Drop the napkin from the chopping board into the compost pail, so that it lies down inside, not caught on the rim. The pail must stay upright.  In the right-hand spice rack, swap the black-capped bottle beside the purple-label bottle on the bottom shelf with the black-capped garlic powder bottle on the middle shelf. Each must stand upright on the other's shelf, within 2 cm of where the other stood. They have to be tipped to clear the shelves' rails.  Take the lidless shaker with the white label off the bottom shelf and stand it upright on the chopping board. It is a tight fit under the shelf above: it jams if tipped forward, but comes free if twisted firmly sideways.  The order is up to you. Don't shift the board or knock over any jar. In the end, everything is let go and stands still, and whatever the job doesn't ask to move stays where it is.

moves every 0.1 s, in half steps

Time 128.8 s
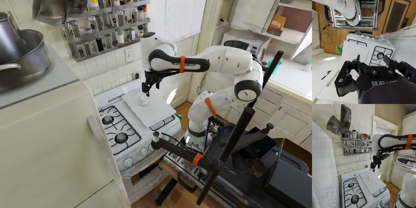C543 R500660445505600501435503424087e607605403

R494516525500508500500
R485530550500516500500
R477544573500524502500
R480538568502522500500
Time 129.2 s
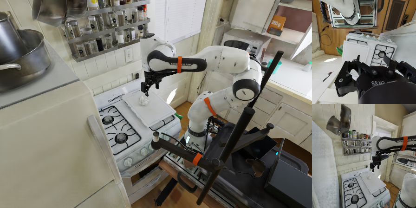C543 R498664450504600500431502428087e605604404

R479540574502522500500
R478540577504524501500
R475544587504528501500
R481536572504522501500
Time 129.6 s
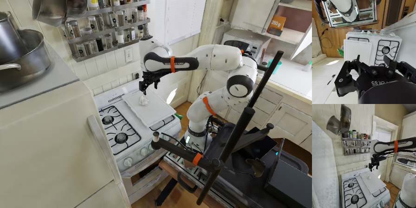C543 R495670460503600499423502436087e599601405

R481538574502524500500
R478538577502524500500
R477542585504528501500
R481534572504522501500
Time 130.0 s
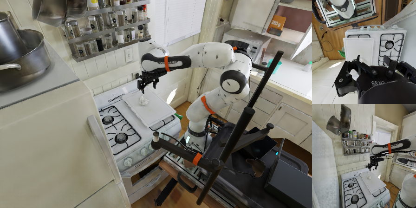C543 R492676470503600499417501445087e593598408

R481538574504522501500
R478540577504524501500
R477544585504528501500
R481536572502522498500
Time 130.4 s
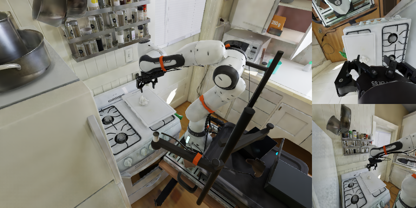C543 R490682480502600499411501455087e586596413

R481536576502522498500
R476536581502524498500
R470538590504528501500
R475528575502522500500
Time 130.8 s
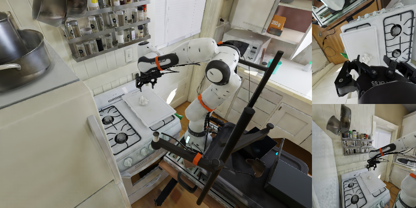C543 R487689489501600499406501465087e580594419

R475532577502522498500
R472534582502524498500
R470538592502528500500
R475530577502522500500
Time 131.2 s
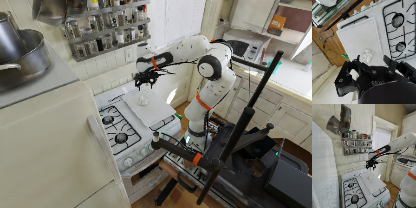C543 R485695499501600499403500476087e573593426

R474534581502522498500
R471536584502524498500
R471538588504526501500
R475532577502522500500
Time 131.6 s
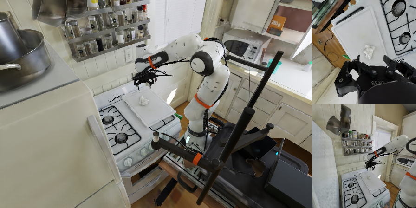C543 R482701509500600499401500487087e567593434

R478530571502520498500
R479524565502518498500
R480518559504516499500
R481516553504514501500
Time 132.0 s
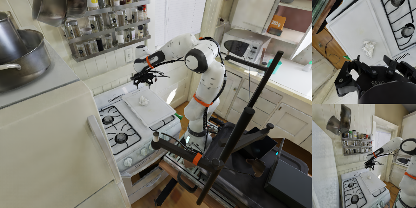C543 R479705516500600499400500495087e562594441

R484512548504512501500
R487510542502510500500
R489506539502510498500
R492506537504508499500
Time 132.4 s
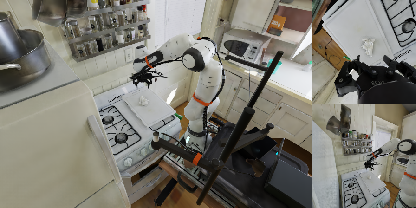C543 R478707519500600498400500499087e560595445

R492506537504508499500
R492506535504508499500
R493504531504506499500
R493500527504506499500
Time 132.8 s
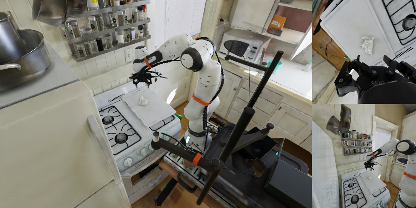C543 R477709521500600499400500501087e559596447

R494498521
R497496520
R497496518
R497496518
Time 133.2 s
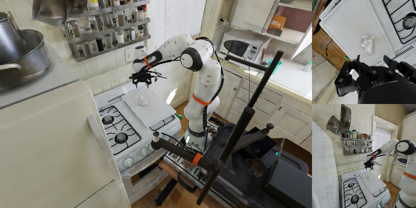C543 R477709522500600499400500502087e558596447

R497496516
R498498512
R499500506
hold
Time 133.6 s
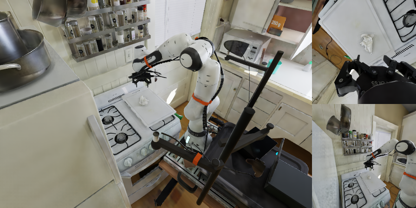C543 R477708524500600500400500503087e558596448

hold
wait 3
R502530500
R502560502
R502562500
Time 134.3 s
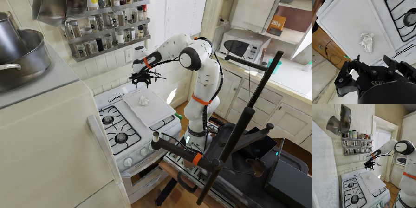C543 R476712525500600501400500503087e557597450

R504580499
R506586499
R507568497
R507568495498502500500
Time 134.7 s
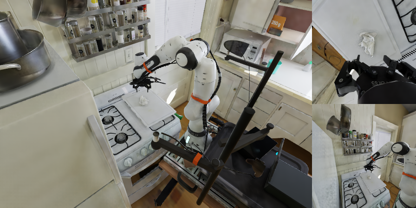C543 R476723525500600500400500503087e553599455

R507566495
R507550497
R507550495
R507546495
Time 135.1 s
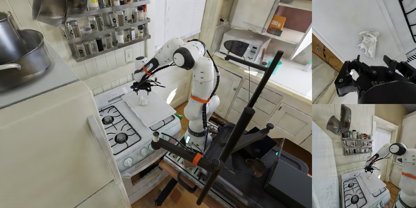C543 R476731526500600499400500504087e550601459

R507544493
R507532493
R507528493
R505524493
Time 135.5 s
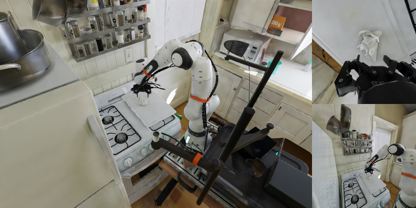C543 R476736526500600499400500504087e549603461

R507522493
R507524493
R507524493
R507524493
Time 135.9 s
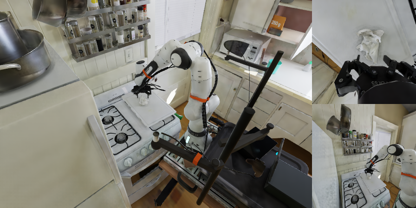C543 R476739526500600499400500504087e548604463

R507520493
R506514491
R506508491
R506504491
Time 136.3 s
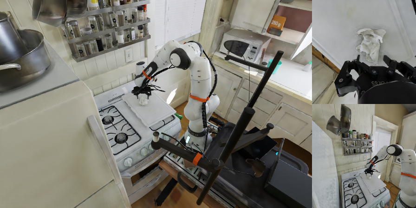C543 R476741526500600499400500504087e547605464

R506502491
R506502491
R505500493
R507498495
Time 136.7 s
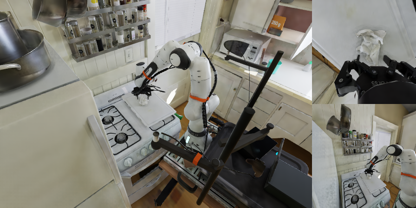C543 R476742525500600499400500504087e547605463

R507496497
R504494499
R504494499
R502494498
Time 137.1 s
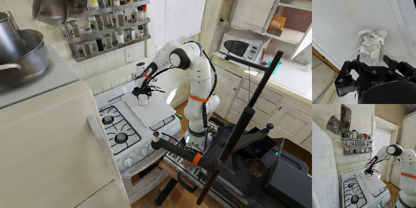C543 R477742525500600499400500504087e547604463

R502494498
R502496498
hold
hold
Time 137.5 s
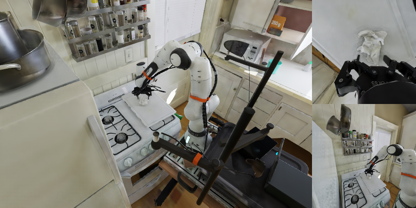C543 R477741525500600500400500504087e547604463

hold
hold
hold
R498500500500500500460
R498500500500500500460
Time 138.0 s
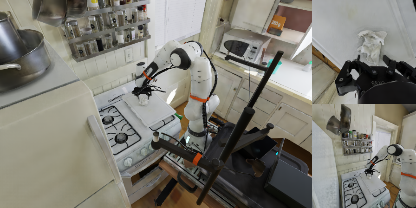C543 R477741525500600500400500504079e547604462

R498500500500500500460
R500500500500500500460
R500500500500500500460
R500500500500500500460
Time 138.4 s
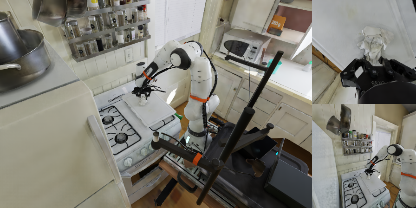C543 R477741525500600500400500504047e547604462

R500502500500500500460
R500504500500500500460
R500504500500500500460
R500504500500500500460
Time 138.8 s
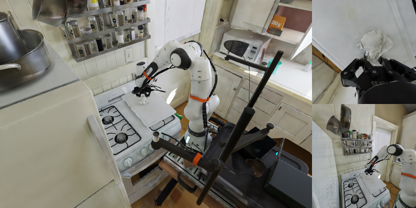C543 R477741525500600500400500504046e547604462

R500504500
R500504500
R500504500
R500504500
R500480500
R500454500
R505420505500498500490
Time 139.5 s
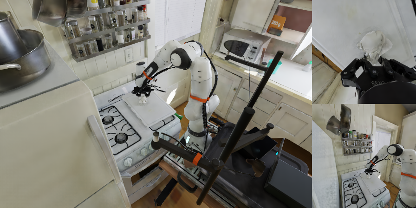C543 R477740525500600501400500504045e548603461

R511390508500494500490
R524364516500486500490
R532352526498480502490
R548374541498476502490
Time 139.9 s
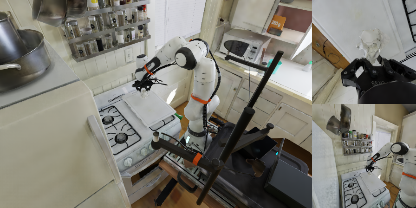C543 R479724529500600503400500498043e554599455

R558404551495476503460
R560432553495476503460
R561460557493476503460
R561476559493474503490
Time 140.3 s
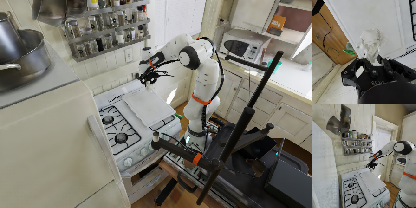C543 R490715538499600505401500487042e559597452

R560484561493474503490
R539486543493480503490
R537488547495482503490
R536488551495480503490
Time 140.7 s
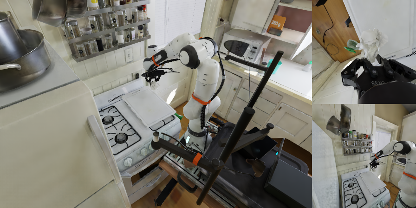C543 R499715545499600505402501478041e560597453

R544490564495476505490
R531492554495482505490
R534494559495482505490
R536496563495480505490
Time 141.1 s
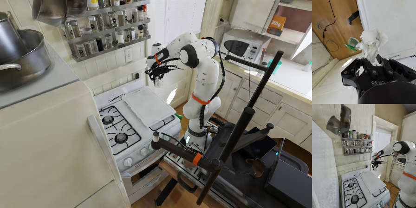C543 R507714553499600505405501470041e561597456

R545496571495476505490
R531494558495482505490
R534496561497482506490
R535494565497480506490
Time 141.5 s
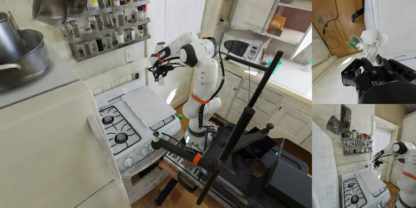C543 R515715561499600506407501462041e562599459

R542494572497476508490
R530494560497482508490
R533496565497480508490
R537498567497478506490
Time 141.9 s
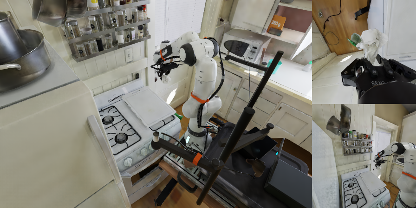C543 R523715569497600506411500455041e563600463

R544498577497476506490
R532496560495482505490
R534504563495480507490
R535510565495478507490
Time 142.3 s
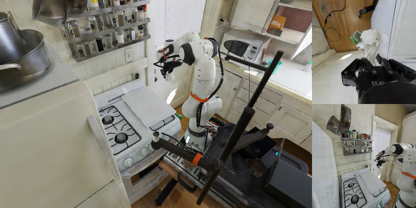C543 R530716577497600507415501447041e564602468

R542514572497474508490
R531510558497480508490
R529522558497478508490
R528534560497476508490
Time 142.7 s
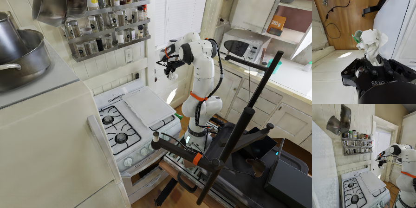C543 R538720584496600506421500439041e565605474

R531544566499474508490
R521534556499480508490
R515548553501480508490
R510560550501478508490
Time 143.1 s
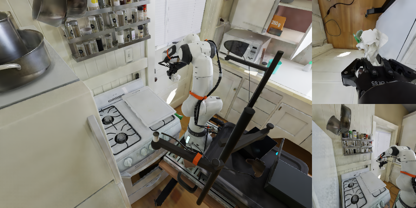C543 R544727589495600504427500432041e565609480

R510572550503476509490
R502554545503482509490
R497560540502484511490
R490566535502484511490
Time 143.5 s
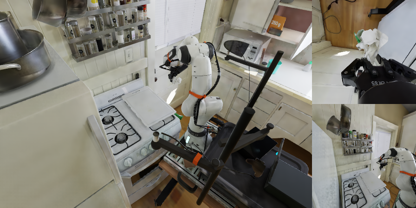C543 R547738592495600504433500426041e565614486

R488578532502482511490
R489560529502486511490
R487564528502488511490
R487568528502486511490
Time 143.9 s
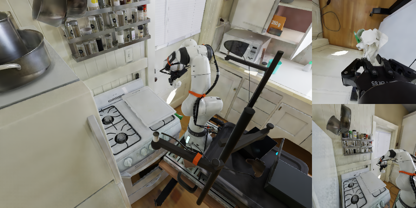C543 R547749592495600504438500422041e565619491

R485580526502486511490
R485562526502488511490
R485566526502488511490
R485570528504488511490
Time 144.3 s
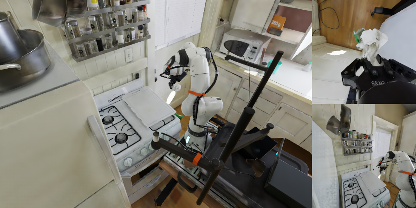C543 R547760592494600504442500418041e565625496

R485580528504486511490
R487562526502488511490
R487568526502488511490
R487572528502488511490
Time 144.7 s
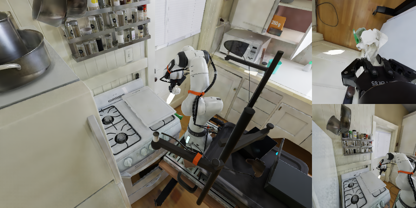C543 R547771592493600503447499415041e565631501

R487584528504486511490
R489564529505490509490
R489570529505490509490
R489574529503488509490
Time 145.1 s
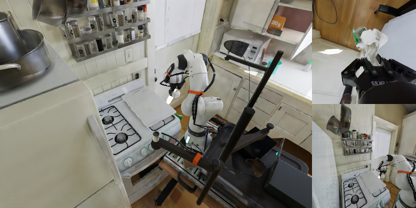C543 R547782592492600504452499413041e565639505

R489584529503486509490
R491566531505488509490
R491572531505488509490
R493578531505488509490
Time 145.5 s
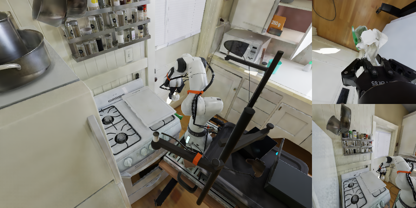C543 R546794592491600503456499410041e566647508

R493588531505486509490
R493568531505488509490
R493574531505488509490
R493578531505488509490
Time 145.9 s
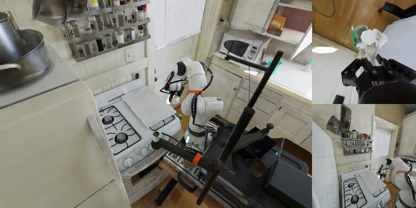C543 R546805591490599503462499408041e566656511

R493582531505486507490
R493568531505490507490
R493562531505490507490
R493554531505492509490
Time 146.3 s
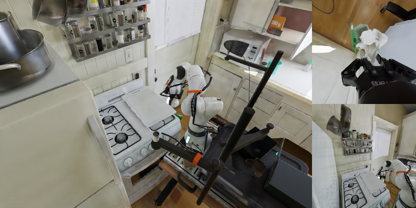C543 R546816591490599502467499406041e567666513

R493546531505492509490
R495540532505494509490
R495534530505494509490
R495528530505496507490
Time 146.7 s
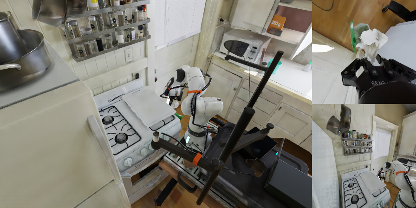C543 R546822592489599502469499405041e567672513

R495524528505496507490
R493522527505496507490
R494520525505496507490
R494520525505496509490
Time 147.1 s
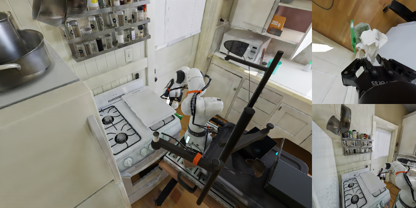C543 R546825592489599502471499404041e567675513

R496516524505498509490
R496510524503498507490
R498504524503498507490
R496500524503498507490
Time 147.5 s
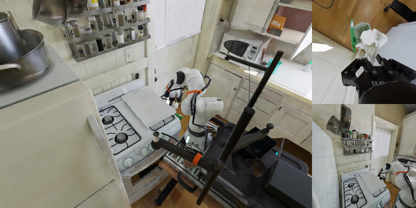C543 R546826593489599503472500404041e568677513

R496500522503500507490
R496500522503500507490
R497500518501500506490
R500502510
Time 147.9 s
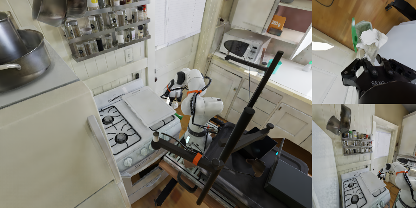C543 R545826595487599504472500404041e569678513

R499502504
hold
R497500495
R497498495
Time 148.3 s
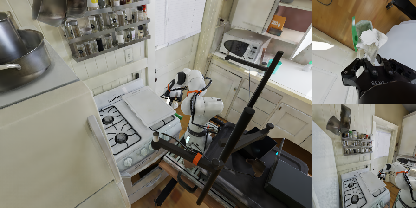C543 R545827596486599504472500404041e570679513

R499498496
hold
hold
hold
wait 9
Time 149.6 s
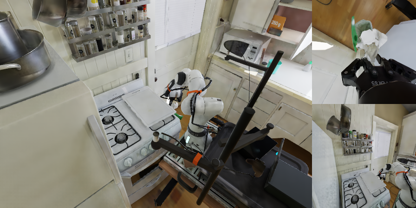C543 R545827595486599504472499404041e569679513

R502498500500500500540
R502498500500500500540
R502498500500500500540
R502496500500500500538
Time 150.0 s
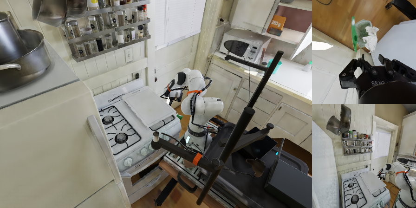C543 R545827595486599504472499404062e569679513

R500496500500500500529
R500496500500500500520
R500498498500500500511
hold
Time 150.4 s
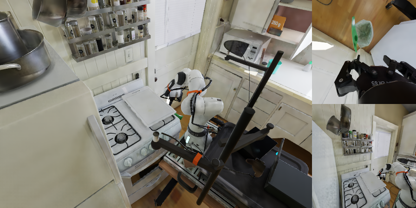C543 R545826596486599504472500404086e569679513

hold
hold
hold
hold
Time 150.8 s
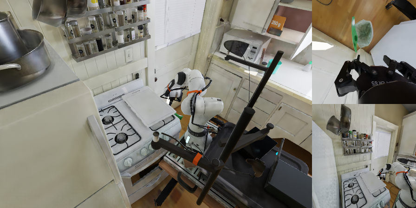C543 R545826596486599504472500404086e569679513

hold
hold
hold
R500452500500506498500
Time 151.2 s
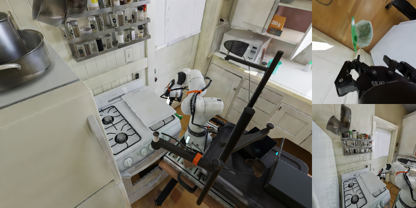C543 R545826595486599503472499404086e569677513

R500408502498514498500
R500366500499520496500
R499342496497522495500
R500334486495524493500
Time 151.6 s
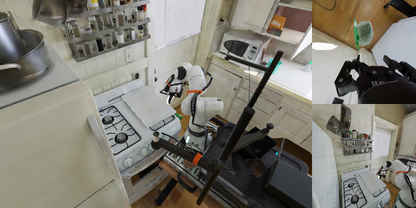C543 R545809598487599505465500406086e568664512

R501334480493524493500
R504340476493526493500
R504344476493526495500
R504346476493526495500
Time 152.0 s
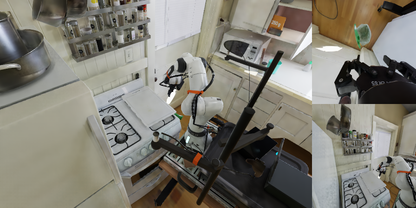C543 R545785598491599504454499411086e566644507

R503348480495524495500
R501348482495524495500
R498350486495524495500
R498350487495524493500
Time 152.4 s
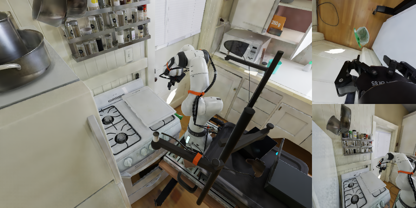C543 R545762596493600503445498417086e565629499

R500350490497524493500
R499352492497524493500
R499352492497524493500
R497354493499524496500
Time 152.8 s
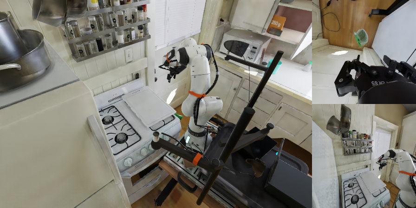C543 R545738595495600501436498423086e564618489

R493354495499524496500
R487356492503522496500
R481356493505520497500
R471358489506520499500
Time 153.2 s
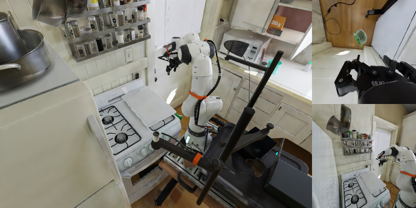C543 R542716593495600502428498430086e565609480

R466360486508518499500
R457364480512518502469
R451368475515516505469
R443374466517514507471
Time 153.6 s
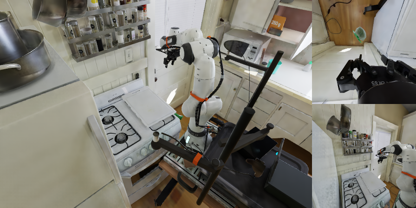C543 R535694590492599509423499436069e566602469

R436378458519514509481
R427384453522512514491
R419388450526510517500
R411394450529510517500
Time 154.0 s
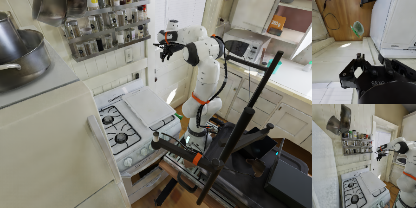C543 R524676582485597518420499439055e568597455

R407400449533508518500
R403402449533508518500
R404404447535508520500
R403402449535508520500
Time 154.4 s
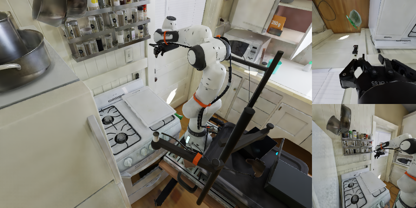C543 R509661573476591533419500442055e571593441

R403402449535506520500
R401400448535506520500
R401400448535506520500
R401398450537506521500
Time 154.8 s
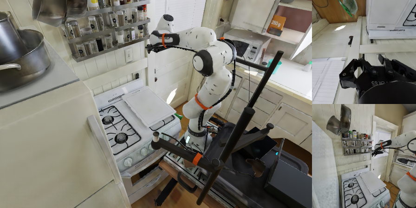C543 R494646563467582547418499443055e574593429

R403398453537506521500
R403398453537506519500
R401396452537506519500
R399396452535506518500
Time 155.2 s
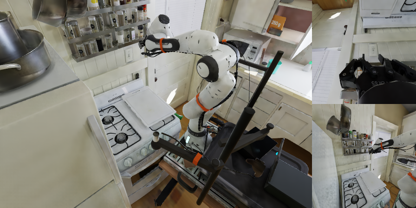C543 R480632553460569560417499445055e576594420

R398394454535506520500
R400394456537506521500
R399392460537506521500
R400392458537506519500
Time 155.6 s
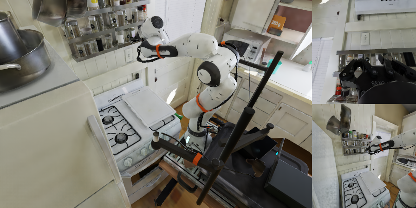C543 R465617543454554571416499446055e574595414

R396390458535506520500
R423414478526504515500
R450440497517502509500
R473460516511502506500
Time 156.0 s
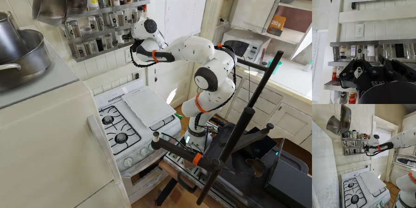C543 R457609537453544576415500448055e570596409

R480470523510502504500
R478474521508500503500
R475474516508500503500
R475478514
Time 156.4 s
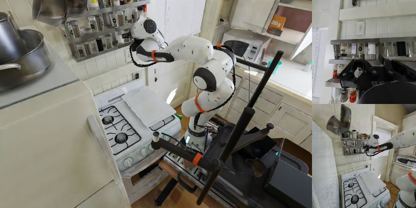C543 R456606538454541578414501449055e569596409

R480486513
R486494510
R493500507
R496502501
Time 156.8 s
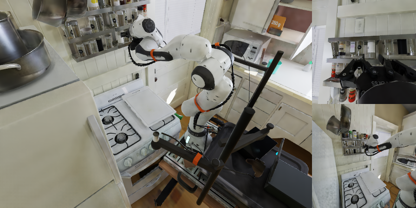C543 R454605540453540578414500448055e567596411

hold
R501500496
R503500496
R505500497
R505500497
R505500497
R505500497
R505500497
R505500497
R505500497
R505502497
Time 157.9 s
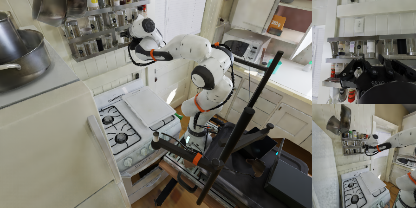C543 R453605539452540578415500448055e567596412

R504502499
R504504499
R504506499
R504506499
R504504499
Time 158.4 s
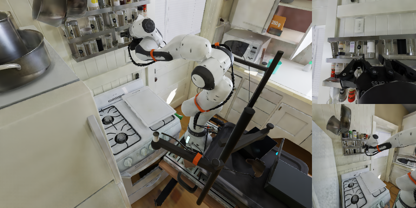C543 R454605539453540578414500448055e567596411

hold
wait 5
R479514519498496500500
R459528536498492500500
R459528538498492502500
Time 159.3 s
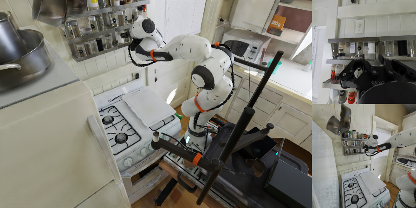C543 R453607540453541578415500448055e567596413

R444530551500490502500
R437524558500490502500
R442514555501492504500
R444504555501494504500
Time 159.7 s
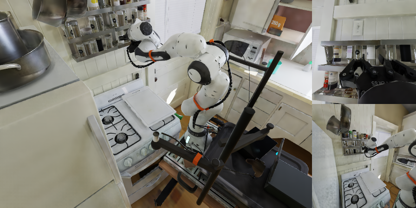C543 R448613546451543576416501446055e564595420

R448498554501494504500
R453492549501494504500
R461488538501494506500
R464488534501496506500
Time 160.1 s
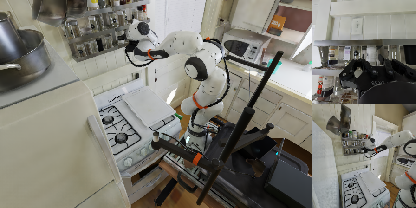C543 R445615551451543576416501445055e561594427

R466488531501496506500
R468488531501496506500
R470488531501496504500
R472488532
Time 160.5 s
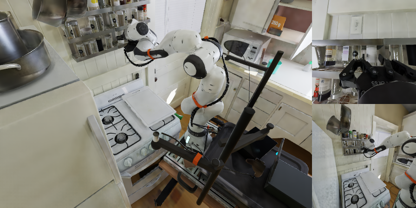C543 R442615553450542576417501445055e561594430

R472490532
R475488526
R480488523
R483486517
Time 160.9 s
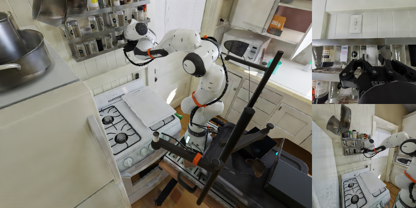C543 R441616555450542576417501444055e560594434

R485484514
R488484512
R488486512
R490490512
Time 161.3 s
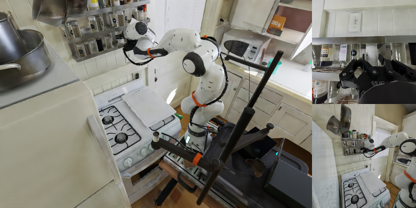C543 R440615556449541576417500444055e560594435

R492494509
R495498505
hold
hold
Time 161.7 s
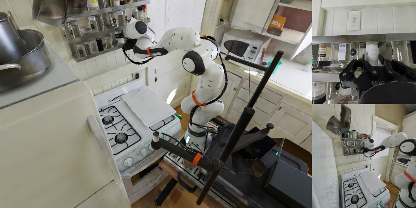C543 R439614557448541575418499443055e560594437

hold
R504502499
R504502499
R504500499
R504500499
R504500499
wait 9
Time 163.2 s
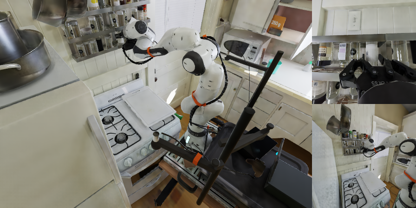C543 R439614557449541575417500444055e560594437

hold
R500504498
hold
hold
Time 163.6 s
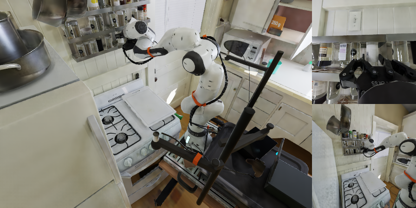C543 R439614557449541575417500444055e560594437

hold
hold
hold
R498500500500500502469
R498500500500500502469
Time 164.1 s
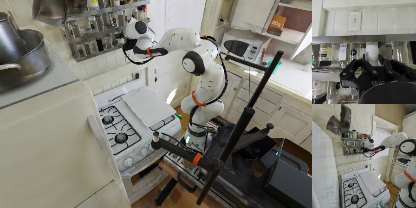C543 R439614557449541575417500444048e560594437

R498500500500500502472
R498500500500500502481
R498500500500500502481
R498500500500500502481
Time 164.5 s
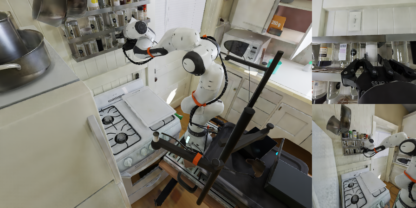C543 R439614557449541575417500444043e560594437

hold
hold
hold
hold
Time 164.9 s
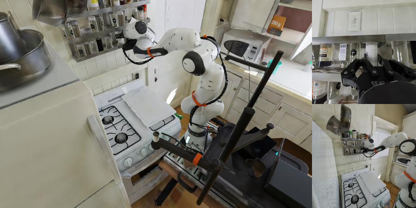C543 R439614557449541575417499444043e560594437

R507498507503498496490
R513498517505498495490
R520496524508498491490
R523496528510498488490
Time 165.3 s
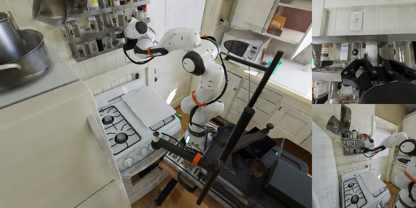C543 R441614558450541576417501445043e560594437

R513496518516498480490
R501496508521498475490
R490496496526498470490
R485498491526502466490
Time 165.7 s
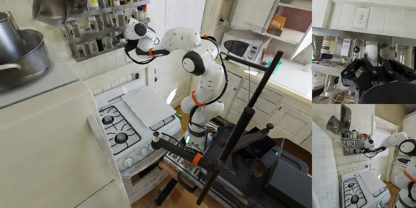C543 R440613558452537580419517444043e560594437

R483500491527504464490
R480500488529504462490
R476500486531500459490
R471500483532498455490
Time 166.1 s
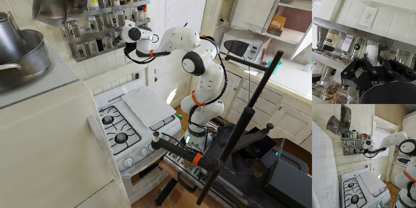C543 R440614558461533586421535450046e559595437

R471498481532496455479
R469498480532494455478
R472498483535494463477
R476496486536494470477
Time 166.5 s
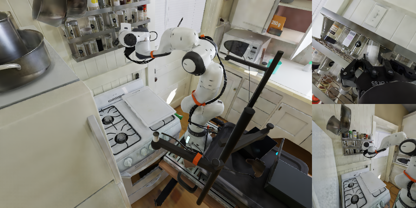C543 R439614557466526590426552457048e559595437

R482496489535494484490
R485496491533496496490
R489496494529498507490
R493496495528498515490
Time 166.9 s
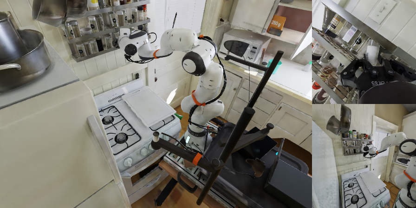C543 R437614556464510593427559465047e558595437

R497496491527500521478
R505496493526502525479
R508496487530504527479
R510496479534506528480
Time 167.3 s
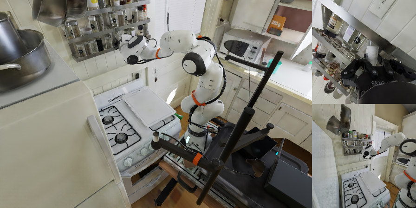C543 R437614555463493593421555473045e558595436

R511494469536506527490
R511492461538506527490
R513484460535506522490
R515476460533506520490
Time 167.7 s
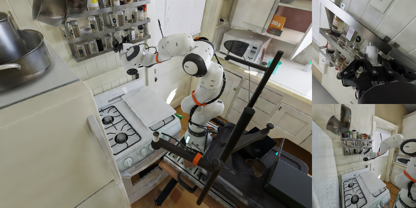C543 R439614551468472590414549484044e557595435

R519464463524504514490
R523454463519504509490
R533446461509502506490
R542444455506502503490
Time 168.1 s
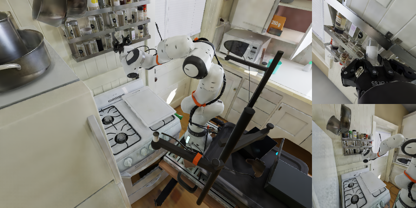C543 R441611547469466589412546487044e557595429

R553446450495498503490
R556450447489496502490
R553454450489496504490
R549464454489498502490
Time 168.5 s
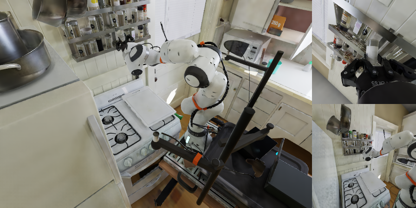C543 R446606541466471589413545481044e558596415

R539476460489500502490
R532486467488500500490
R525490472490500500490
R522490477490500498490
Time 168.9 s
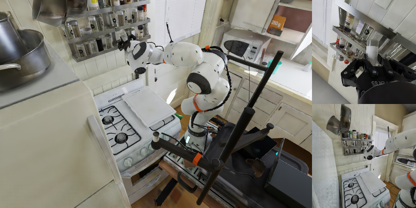C543 R451605537464476590413544478044e561598407

R518490479492500499490
R516490480492500497490
R514490480492500497490
R511490484494500497490
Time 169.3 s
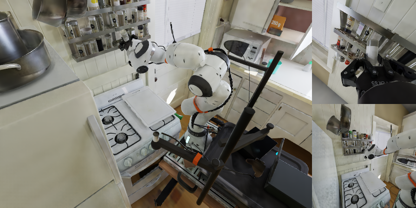C543 R453605535463479591413543475044e562599403

R506490489
R503492492
R501492494
R499492496
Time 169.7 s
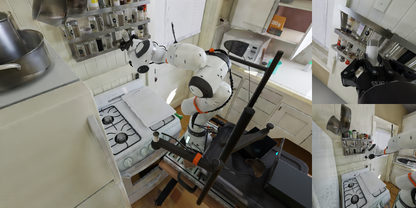C543 R454605534463480591413543474044e563599402

R499492496
R499492496
R498492498
R498494500
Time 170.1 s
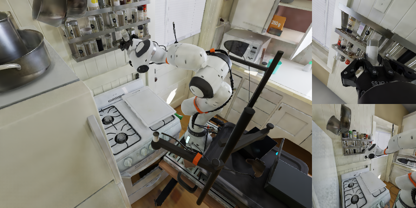C543 R454604533464481591414544475044e563600402

R498496502
R498498502
R496498501
R496498501
R496498501
hold
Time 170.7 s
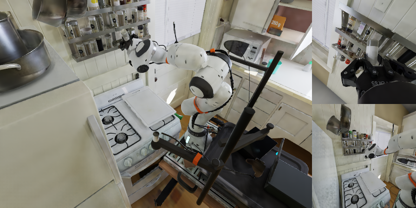C543 R454603533464480591414544475044e563600402

hold
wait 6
R508530501497506504490
R516558499495510507490
R525584496492516509490
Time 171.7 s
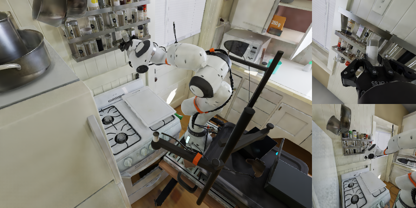C543 R454608534465483592413541475044e563599402

R534596494494518509490
R540600491496520511490
R542598491496520511490
R544596491496520513490
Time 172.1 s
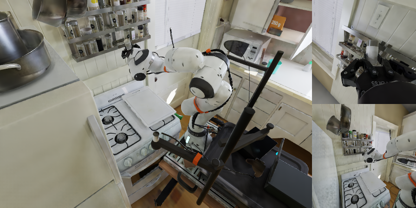C543 R457622534473488596409537480044e562600402

R544594491495520515490
R544594491495520515490
R544594491497522516490
R544594491497522516490
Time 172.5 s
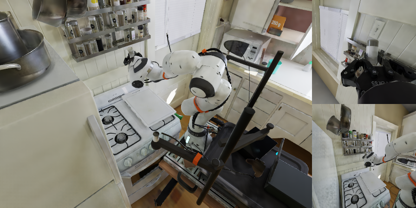C543 R462637533483492598406531486044e561599404

R544596491497520516490
R543596495495520515490
R545594500494520513490
R542594503494520513490
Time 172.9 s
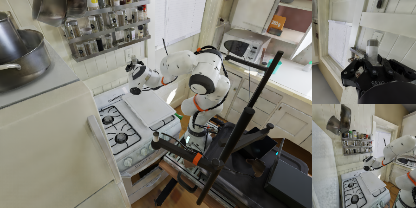C543 R466651532492497600403525493044e559598409

R541594507494520513490
R539596511491520515490
R538596513491520515490
R536596516489518514490
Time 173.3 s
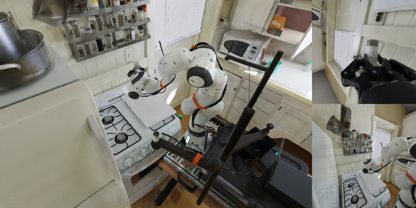C543 R470666533500503600402520500044e557596419

R533598518487518514490
R531600518487518514490
R525598519485518514490
R519598521483516513490
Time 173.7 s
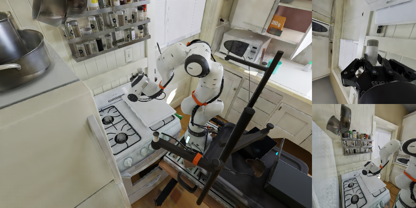C543 R475681534509513599401515507044e556596436

R512596526483514513490
R509596528483514513490
R509596530485514514490
R507596528485512514490
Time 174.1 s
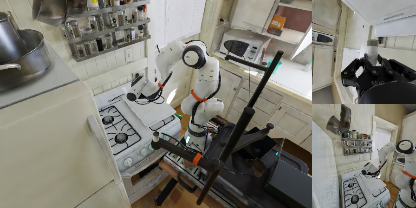C543 R478696538515526595401511513044e556599456

R506594523488512512490
R505590519490512512490
R503580517492510511490
R500572512499506508490
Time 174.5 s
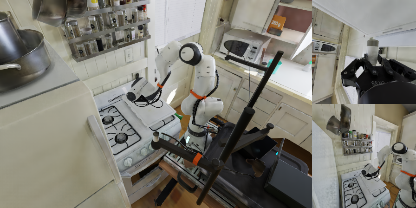C543 R479711541519537591402508517044e554605469

R499562508503504505490
R497550506508502503490
R496532501510502504490
R494520501511502504490
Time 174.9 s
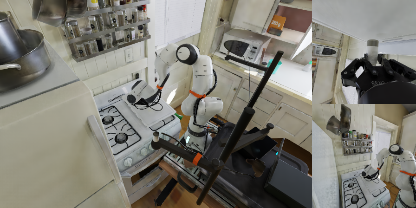C543 R480721542520540589402508519044e552610477

R493512503512500502490
R495508503512500502490
R497506504514500502490
R497504504514500502490
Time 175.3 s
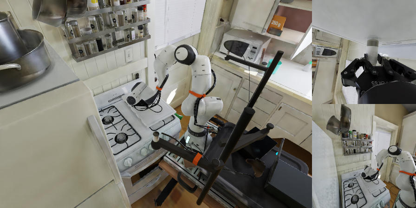C543 R479725542521540589402508519044e550613480

R498502502514498502490
R496502501514498502490
R496500501514500502490
R498498502512500502490
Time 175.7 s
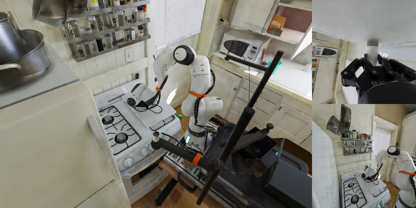C543 R479727542521539590402508519044e549614481

R498498500510500504490
R498498500510498504490
R500498500510498504490
R500498500510498504490
R500498500508498503522
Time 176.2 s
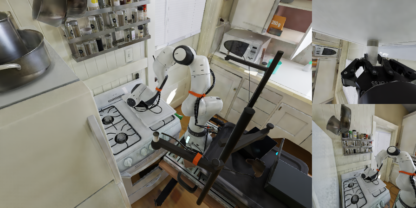C543 R479727543520538590402507519044e549615481

R500498498508500503522
R501498496506500501522
R503496496504500501514
R502494498502500498506
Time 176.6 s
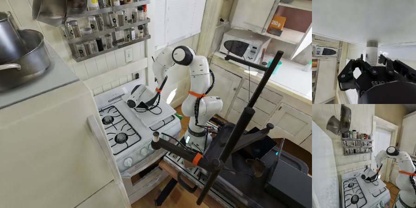C543 R479728542520536591402506519066e548616482

R502492500
R504492501
R502494500
R502494500
R502494500
R502494500
R502494500
R498492487
R497492473
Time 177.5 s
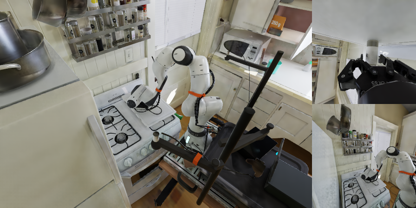C543 R479727542520536591402506519066e548615481

R492470450
R490448429500498500500
R499412445498492502500
R513382470496484501500
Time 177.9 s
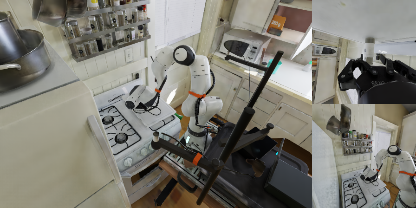C543 R475721534517536592401505516066e549610474

R529380499494480501500
R543386520492480499500
R550398525494480497500
R549404523494480497500
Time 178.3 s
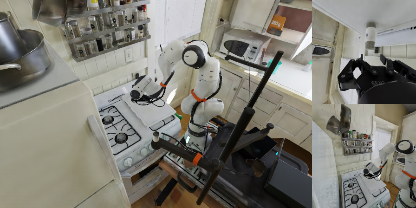C543 R478706537506542591400503506066e557598451

R547392524496478499500
R546376528496474499500
R547358534498472502500
R544350536495470503500
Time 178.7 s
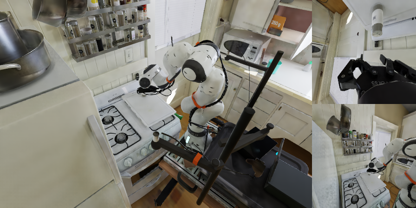C543 R484689544494545589400503492066e558595423

R535350534493468503500
R526356535491464503500
R515378531491466503486
R505396531491468503486
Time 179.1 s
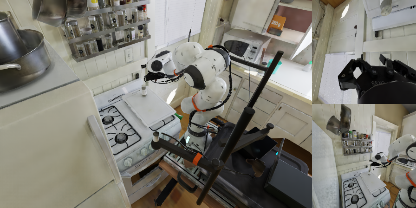C543 R490667550480547586403502477059e562596412

R495414530492472501488
R489426529492472501500
R487436528492474501500
R487450528490472498500
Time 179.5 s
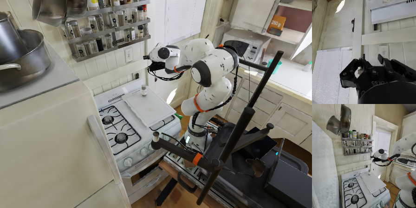C543 R491652553470548582406501465052e572595414

R487458530490472498500
R486460534490474496500
R485454540491474494500
R484444544493474493500
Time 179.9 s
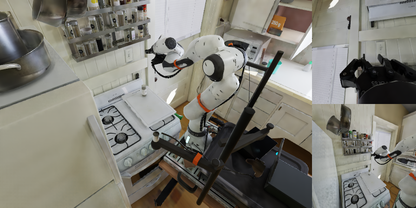C543 R492643557459551576412498453052e585594421

R481432550493472493500
R481422550493472491500
R483406552493468491500
R483390554495464491500
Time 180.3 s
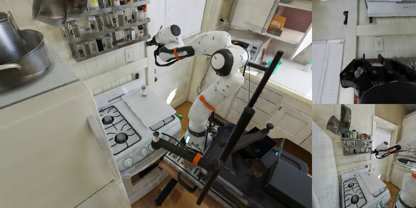C543 R491631563449554567419498441052e594595432

R482376556495458491500
R482366558495456491500
R483400542497466493500
R483434526499480494500
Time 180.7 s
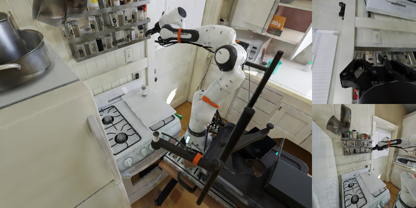C543 R491615571439556556431497427052e600597442

R482468511501490494500
R481484505501494494500
R485490505
R488490508
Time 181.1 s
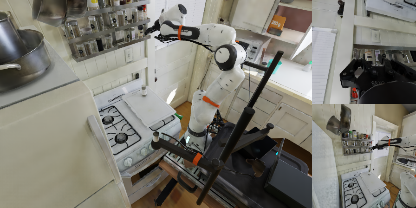C543 R489613570437557553434498425052e600598444

R492490511
R494494511
R494498509
R497500506
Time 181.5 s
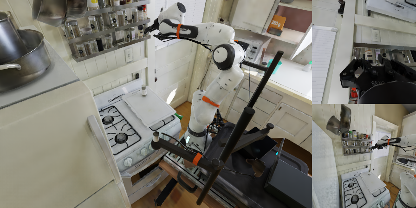C543 R488612572438558553434499425052e598597445

hold
hold
R504500499
R503500496
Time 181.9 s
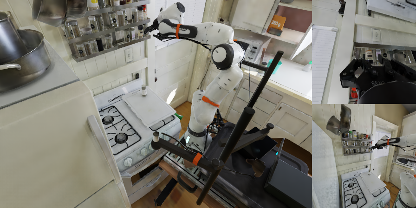C543 R488612572439558554434500425052e597597445

R503500496
R501500496
R501500496
R501500496
R503500496
R501500496
R501500496
R501500496
R501502496
R501502496
R501502496
R499502496
R479518515
R462530530500496500500
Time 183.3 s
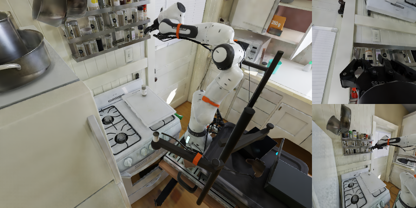C543 R487613572438558552435498424052e597597445

R457532539
R452526553
R454510557508502499500
R456498557510504500500
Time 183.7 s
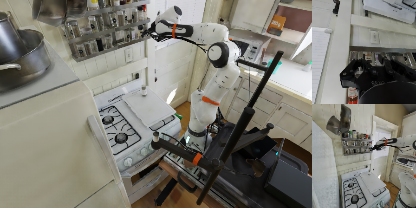C543 R481619575435559548438495422052e592597450

R467492549511506498500
R474488546511506498500
R478486543511506498500
R481486541508506499500
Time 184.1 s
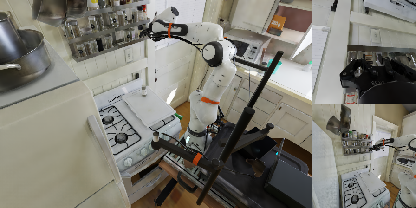C543 R477620578435559548438496422052e587596452

R483486540508506499500
R483484538511506498500
R484484536511506498500
R484484536511506498500
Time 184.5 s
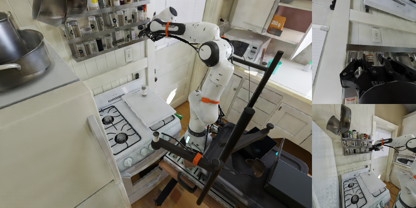C543 R475621580435559548438495422052e583596453

R488482532511506498500
R493482527511506498500
R496480524511506498500
R498480522508506499500
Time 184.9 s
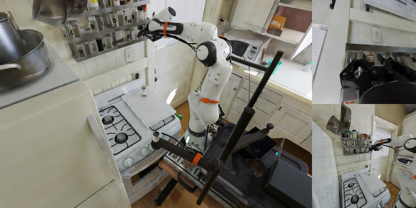C543 R474622581436559549437496422052e580596453

R501480520508506499500
R501480520508506499500
R499482516508504499500
R498490512506504499500
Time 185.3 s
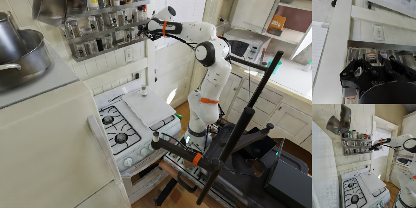C543 R474619584436558551436498423052e579596453

R499496506
hold
hold
hold
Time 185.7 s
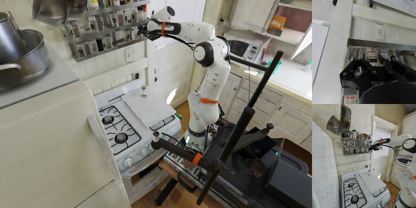C543 R474619584437557553435500424052e577595452

hold
hold
hold
hold
R500500498498500502472
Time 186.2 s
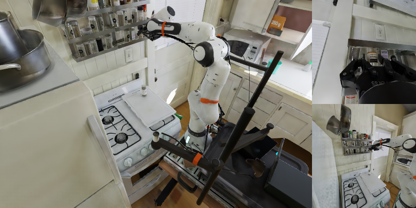C543 R474619584437557553435500424051e577595452

R500500498498500502472
R500500498498500500475
R500500498498500500484
R500500498498498500485
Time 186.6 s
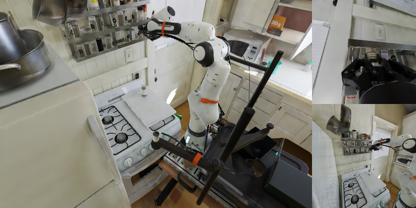C543 R474619584437557553435499424040e577595452

R500500498498498500485
hold
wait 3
R493496493504498503490
R486492489507498505490
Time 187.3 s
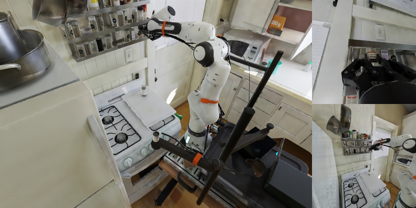C543 R474619584437557552435499424040e578595452

R482488487514498511490
R482486489520498516490
R488492490525498519490
R494496489529496521490
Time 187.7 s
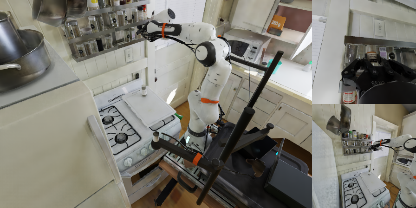C543 R472617584434549557435500424040e580596453

R496498487530494524490
R495498483532492524490
R496498479532490526490
R497500479532490526490
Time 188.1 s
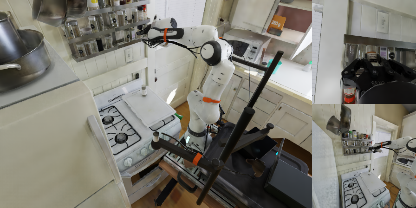C543 R471616583429534562436504423040e586598457

R501502480534488526490
R502500478536488527490
R502498476536488527490
R502496474534488526490
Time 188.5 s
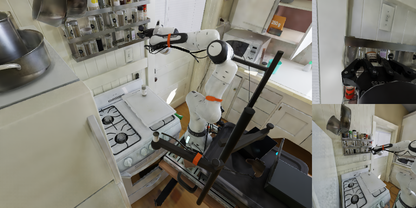C543 R472617583424517563437509423040e596604467

R505492472530490524490
R505488472529492521490
R507482473522494516490
R507478473518496513490
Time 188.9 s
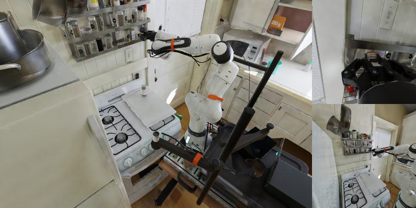C543 R474618581422505562439511422040e603611475

R511468469515498509490
R514458466513500506490
R520446457511500504490
R529442452510500502490
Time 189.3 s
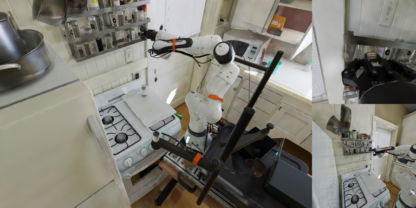C543 R475613578421501561439512421040e606612474

R539446442506500499490
R544458435
R535472415501498494490
R525486401501496492490
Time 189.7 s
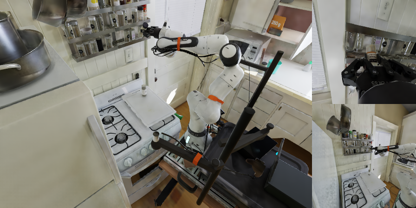C543 R480606570420501560440513421040e611610466

R513498415501496492490
R483506422504494490490
R456510427506490489490
R436508426508488489490
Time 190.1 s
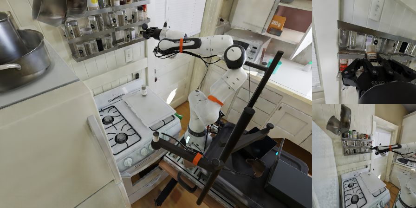C543 R478605559417503556445516418040e614608460

R449506444508492491490
R442504445510490492490
R435502442510490492490
R430500437512488490490
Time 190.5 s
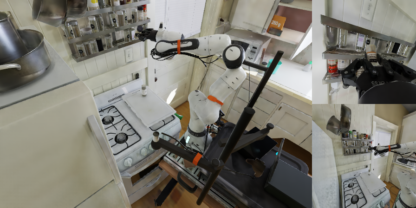C543 R470606552414505552450519415040e611607460

R441498445512490492490
R447496452512490492490
R457496458511492494490
R460494463509492493490
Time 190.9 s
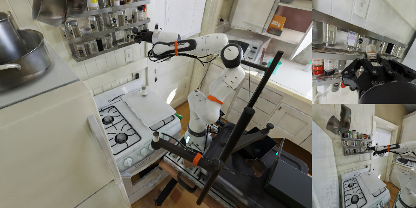C543 R463607546412507547455523414040e608605460

R463492465509494495490
R467490470509494495490
R470490474509496495490
R474490477509496495490
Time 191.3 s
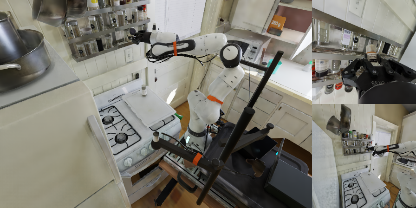C543 R459608542411508545458524412040e607605460

R475488479509496495490
R475488479509496497490
R475488481509498497490
R480488484509498497490
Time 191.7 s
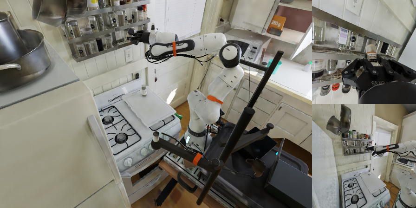C543 R457608540410508543460526412040e606605460

R484488489509500497490
R487488492509500497490
R489488492508500499490
R489488492508500499490
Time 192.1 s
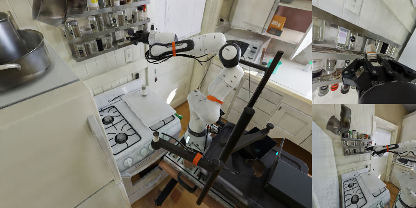C543 R456608540410508543460527412040e605604460

R491488492508500499490
R491490492
R495492495
R498494498
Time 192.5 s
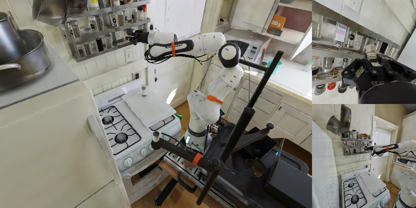C543 R455607539410508543461530413040e605604460

hold
R504498503
R504500503
hold
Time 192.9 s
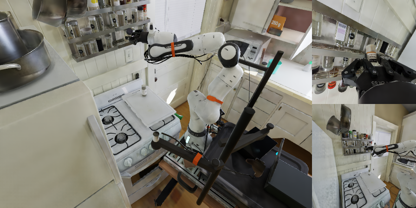C543 R455606539410507543461530413040e604603460

hold
R502504500
R502504500
R502504500
R502504500
R502504500
R502504500
R502504500
R502504500
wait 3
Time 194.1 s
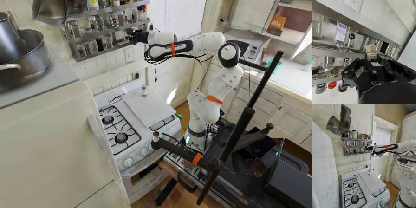C543 R455606539410507543460530413040e604603460

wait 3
R480502521502500502490
R458506543506500503490
R454506545506500503490
R443508547506500503490
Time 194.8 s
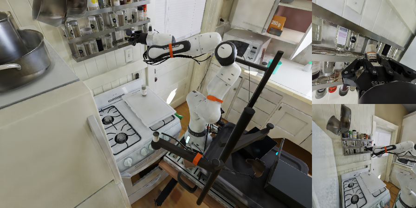C543 R452609544410506544460530414040e601604465

R443508549506500503490
R445514547506500503490
R449522546
R457522537
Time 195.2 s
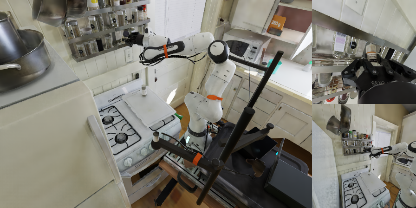C543 R446614550411504545458530414040e594606472

R464522530
R474514520
R479508515502496498490
R482502511
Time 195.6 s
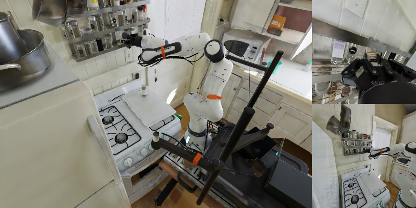C543 R444617553411505545458530414040e591607475

R482500511497498495490
R482500511489498492490
R480500513478502486490
R477498514469506480490
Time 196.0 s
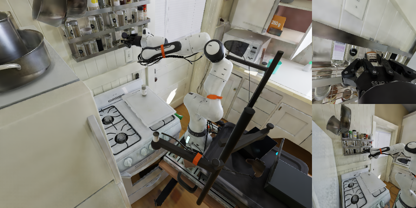C543 R443618554411509545459527413040e590606474

R478496512464510475490
R480496511460514471490
R482500509461516469490
R484502509461518469490
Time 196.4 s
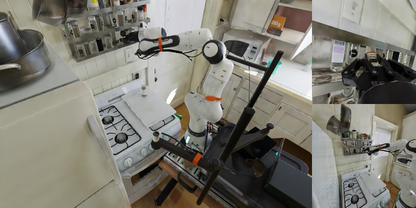C543 R441617555415527545458515411040e585600463

R486506508463520469490
R487506506463520469490
R489506502466516472490
R492506501470512474490
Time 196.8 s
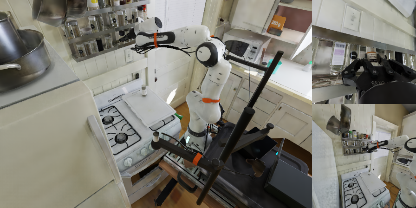C543 R441619556424546546451506413040e576595453

R492504497475506479490
R495506493478502484490
R493504491486500489490
R494502489489498492490
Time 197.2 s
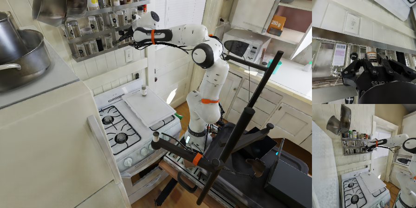C543 R441619557429555544449503414040e572595450

R494502489493498495490
R494502489492498497490
R494502489492498497490
R494502489494496497490
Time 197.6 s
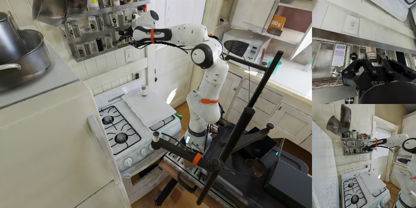C543 R441619557430557543449502414040e571595450

R493502491
R495500493
R499500496
hold
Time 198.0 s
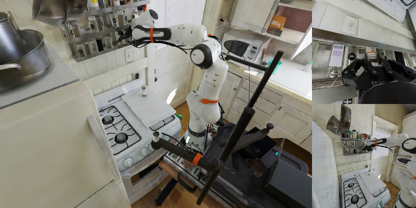C543 R440619556430558542450501414040e570595449

hold
hold
hold
R502500500500500502514
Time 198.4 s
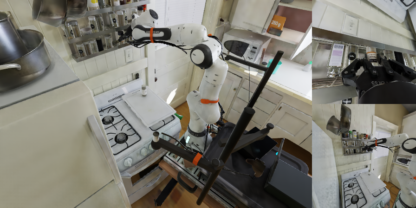C543 R440619556430558542450502413040e570595449

R502500500500500502513
R502500500500500502513
R500500498500500502505
hold
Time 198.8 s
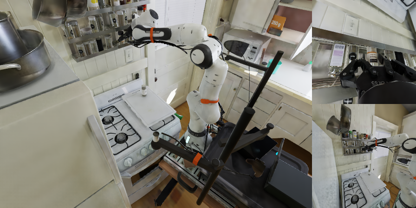C543 R440619556430558542450502413053e570595449

hold
hold
hold
hold
hold
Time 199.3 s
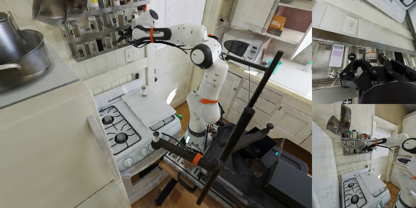C543 R440620556430558542450502413053e570595449

hold
R511498494
R522496488
R547490476
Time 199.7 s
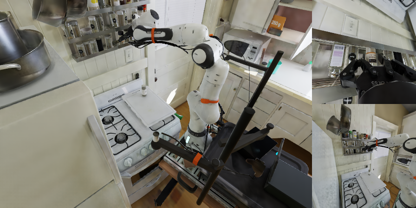C543 R442619555430558542450502413053e573595449

R567482463
R565480465
R581464477498506502500
R594452494496512501500
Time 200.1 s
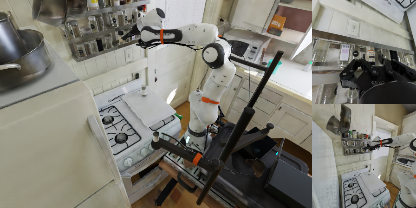C543 R451613551429556544449502414053e585595448

R604438522494522499500
R606428543494528497500
R606424559495532495500
R602418568495534495500
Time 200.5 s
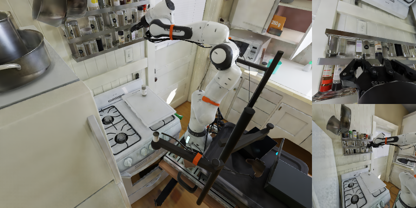C543 R467601556433554551439500420053e593596445

R597416574493536493500
R594416577493538493500
R594414581495540493500
R593414585495540493500
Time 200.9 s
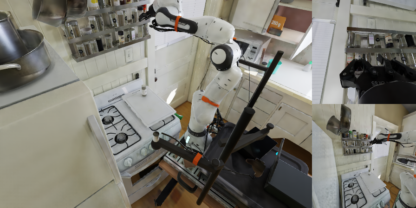C543 R483586565440554559429497430053e593596443

R559444567495532491500
R528474548495524491500
R504498535495516491500
R497510528497512491500
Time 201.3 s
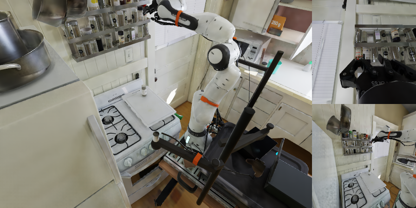C543 R489579569445555563424497435053e590595443

R498512526497512491500
R502510525497510493500
R503508521497510493500
R502504514499506496500
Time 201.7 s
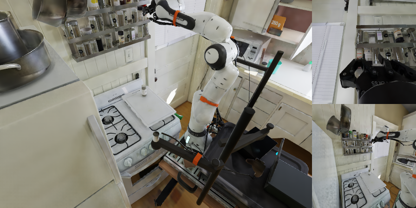C543 R488581572449557564421498439053e587595444

R501500506
hold
hold
R501500496
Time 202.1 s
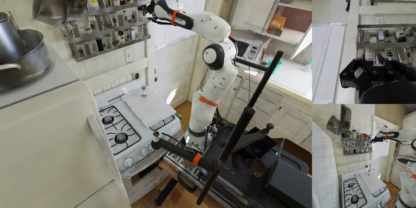C543 R489581573450557565420499440053e586594444

R501502496
R499502496
R499502496
R499502496
R499502496
R499502496
R499502496
R499502496
R499502496
R499502496
R499504496
R498504498
hold
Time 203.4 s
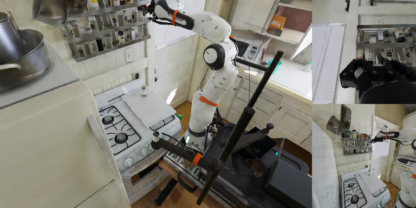C543 R489581572450558565420499439053e586594444

hold
hold
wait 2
R484512522
R471526540
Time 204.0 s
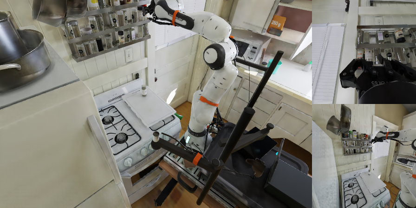C543 R488582573450558564421498439053e586594444

R466528547
R458524556
R458512558506502499500
R460502554506504499500
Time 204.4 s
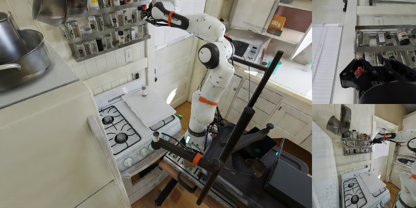C543 R484588578448559562422497438053e581594446

R470490546506504499500
R472486542508504499500
R477484539508504499500
R479486537506504499500
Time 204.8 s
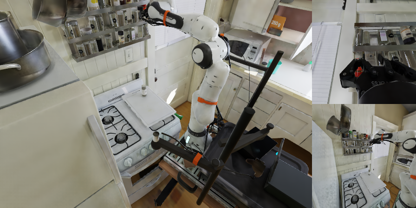C543 R481589582449559562422497438053e574594447

R480486535506504499500
R480486533506504499500
R480488533506504499500
R482490531506504499500
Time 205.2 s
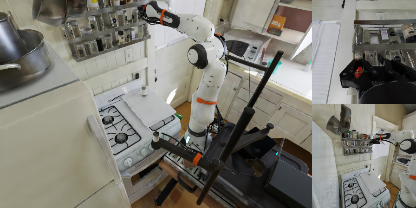C543 R479589584448559562422497438053e570595448

R487490528506504499500
R490488525506504499500
R492486521506504499500
R495486519506504499500
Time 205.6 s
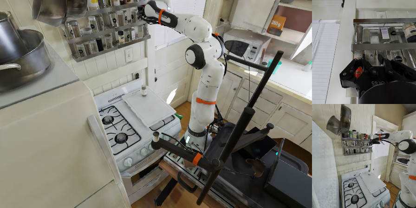C543 R477589585448558563422498438053e567595448

R497488518504504499500
R497488518504504499500
R497492518
R498496514
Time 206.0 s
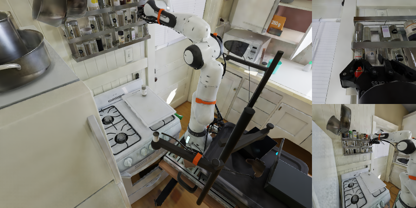C543 R477588586449558564421499438053e565595449

R500498510
R501498504
hold
hold
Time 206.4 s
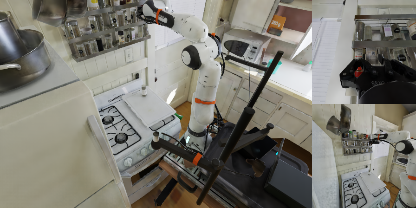C543 R477588588451557565420500440053e563595449

hold
R503500496
R501502496
R501502496
R499502496
R499502496
R499502496
R501502496
R501502496
R501502496
R499502496
R499502496
R499504496
R500504498
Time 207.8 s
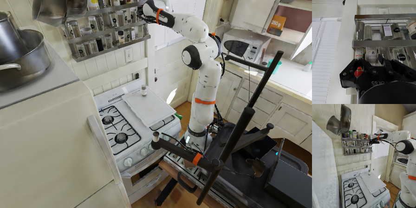C543 R477588587450557565420499439053e564595449

R500504498
hold
hold
hold
hold
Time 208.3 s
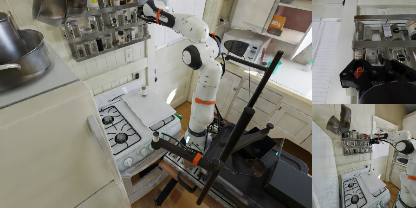C543 R477588587450557565421499439053e564595449

R500500500500500500472
R500500500500500500472
R500500500500500500475
R502500500500500500482
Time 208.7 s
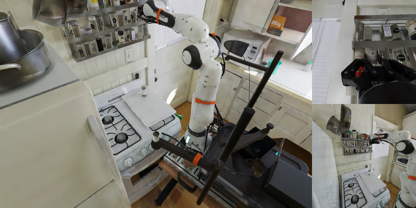C543 R477588587450557565421499439042e564595449

R502500500500500500483
R500500500500500500483
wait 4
R500496500504500503490
R498494500507500505490
R498490500514500511490
R498488500520500516490
R499490496523500520490
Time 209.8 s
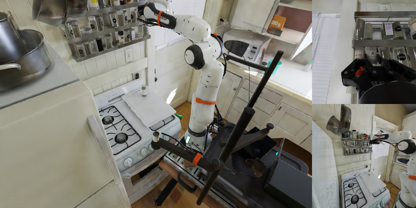C543 R477587588447551568421500439042e567595448

R499492492523500522490
R500496488522500524490
R502496486522500524490
R504498487522500524490
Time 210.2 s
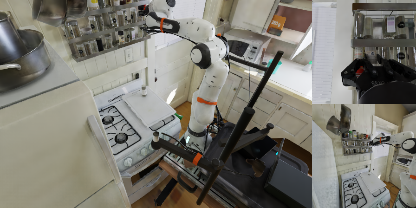C543 R476586587443537573421500438042e574594447

R506498487522500524490
R510500488522500524490
R510500488522500524490
R510500488525500523490
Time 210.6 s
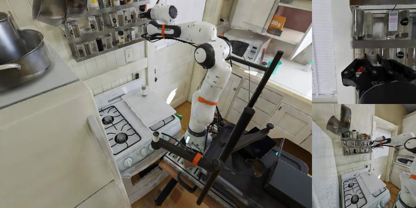C543 R477586586440521577421498439042e578594447

R509498485525498523490
R508498487525498521490
R510498488523498520490
R512498488519498520490
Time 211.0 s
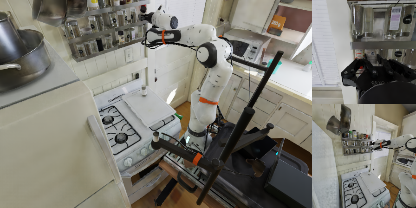C543 R478586585438506579421497438042e580595449

R512494488517498517490
R512488488514498513490
R511482486511498508490
R513470484507498505490
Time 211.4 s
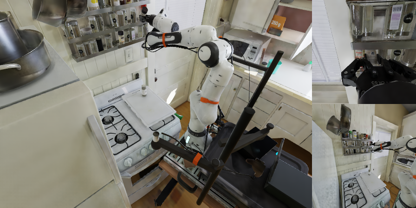C543 R480586583438498579422496438042e582595450

R516462480506498503490
R525454474
R531454471
R539462462498500498490
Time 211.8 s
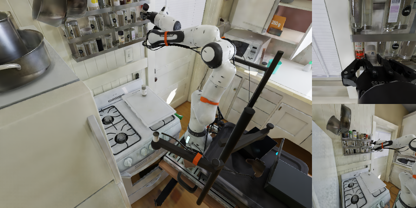C543 R483579579438495578422496438042e586595447

R546470455497500495490
R550494446497496493490
R553516438497492491490
R535554449500486488490
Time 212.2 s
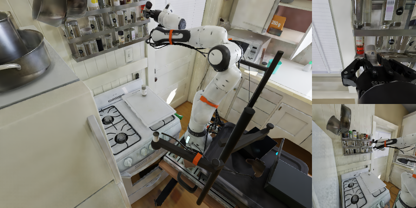C543 R488577572437496577423499437042e593595441

R517582460503480484490
R500588474504480487490
R489596480506476487490
R485590483508476489490
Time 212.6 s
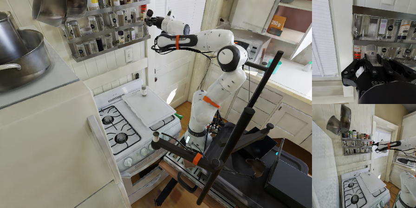C543 R489589567430500571429507430042e603599443

R484580487510478492490
R490554490507484495490
R491542492507486497490
R493534495508488499490
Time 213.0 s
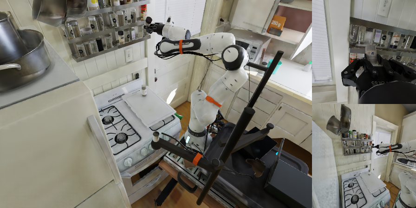C543 R487598565424502565436512425042e610603450

R492532499508488499490
R494532501506490499490
R496526501506492499490
R495520503504494501490
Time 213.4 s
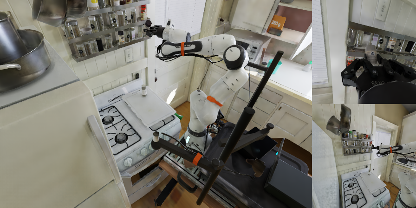C543 R486603564421502562439515422042e614606454

R495518503504494501490
R495518505504494501490
R495520505506494499490
R497516508504496501490
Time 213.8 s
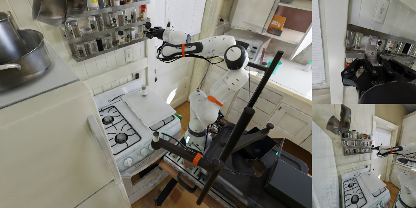C543 R486606564420502560442517421042e615608456

R499510508
R499504508
R498500510
R498500510
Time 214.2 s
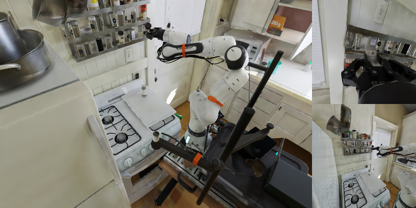C543 R486607563419502559442517420042e616609457

R498500510
R498500510
R499496508
R499494506
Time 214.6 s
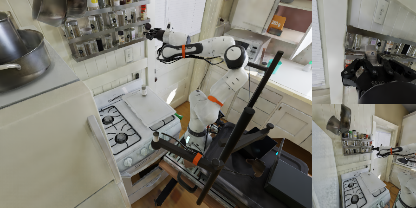C543 R486608564419501559442517420042e616609459

R501492506
R501494504
R501496504
hold
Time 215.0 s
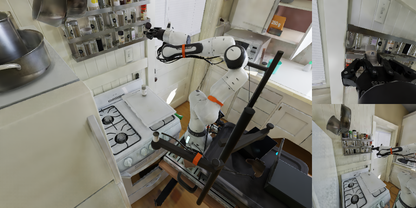C543 R486606565419501559442517420042e616609459

hold
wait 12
R478506523502500500490
R458510543504498503490
R455508547
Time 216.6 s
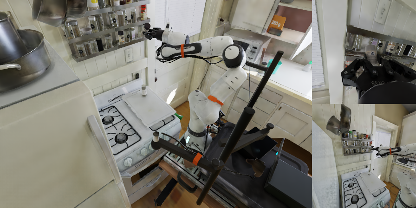C543 R483609568419501558443517420042e614610463

R453508551506500503490
R457510551507502505490
R463516548507504505490
R468522545505504505490
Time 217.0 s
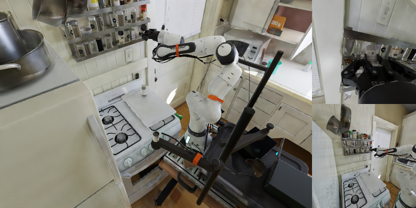C543 R476613575418500557444517419042e608612473

R475522536506504503490
R483520529506504503490
R492512521504504503490
R497506516
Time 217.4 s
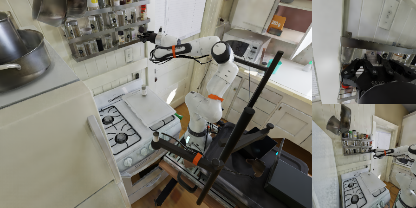C543 R472618579418500558443518420042e604613478

R500498512496504499490
R500498510491504494490
R498498512480508488490
R498500512468514484490
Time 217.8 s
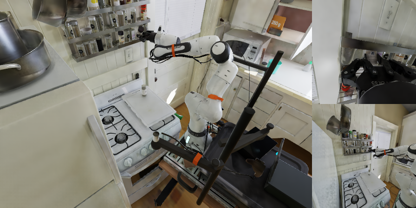C543 R471618580418505558444516419042e602612476

R498500510461518479490
R501502508458522474490
R502504511458524472490
R504508513458526472490
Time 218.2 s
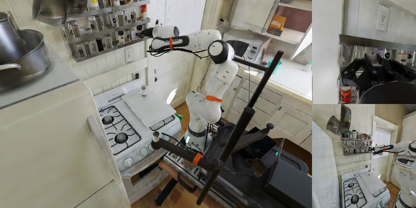C543 R470617581423525559441508420042e595603465

R508512514460528473490
R510512514460528473490
R514514513464524473490
R516514513468520474490
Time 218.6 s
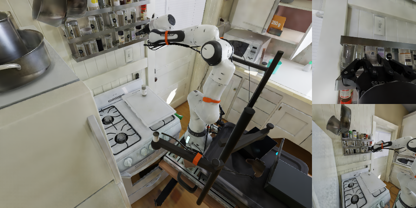C543 R470617581434546559435503424041e585597455

R518514513473516479490
R518514511478512486490
R515510509485508493490
R511510506489506496490
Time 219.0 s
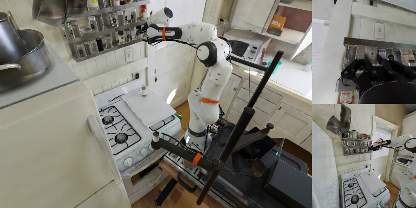C543 R471618582440556557432503427041e580596453

R509510506492506499490e482496489
R508508503494506501490
R506508503494504501490
R506508501494504501490
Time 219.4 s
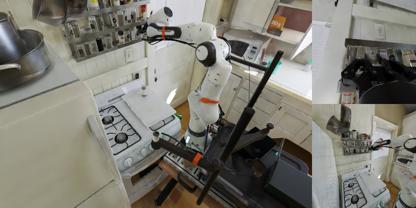C543 R472619583441557557431501428041e579596453

R504506501
hold
hold
hold
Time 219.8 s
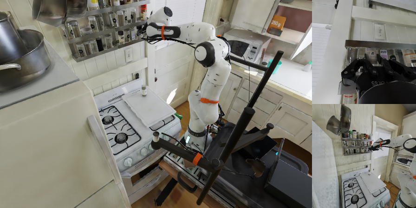C543 R472619583442558557430500429041e578595452

hold
hold
hold
hold
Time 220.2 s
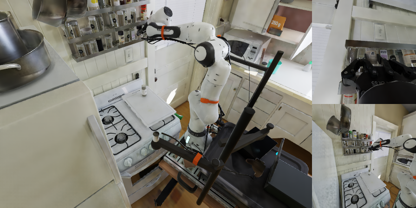C543 R473619583442558557430500428041e578595452

hold
R500500498500500500514
R500500498500500500511
R500500498500500500511
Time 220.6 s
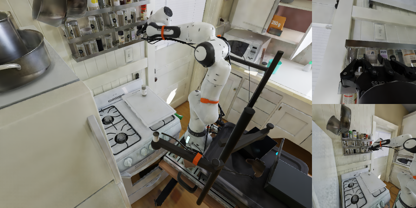C543 R473619583442558557430500428051e578595452

hold
hold
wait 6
R510502492
R517500483
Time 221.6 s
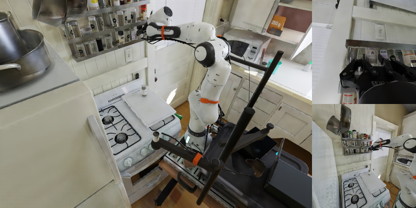C543 R473619583442558558430502428052e579595451

R535494463
R550488448
R542482424497494506500
R529478405497488508500
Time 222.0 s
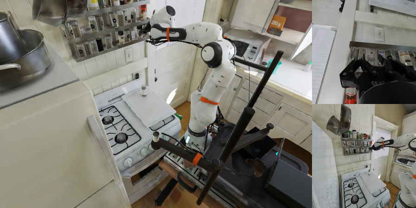C543 R479616577443558558430503429052e586595448

R512486419497488508500
R483494422497484506500
R458502426495482503500
R443506431496482501500
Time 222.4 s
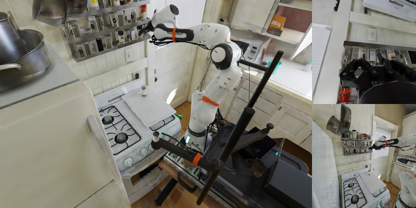C543 R477613566438557554435501424052e595597446

R431506429498480502500
R429504431498478502500
R432504433497478504500
R452504449497482504500
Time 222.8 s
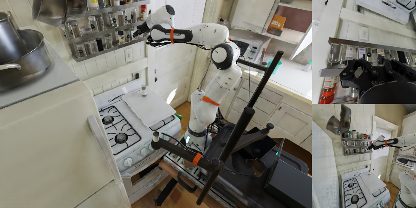C543 R467612557434557549442502419052e594597447

R461502457495484503500
R466502462495484503500
R466502462495484503500
R468502464495486503500
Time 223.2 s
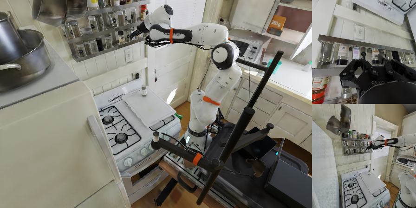C543 R463612552432557545446501416052e594597448

R471502471495488503500
R474504475496490501500
R475502477498490502500
R475502477498490502500
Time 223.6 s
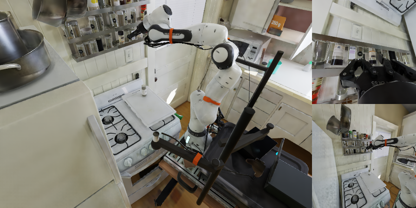C543 R460612549430558543448501414052e594597448

R475500477497490504500
R477500480495492503500
R482500485495492503500
R486500489497494504500
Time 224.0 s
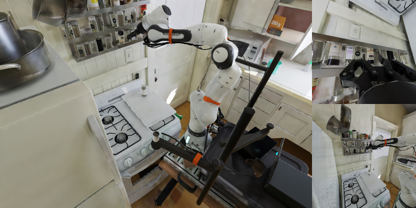C543 R458612548430558541450501413052e594597449

R489500492498494502500
R489500492498494502500
R489500492497494504500
R489500492495496503500
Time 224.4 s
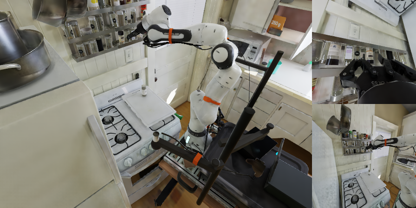C543 R458612547429557541451501413052e594597449

R492500497
R496502499
hold
hold
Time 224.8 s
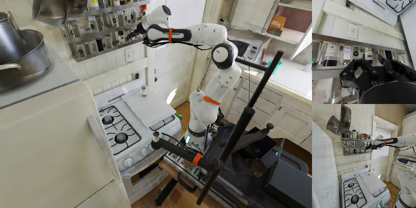C543 R457612546428557539452499412052e594597450

hold
hold
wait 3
R477514514
R455526525
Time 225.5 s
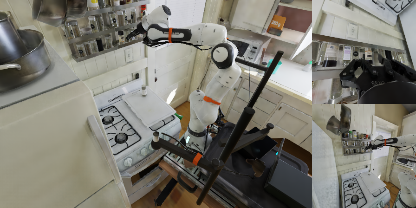C543 R456613546427558537453498412052e593597450

R448530532
R443524539506504499500
R442514541508506499500
R448508540508506499500
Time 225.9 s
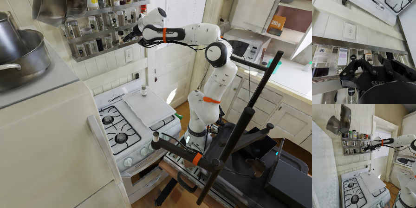C543 R449618549427559535454496411052e587596453

R461502536508506501500
R468498533508506501500
R474498532508506501500
R476498530508506501500
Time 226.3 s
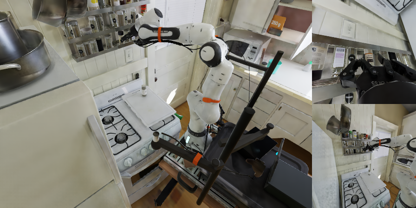C543 R444619551427559535454497411052e580596453

R477498528508506501500
R479498527508506501500
R479498527508506501500
R481498527508506501500
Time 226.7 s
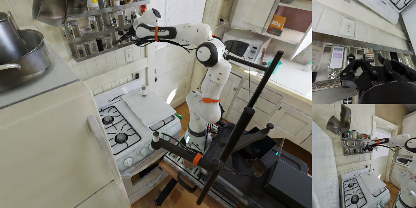C543 R442619553427559535454497411052e576596453

R486498524508506501500
R492496521508508501500
R497496520506508501500
R499496518506506501500
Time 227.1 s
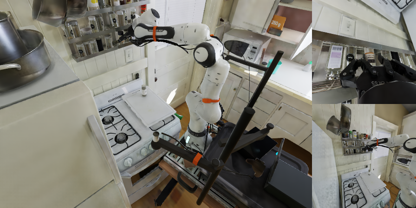C543 R440620554427559536454498411052e574595453

R501496518506506501500
R501496516506506501500
R500498512504506501500
R499500508
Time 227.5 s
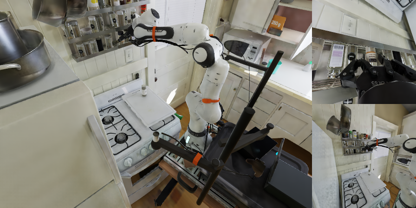C543 R440619555428558538453499412052e573595452

R501502506
R501500504
R504500503
R504500503
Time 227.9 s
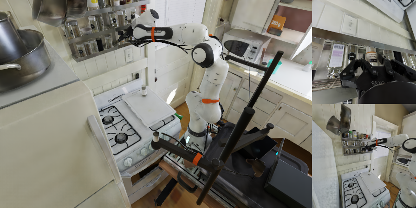C543 R440619556428557539452500412052e572595452

hold
hold
hold
hold
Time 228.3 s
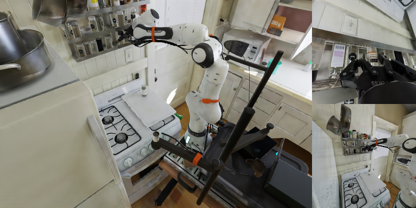C543 R440619556428557540451499413052e572595452

hold
R498500498500498500472
R498500498500498500472
R498500498500498500475
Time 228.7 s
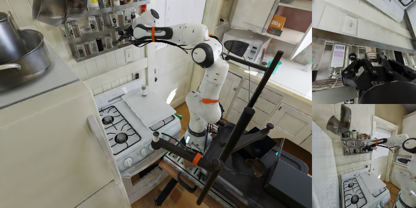C543 R440619556428557540451499413040e572595452

R498500498500498500484
R498500498500498500485
R498500498500498500485
hold
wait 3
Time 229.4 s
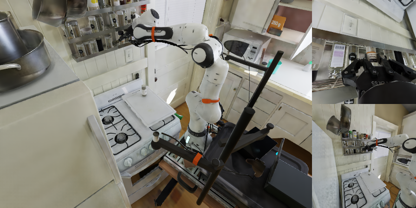C543 R440619556428557539452499413040e572595452

R498496498504500503490
R500490500507500505490
R500488500514498513490
R500486500519498518490
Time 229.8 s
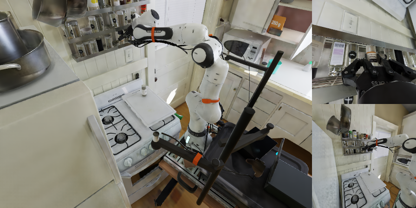C543 R439617556427554542451501413040e572595452

R503494496525494521490
R505496493528490523490
R508498487532486526490
R509498481534482528490
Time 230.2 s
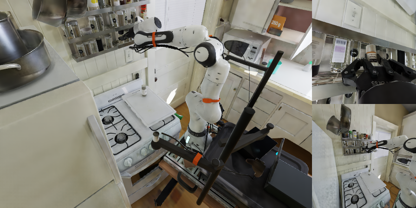C543 R440616558422540548452510413040e575596454

R508500477534480528490
R509502473534480528490
R509502471534480528490
R507502469534480528490
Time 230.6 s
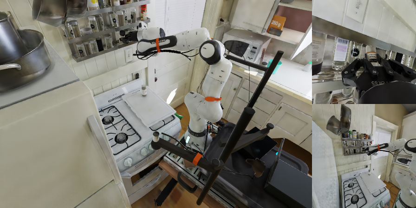C543 R441617557416522549456522413040e583600463

R507500469530482527490
R508496467526484525490
R507490469519486521490
R507484469513488517490
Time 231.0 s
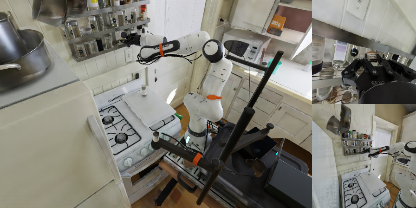C543 R443618555412510546458528414040e588605473

R509472469508492514490
R512462468506494511490
R517450460507494509490
R524446455505496507490
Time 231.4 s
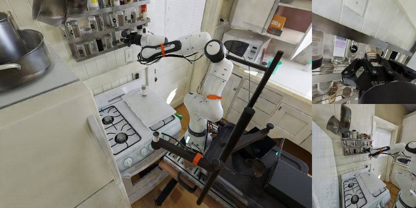C543 R443614553411506545458529414040e591606473

R540448446503496505490
R549454439498496502490
R562462434494498499490
R574470434492500499490
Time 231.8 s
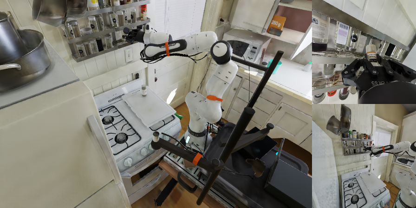C543 R450606546411505545458529414040e597604466

R564480444492500499490
R572468480491506505490
R581450514488510508490
R591432538488514512490
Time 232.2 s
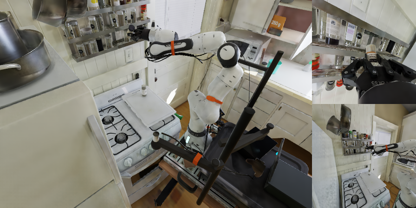C543 R460602546413506549454526415040e604602457

R597420551488514512490
R596410555487514514490
R596406557487516514490
R592404556487516514490
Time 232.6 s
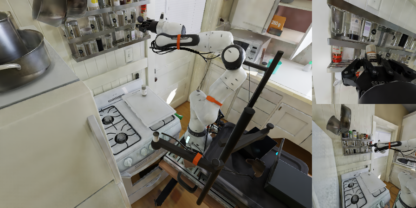C543 R475591557418503557444519419040e609603452

R590406556487516514490
R587408558487516514490
R587408560488518512490
R558432539490512508490
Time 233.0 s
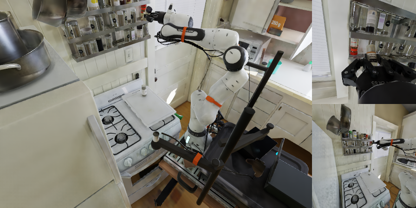C543 R490578567423501564436510423040e610603448

R529456519493508505490
R504478503
R492490497
R493492495
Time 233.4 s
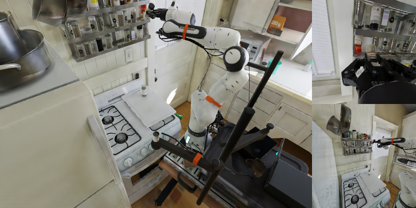C543 R492576569424501565435508424040e610602447

R497490495
R498490498
R500492500
R502496500
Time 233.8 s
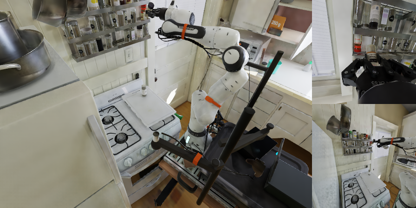C543 R492574569425501566434507425040e608601446

hold
hold
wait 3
R480504519504500501490
R460508542506500503490
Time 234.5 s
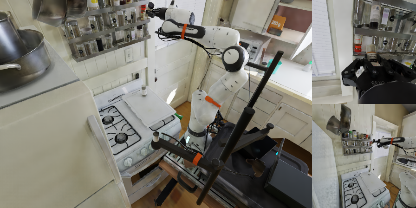C543 R491575570425502566434507425040e608601447

R455508547508500503490
R450512554510500504490
R450514554512502502490
R454522553510502502490
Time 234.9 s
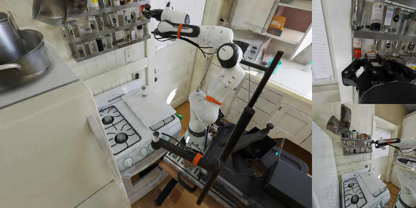C543 R485579577424501565435506424040e603602455

R459526548510502502490
R467528539510502502490
R474526532508502501490
R479522525508502499490
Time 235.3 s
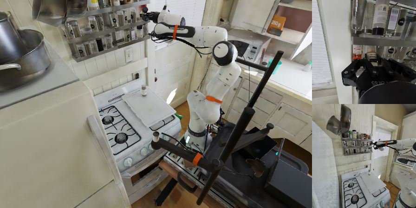C543 R480584582425501566435506425040e600602462

R485516518506502499490
R487508514501502496490
R490504512497504493490
R487504514488506488490
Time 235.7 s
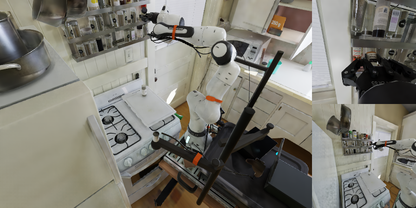C543 R479585583424503565435507424040e598602462

R489506518478510484490
R489504518471514481490
R489502518469518478490
R486506520469520478490
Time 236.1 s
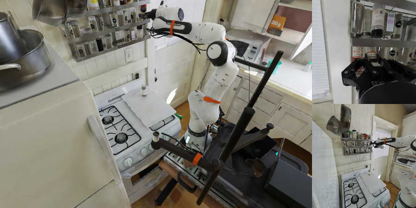C543 R478584584427518566433502426040e591598455

R488508522469520478490
R490510523471520479490
R494506521473520479490
R499502520475518479490
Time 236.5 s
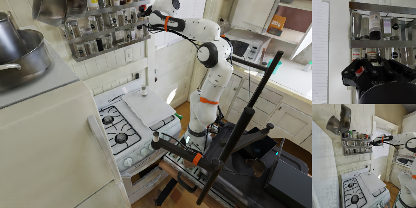C543 R476586585435537566428498431040e579595449

R501500518475518477490
R504500515477516478490
R506500513479512478490
R507502516485510481490
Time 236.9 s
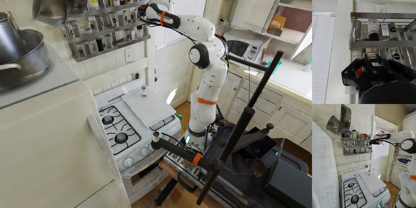C543 R476587585443552564424496435040e571595448

R507504516488508486490
R505502515493506491490
R504502513497504493490
R504502511
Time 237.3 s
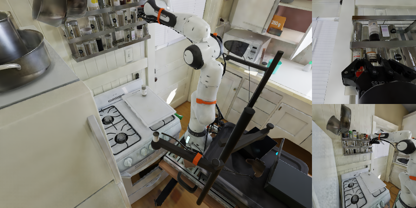C543 R476588586447557563423497437040e565595449

R506502511
R507500509
R507500509
R505500507
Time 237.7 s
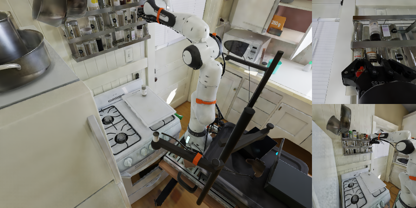C543 R477588586448558563422497438040e564595449

R501500504
hold
hold
hold
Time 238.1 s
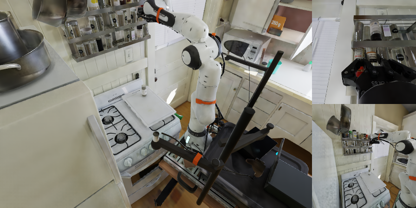C543 R477588587448558563422498437040e563595449

hold
hold
R500500498500500502514
R500500498500500502513
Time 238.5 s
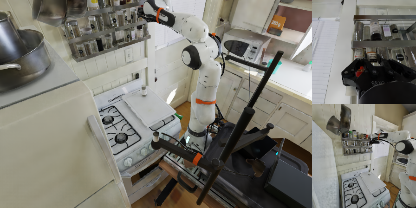C543 R477588587448558563422498437043e563595449

R500500498500500502513
R500500498500500502505
R500500498
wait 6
R508500489
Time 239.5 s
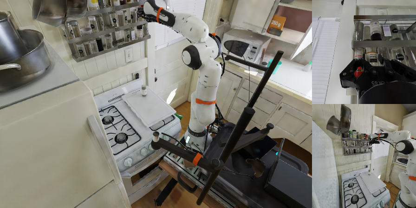C543 R477588587448558563422498438053e565595449

R516500480
R530492456
R540484436
R549480419499494504534
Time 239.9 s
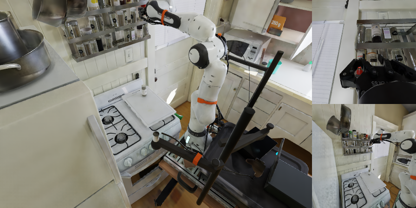C543 R482587583451558565420500440054e573595448

R553482414499492506534
R552490420499492504532
R547504429498494502522
R539514440496496499513
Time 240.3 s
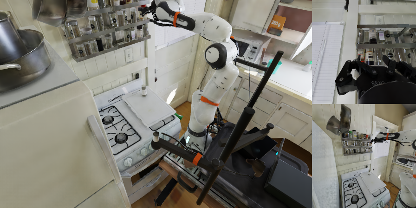C543 R489583573447556564422498438084e589595445

R533520451
R527520462
R524520470
R521518475
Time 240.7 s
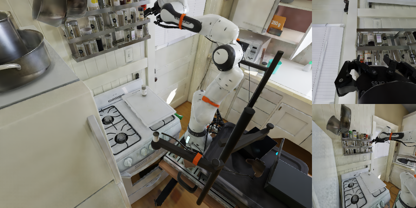C543 R493583568446556563423497436086e597596443

R520518479
R520516481
R520516481
R519516483
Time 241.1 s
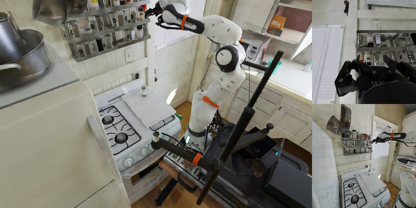C543 R494583565446556563423497436086e600597441

R514516488
R511514494
R509514497
R508514499
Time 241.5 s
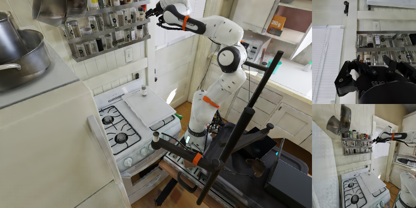C543 R495584564446556563423497436086e601598441

R508514501
R506510501
R504506501
hold
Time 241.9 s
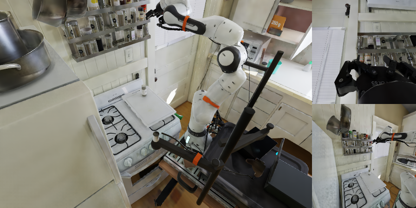C543 R496585564447558563422498437086e601598440

hold
hold
hold
hold
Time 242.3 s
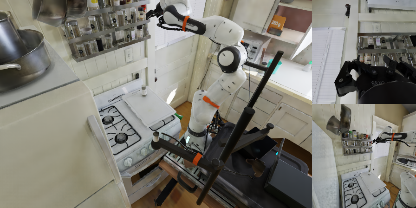C543 R496585564448558563422498437086e601598440

hold
hold
hold
hold
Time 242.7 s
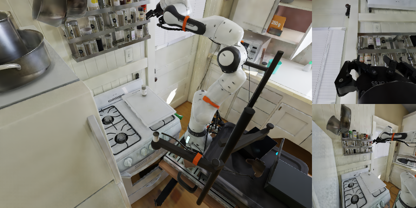C543 R496585564448558563422498437086e601598440

hold
hold
hold
hold
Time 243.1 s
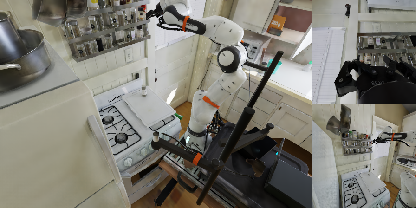C543 R496585564448558563422498437086e601598440

done
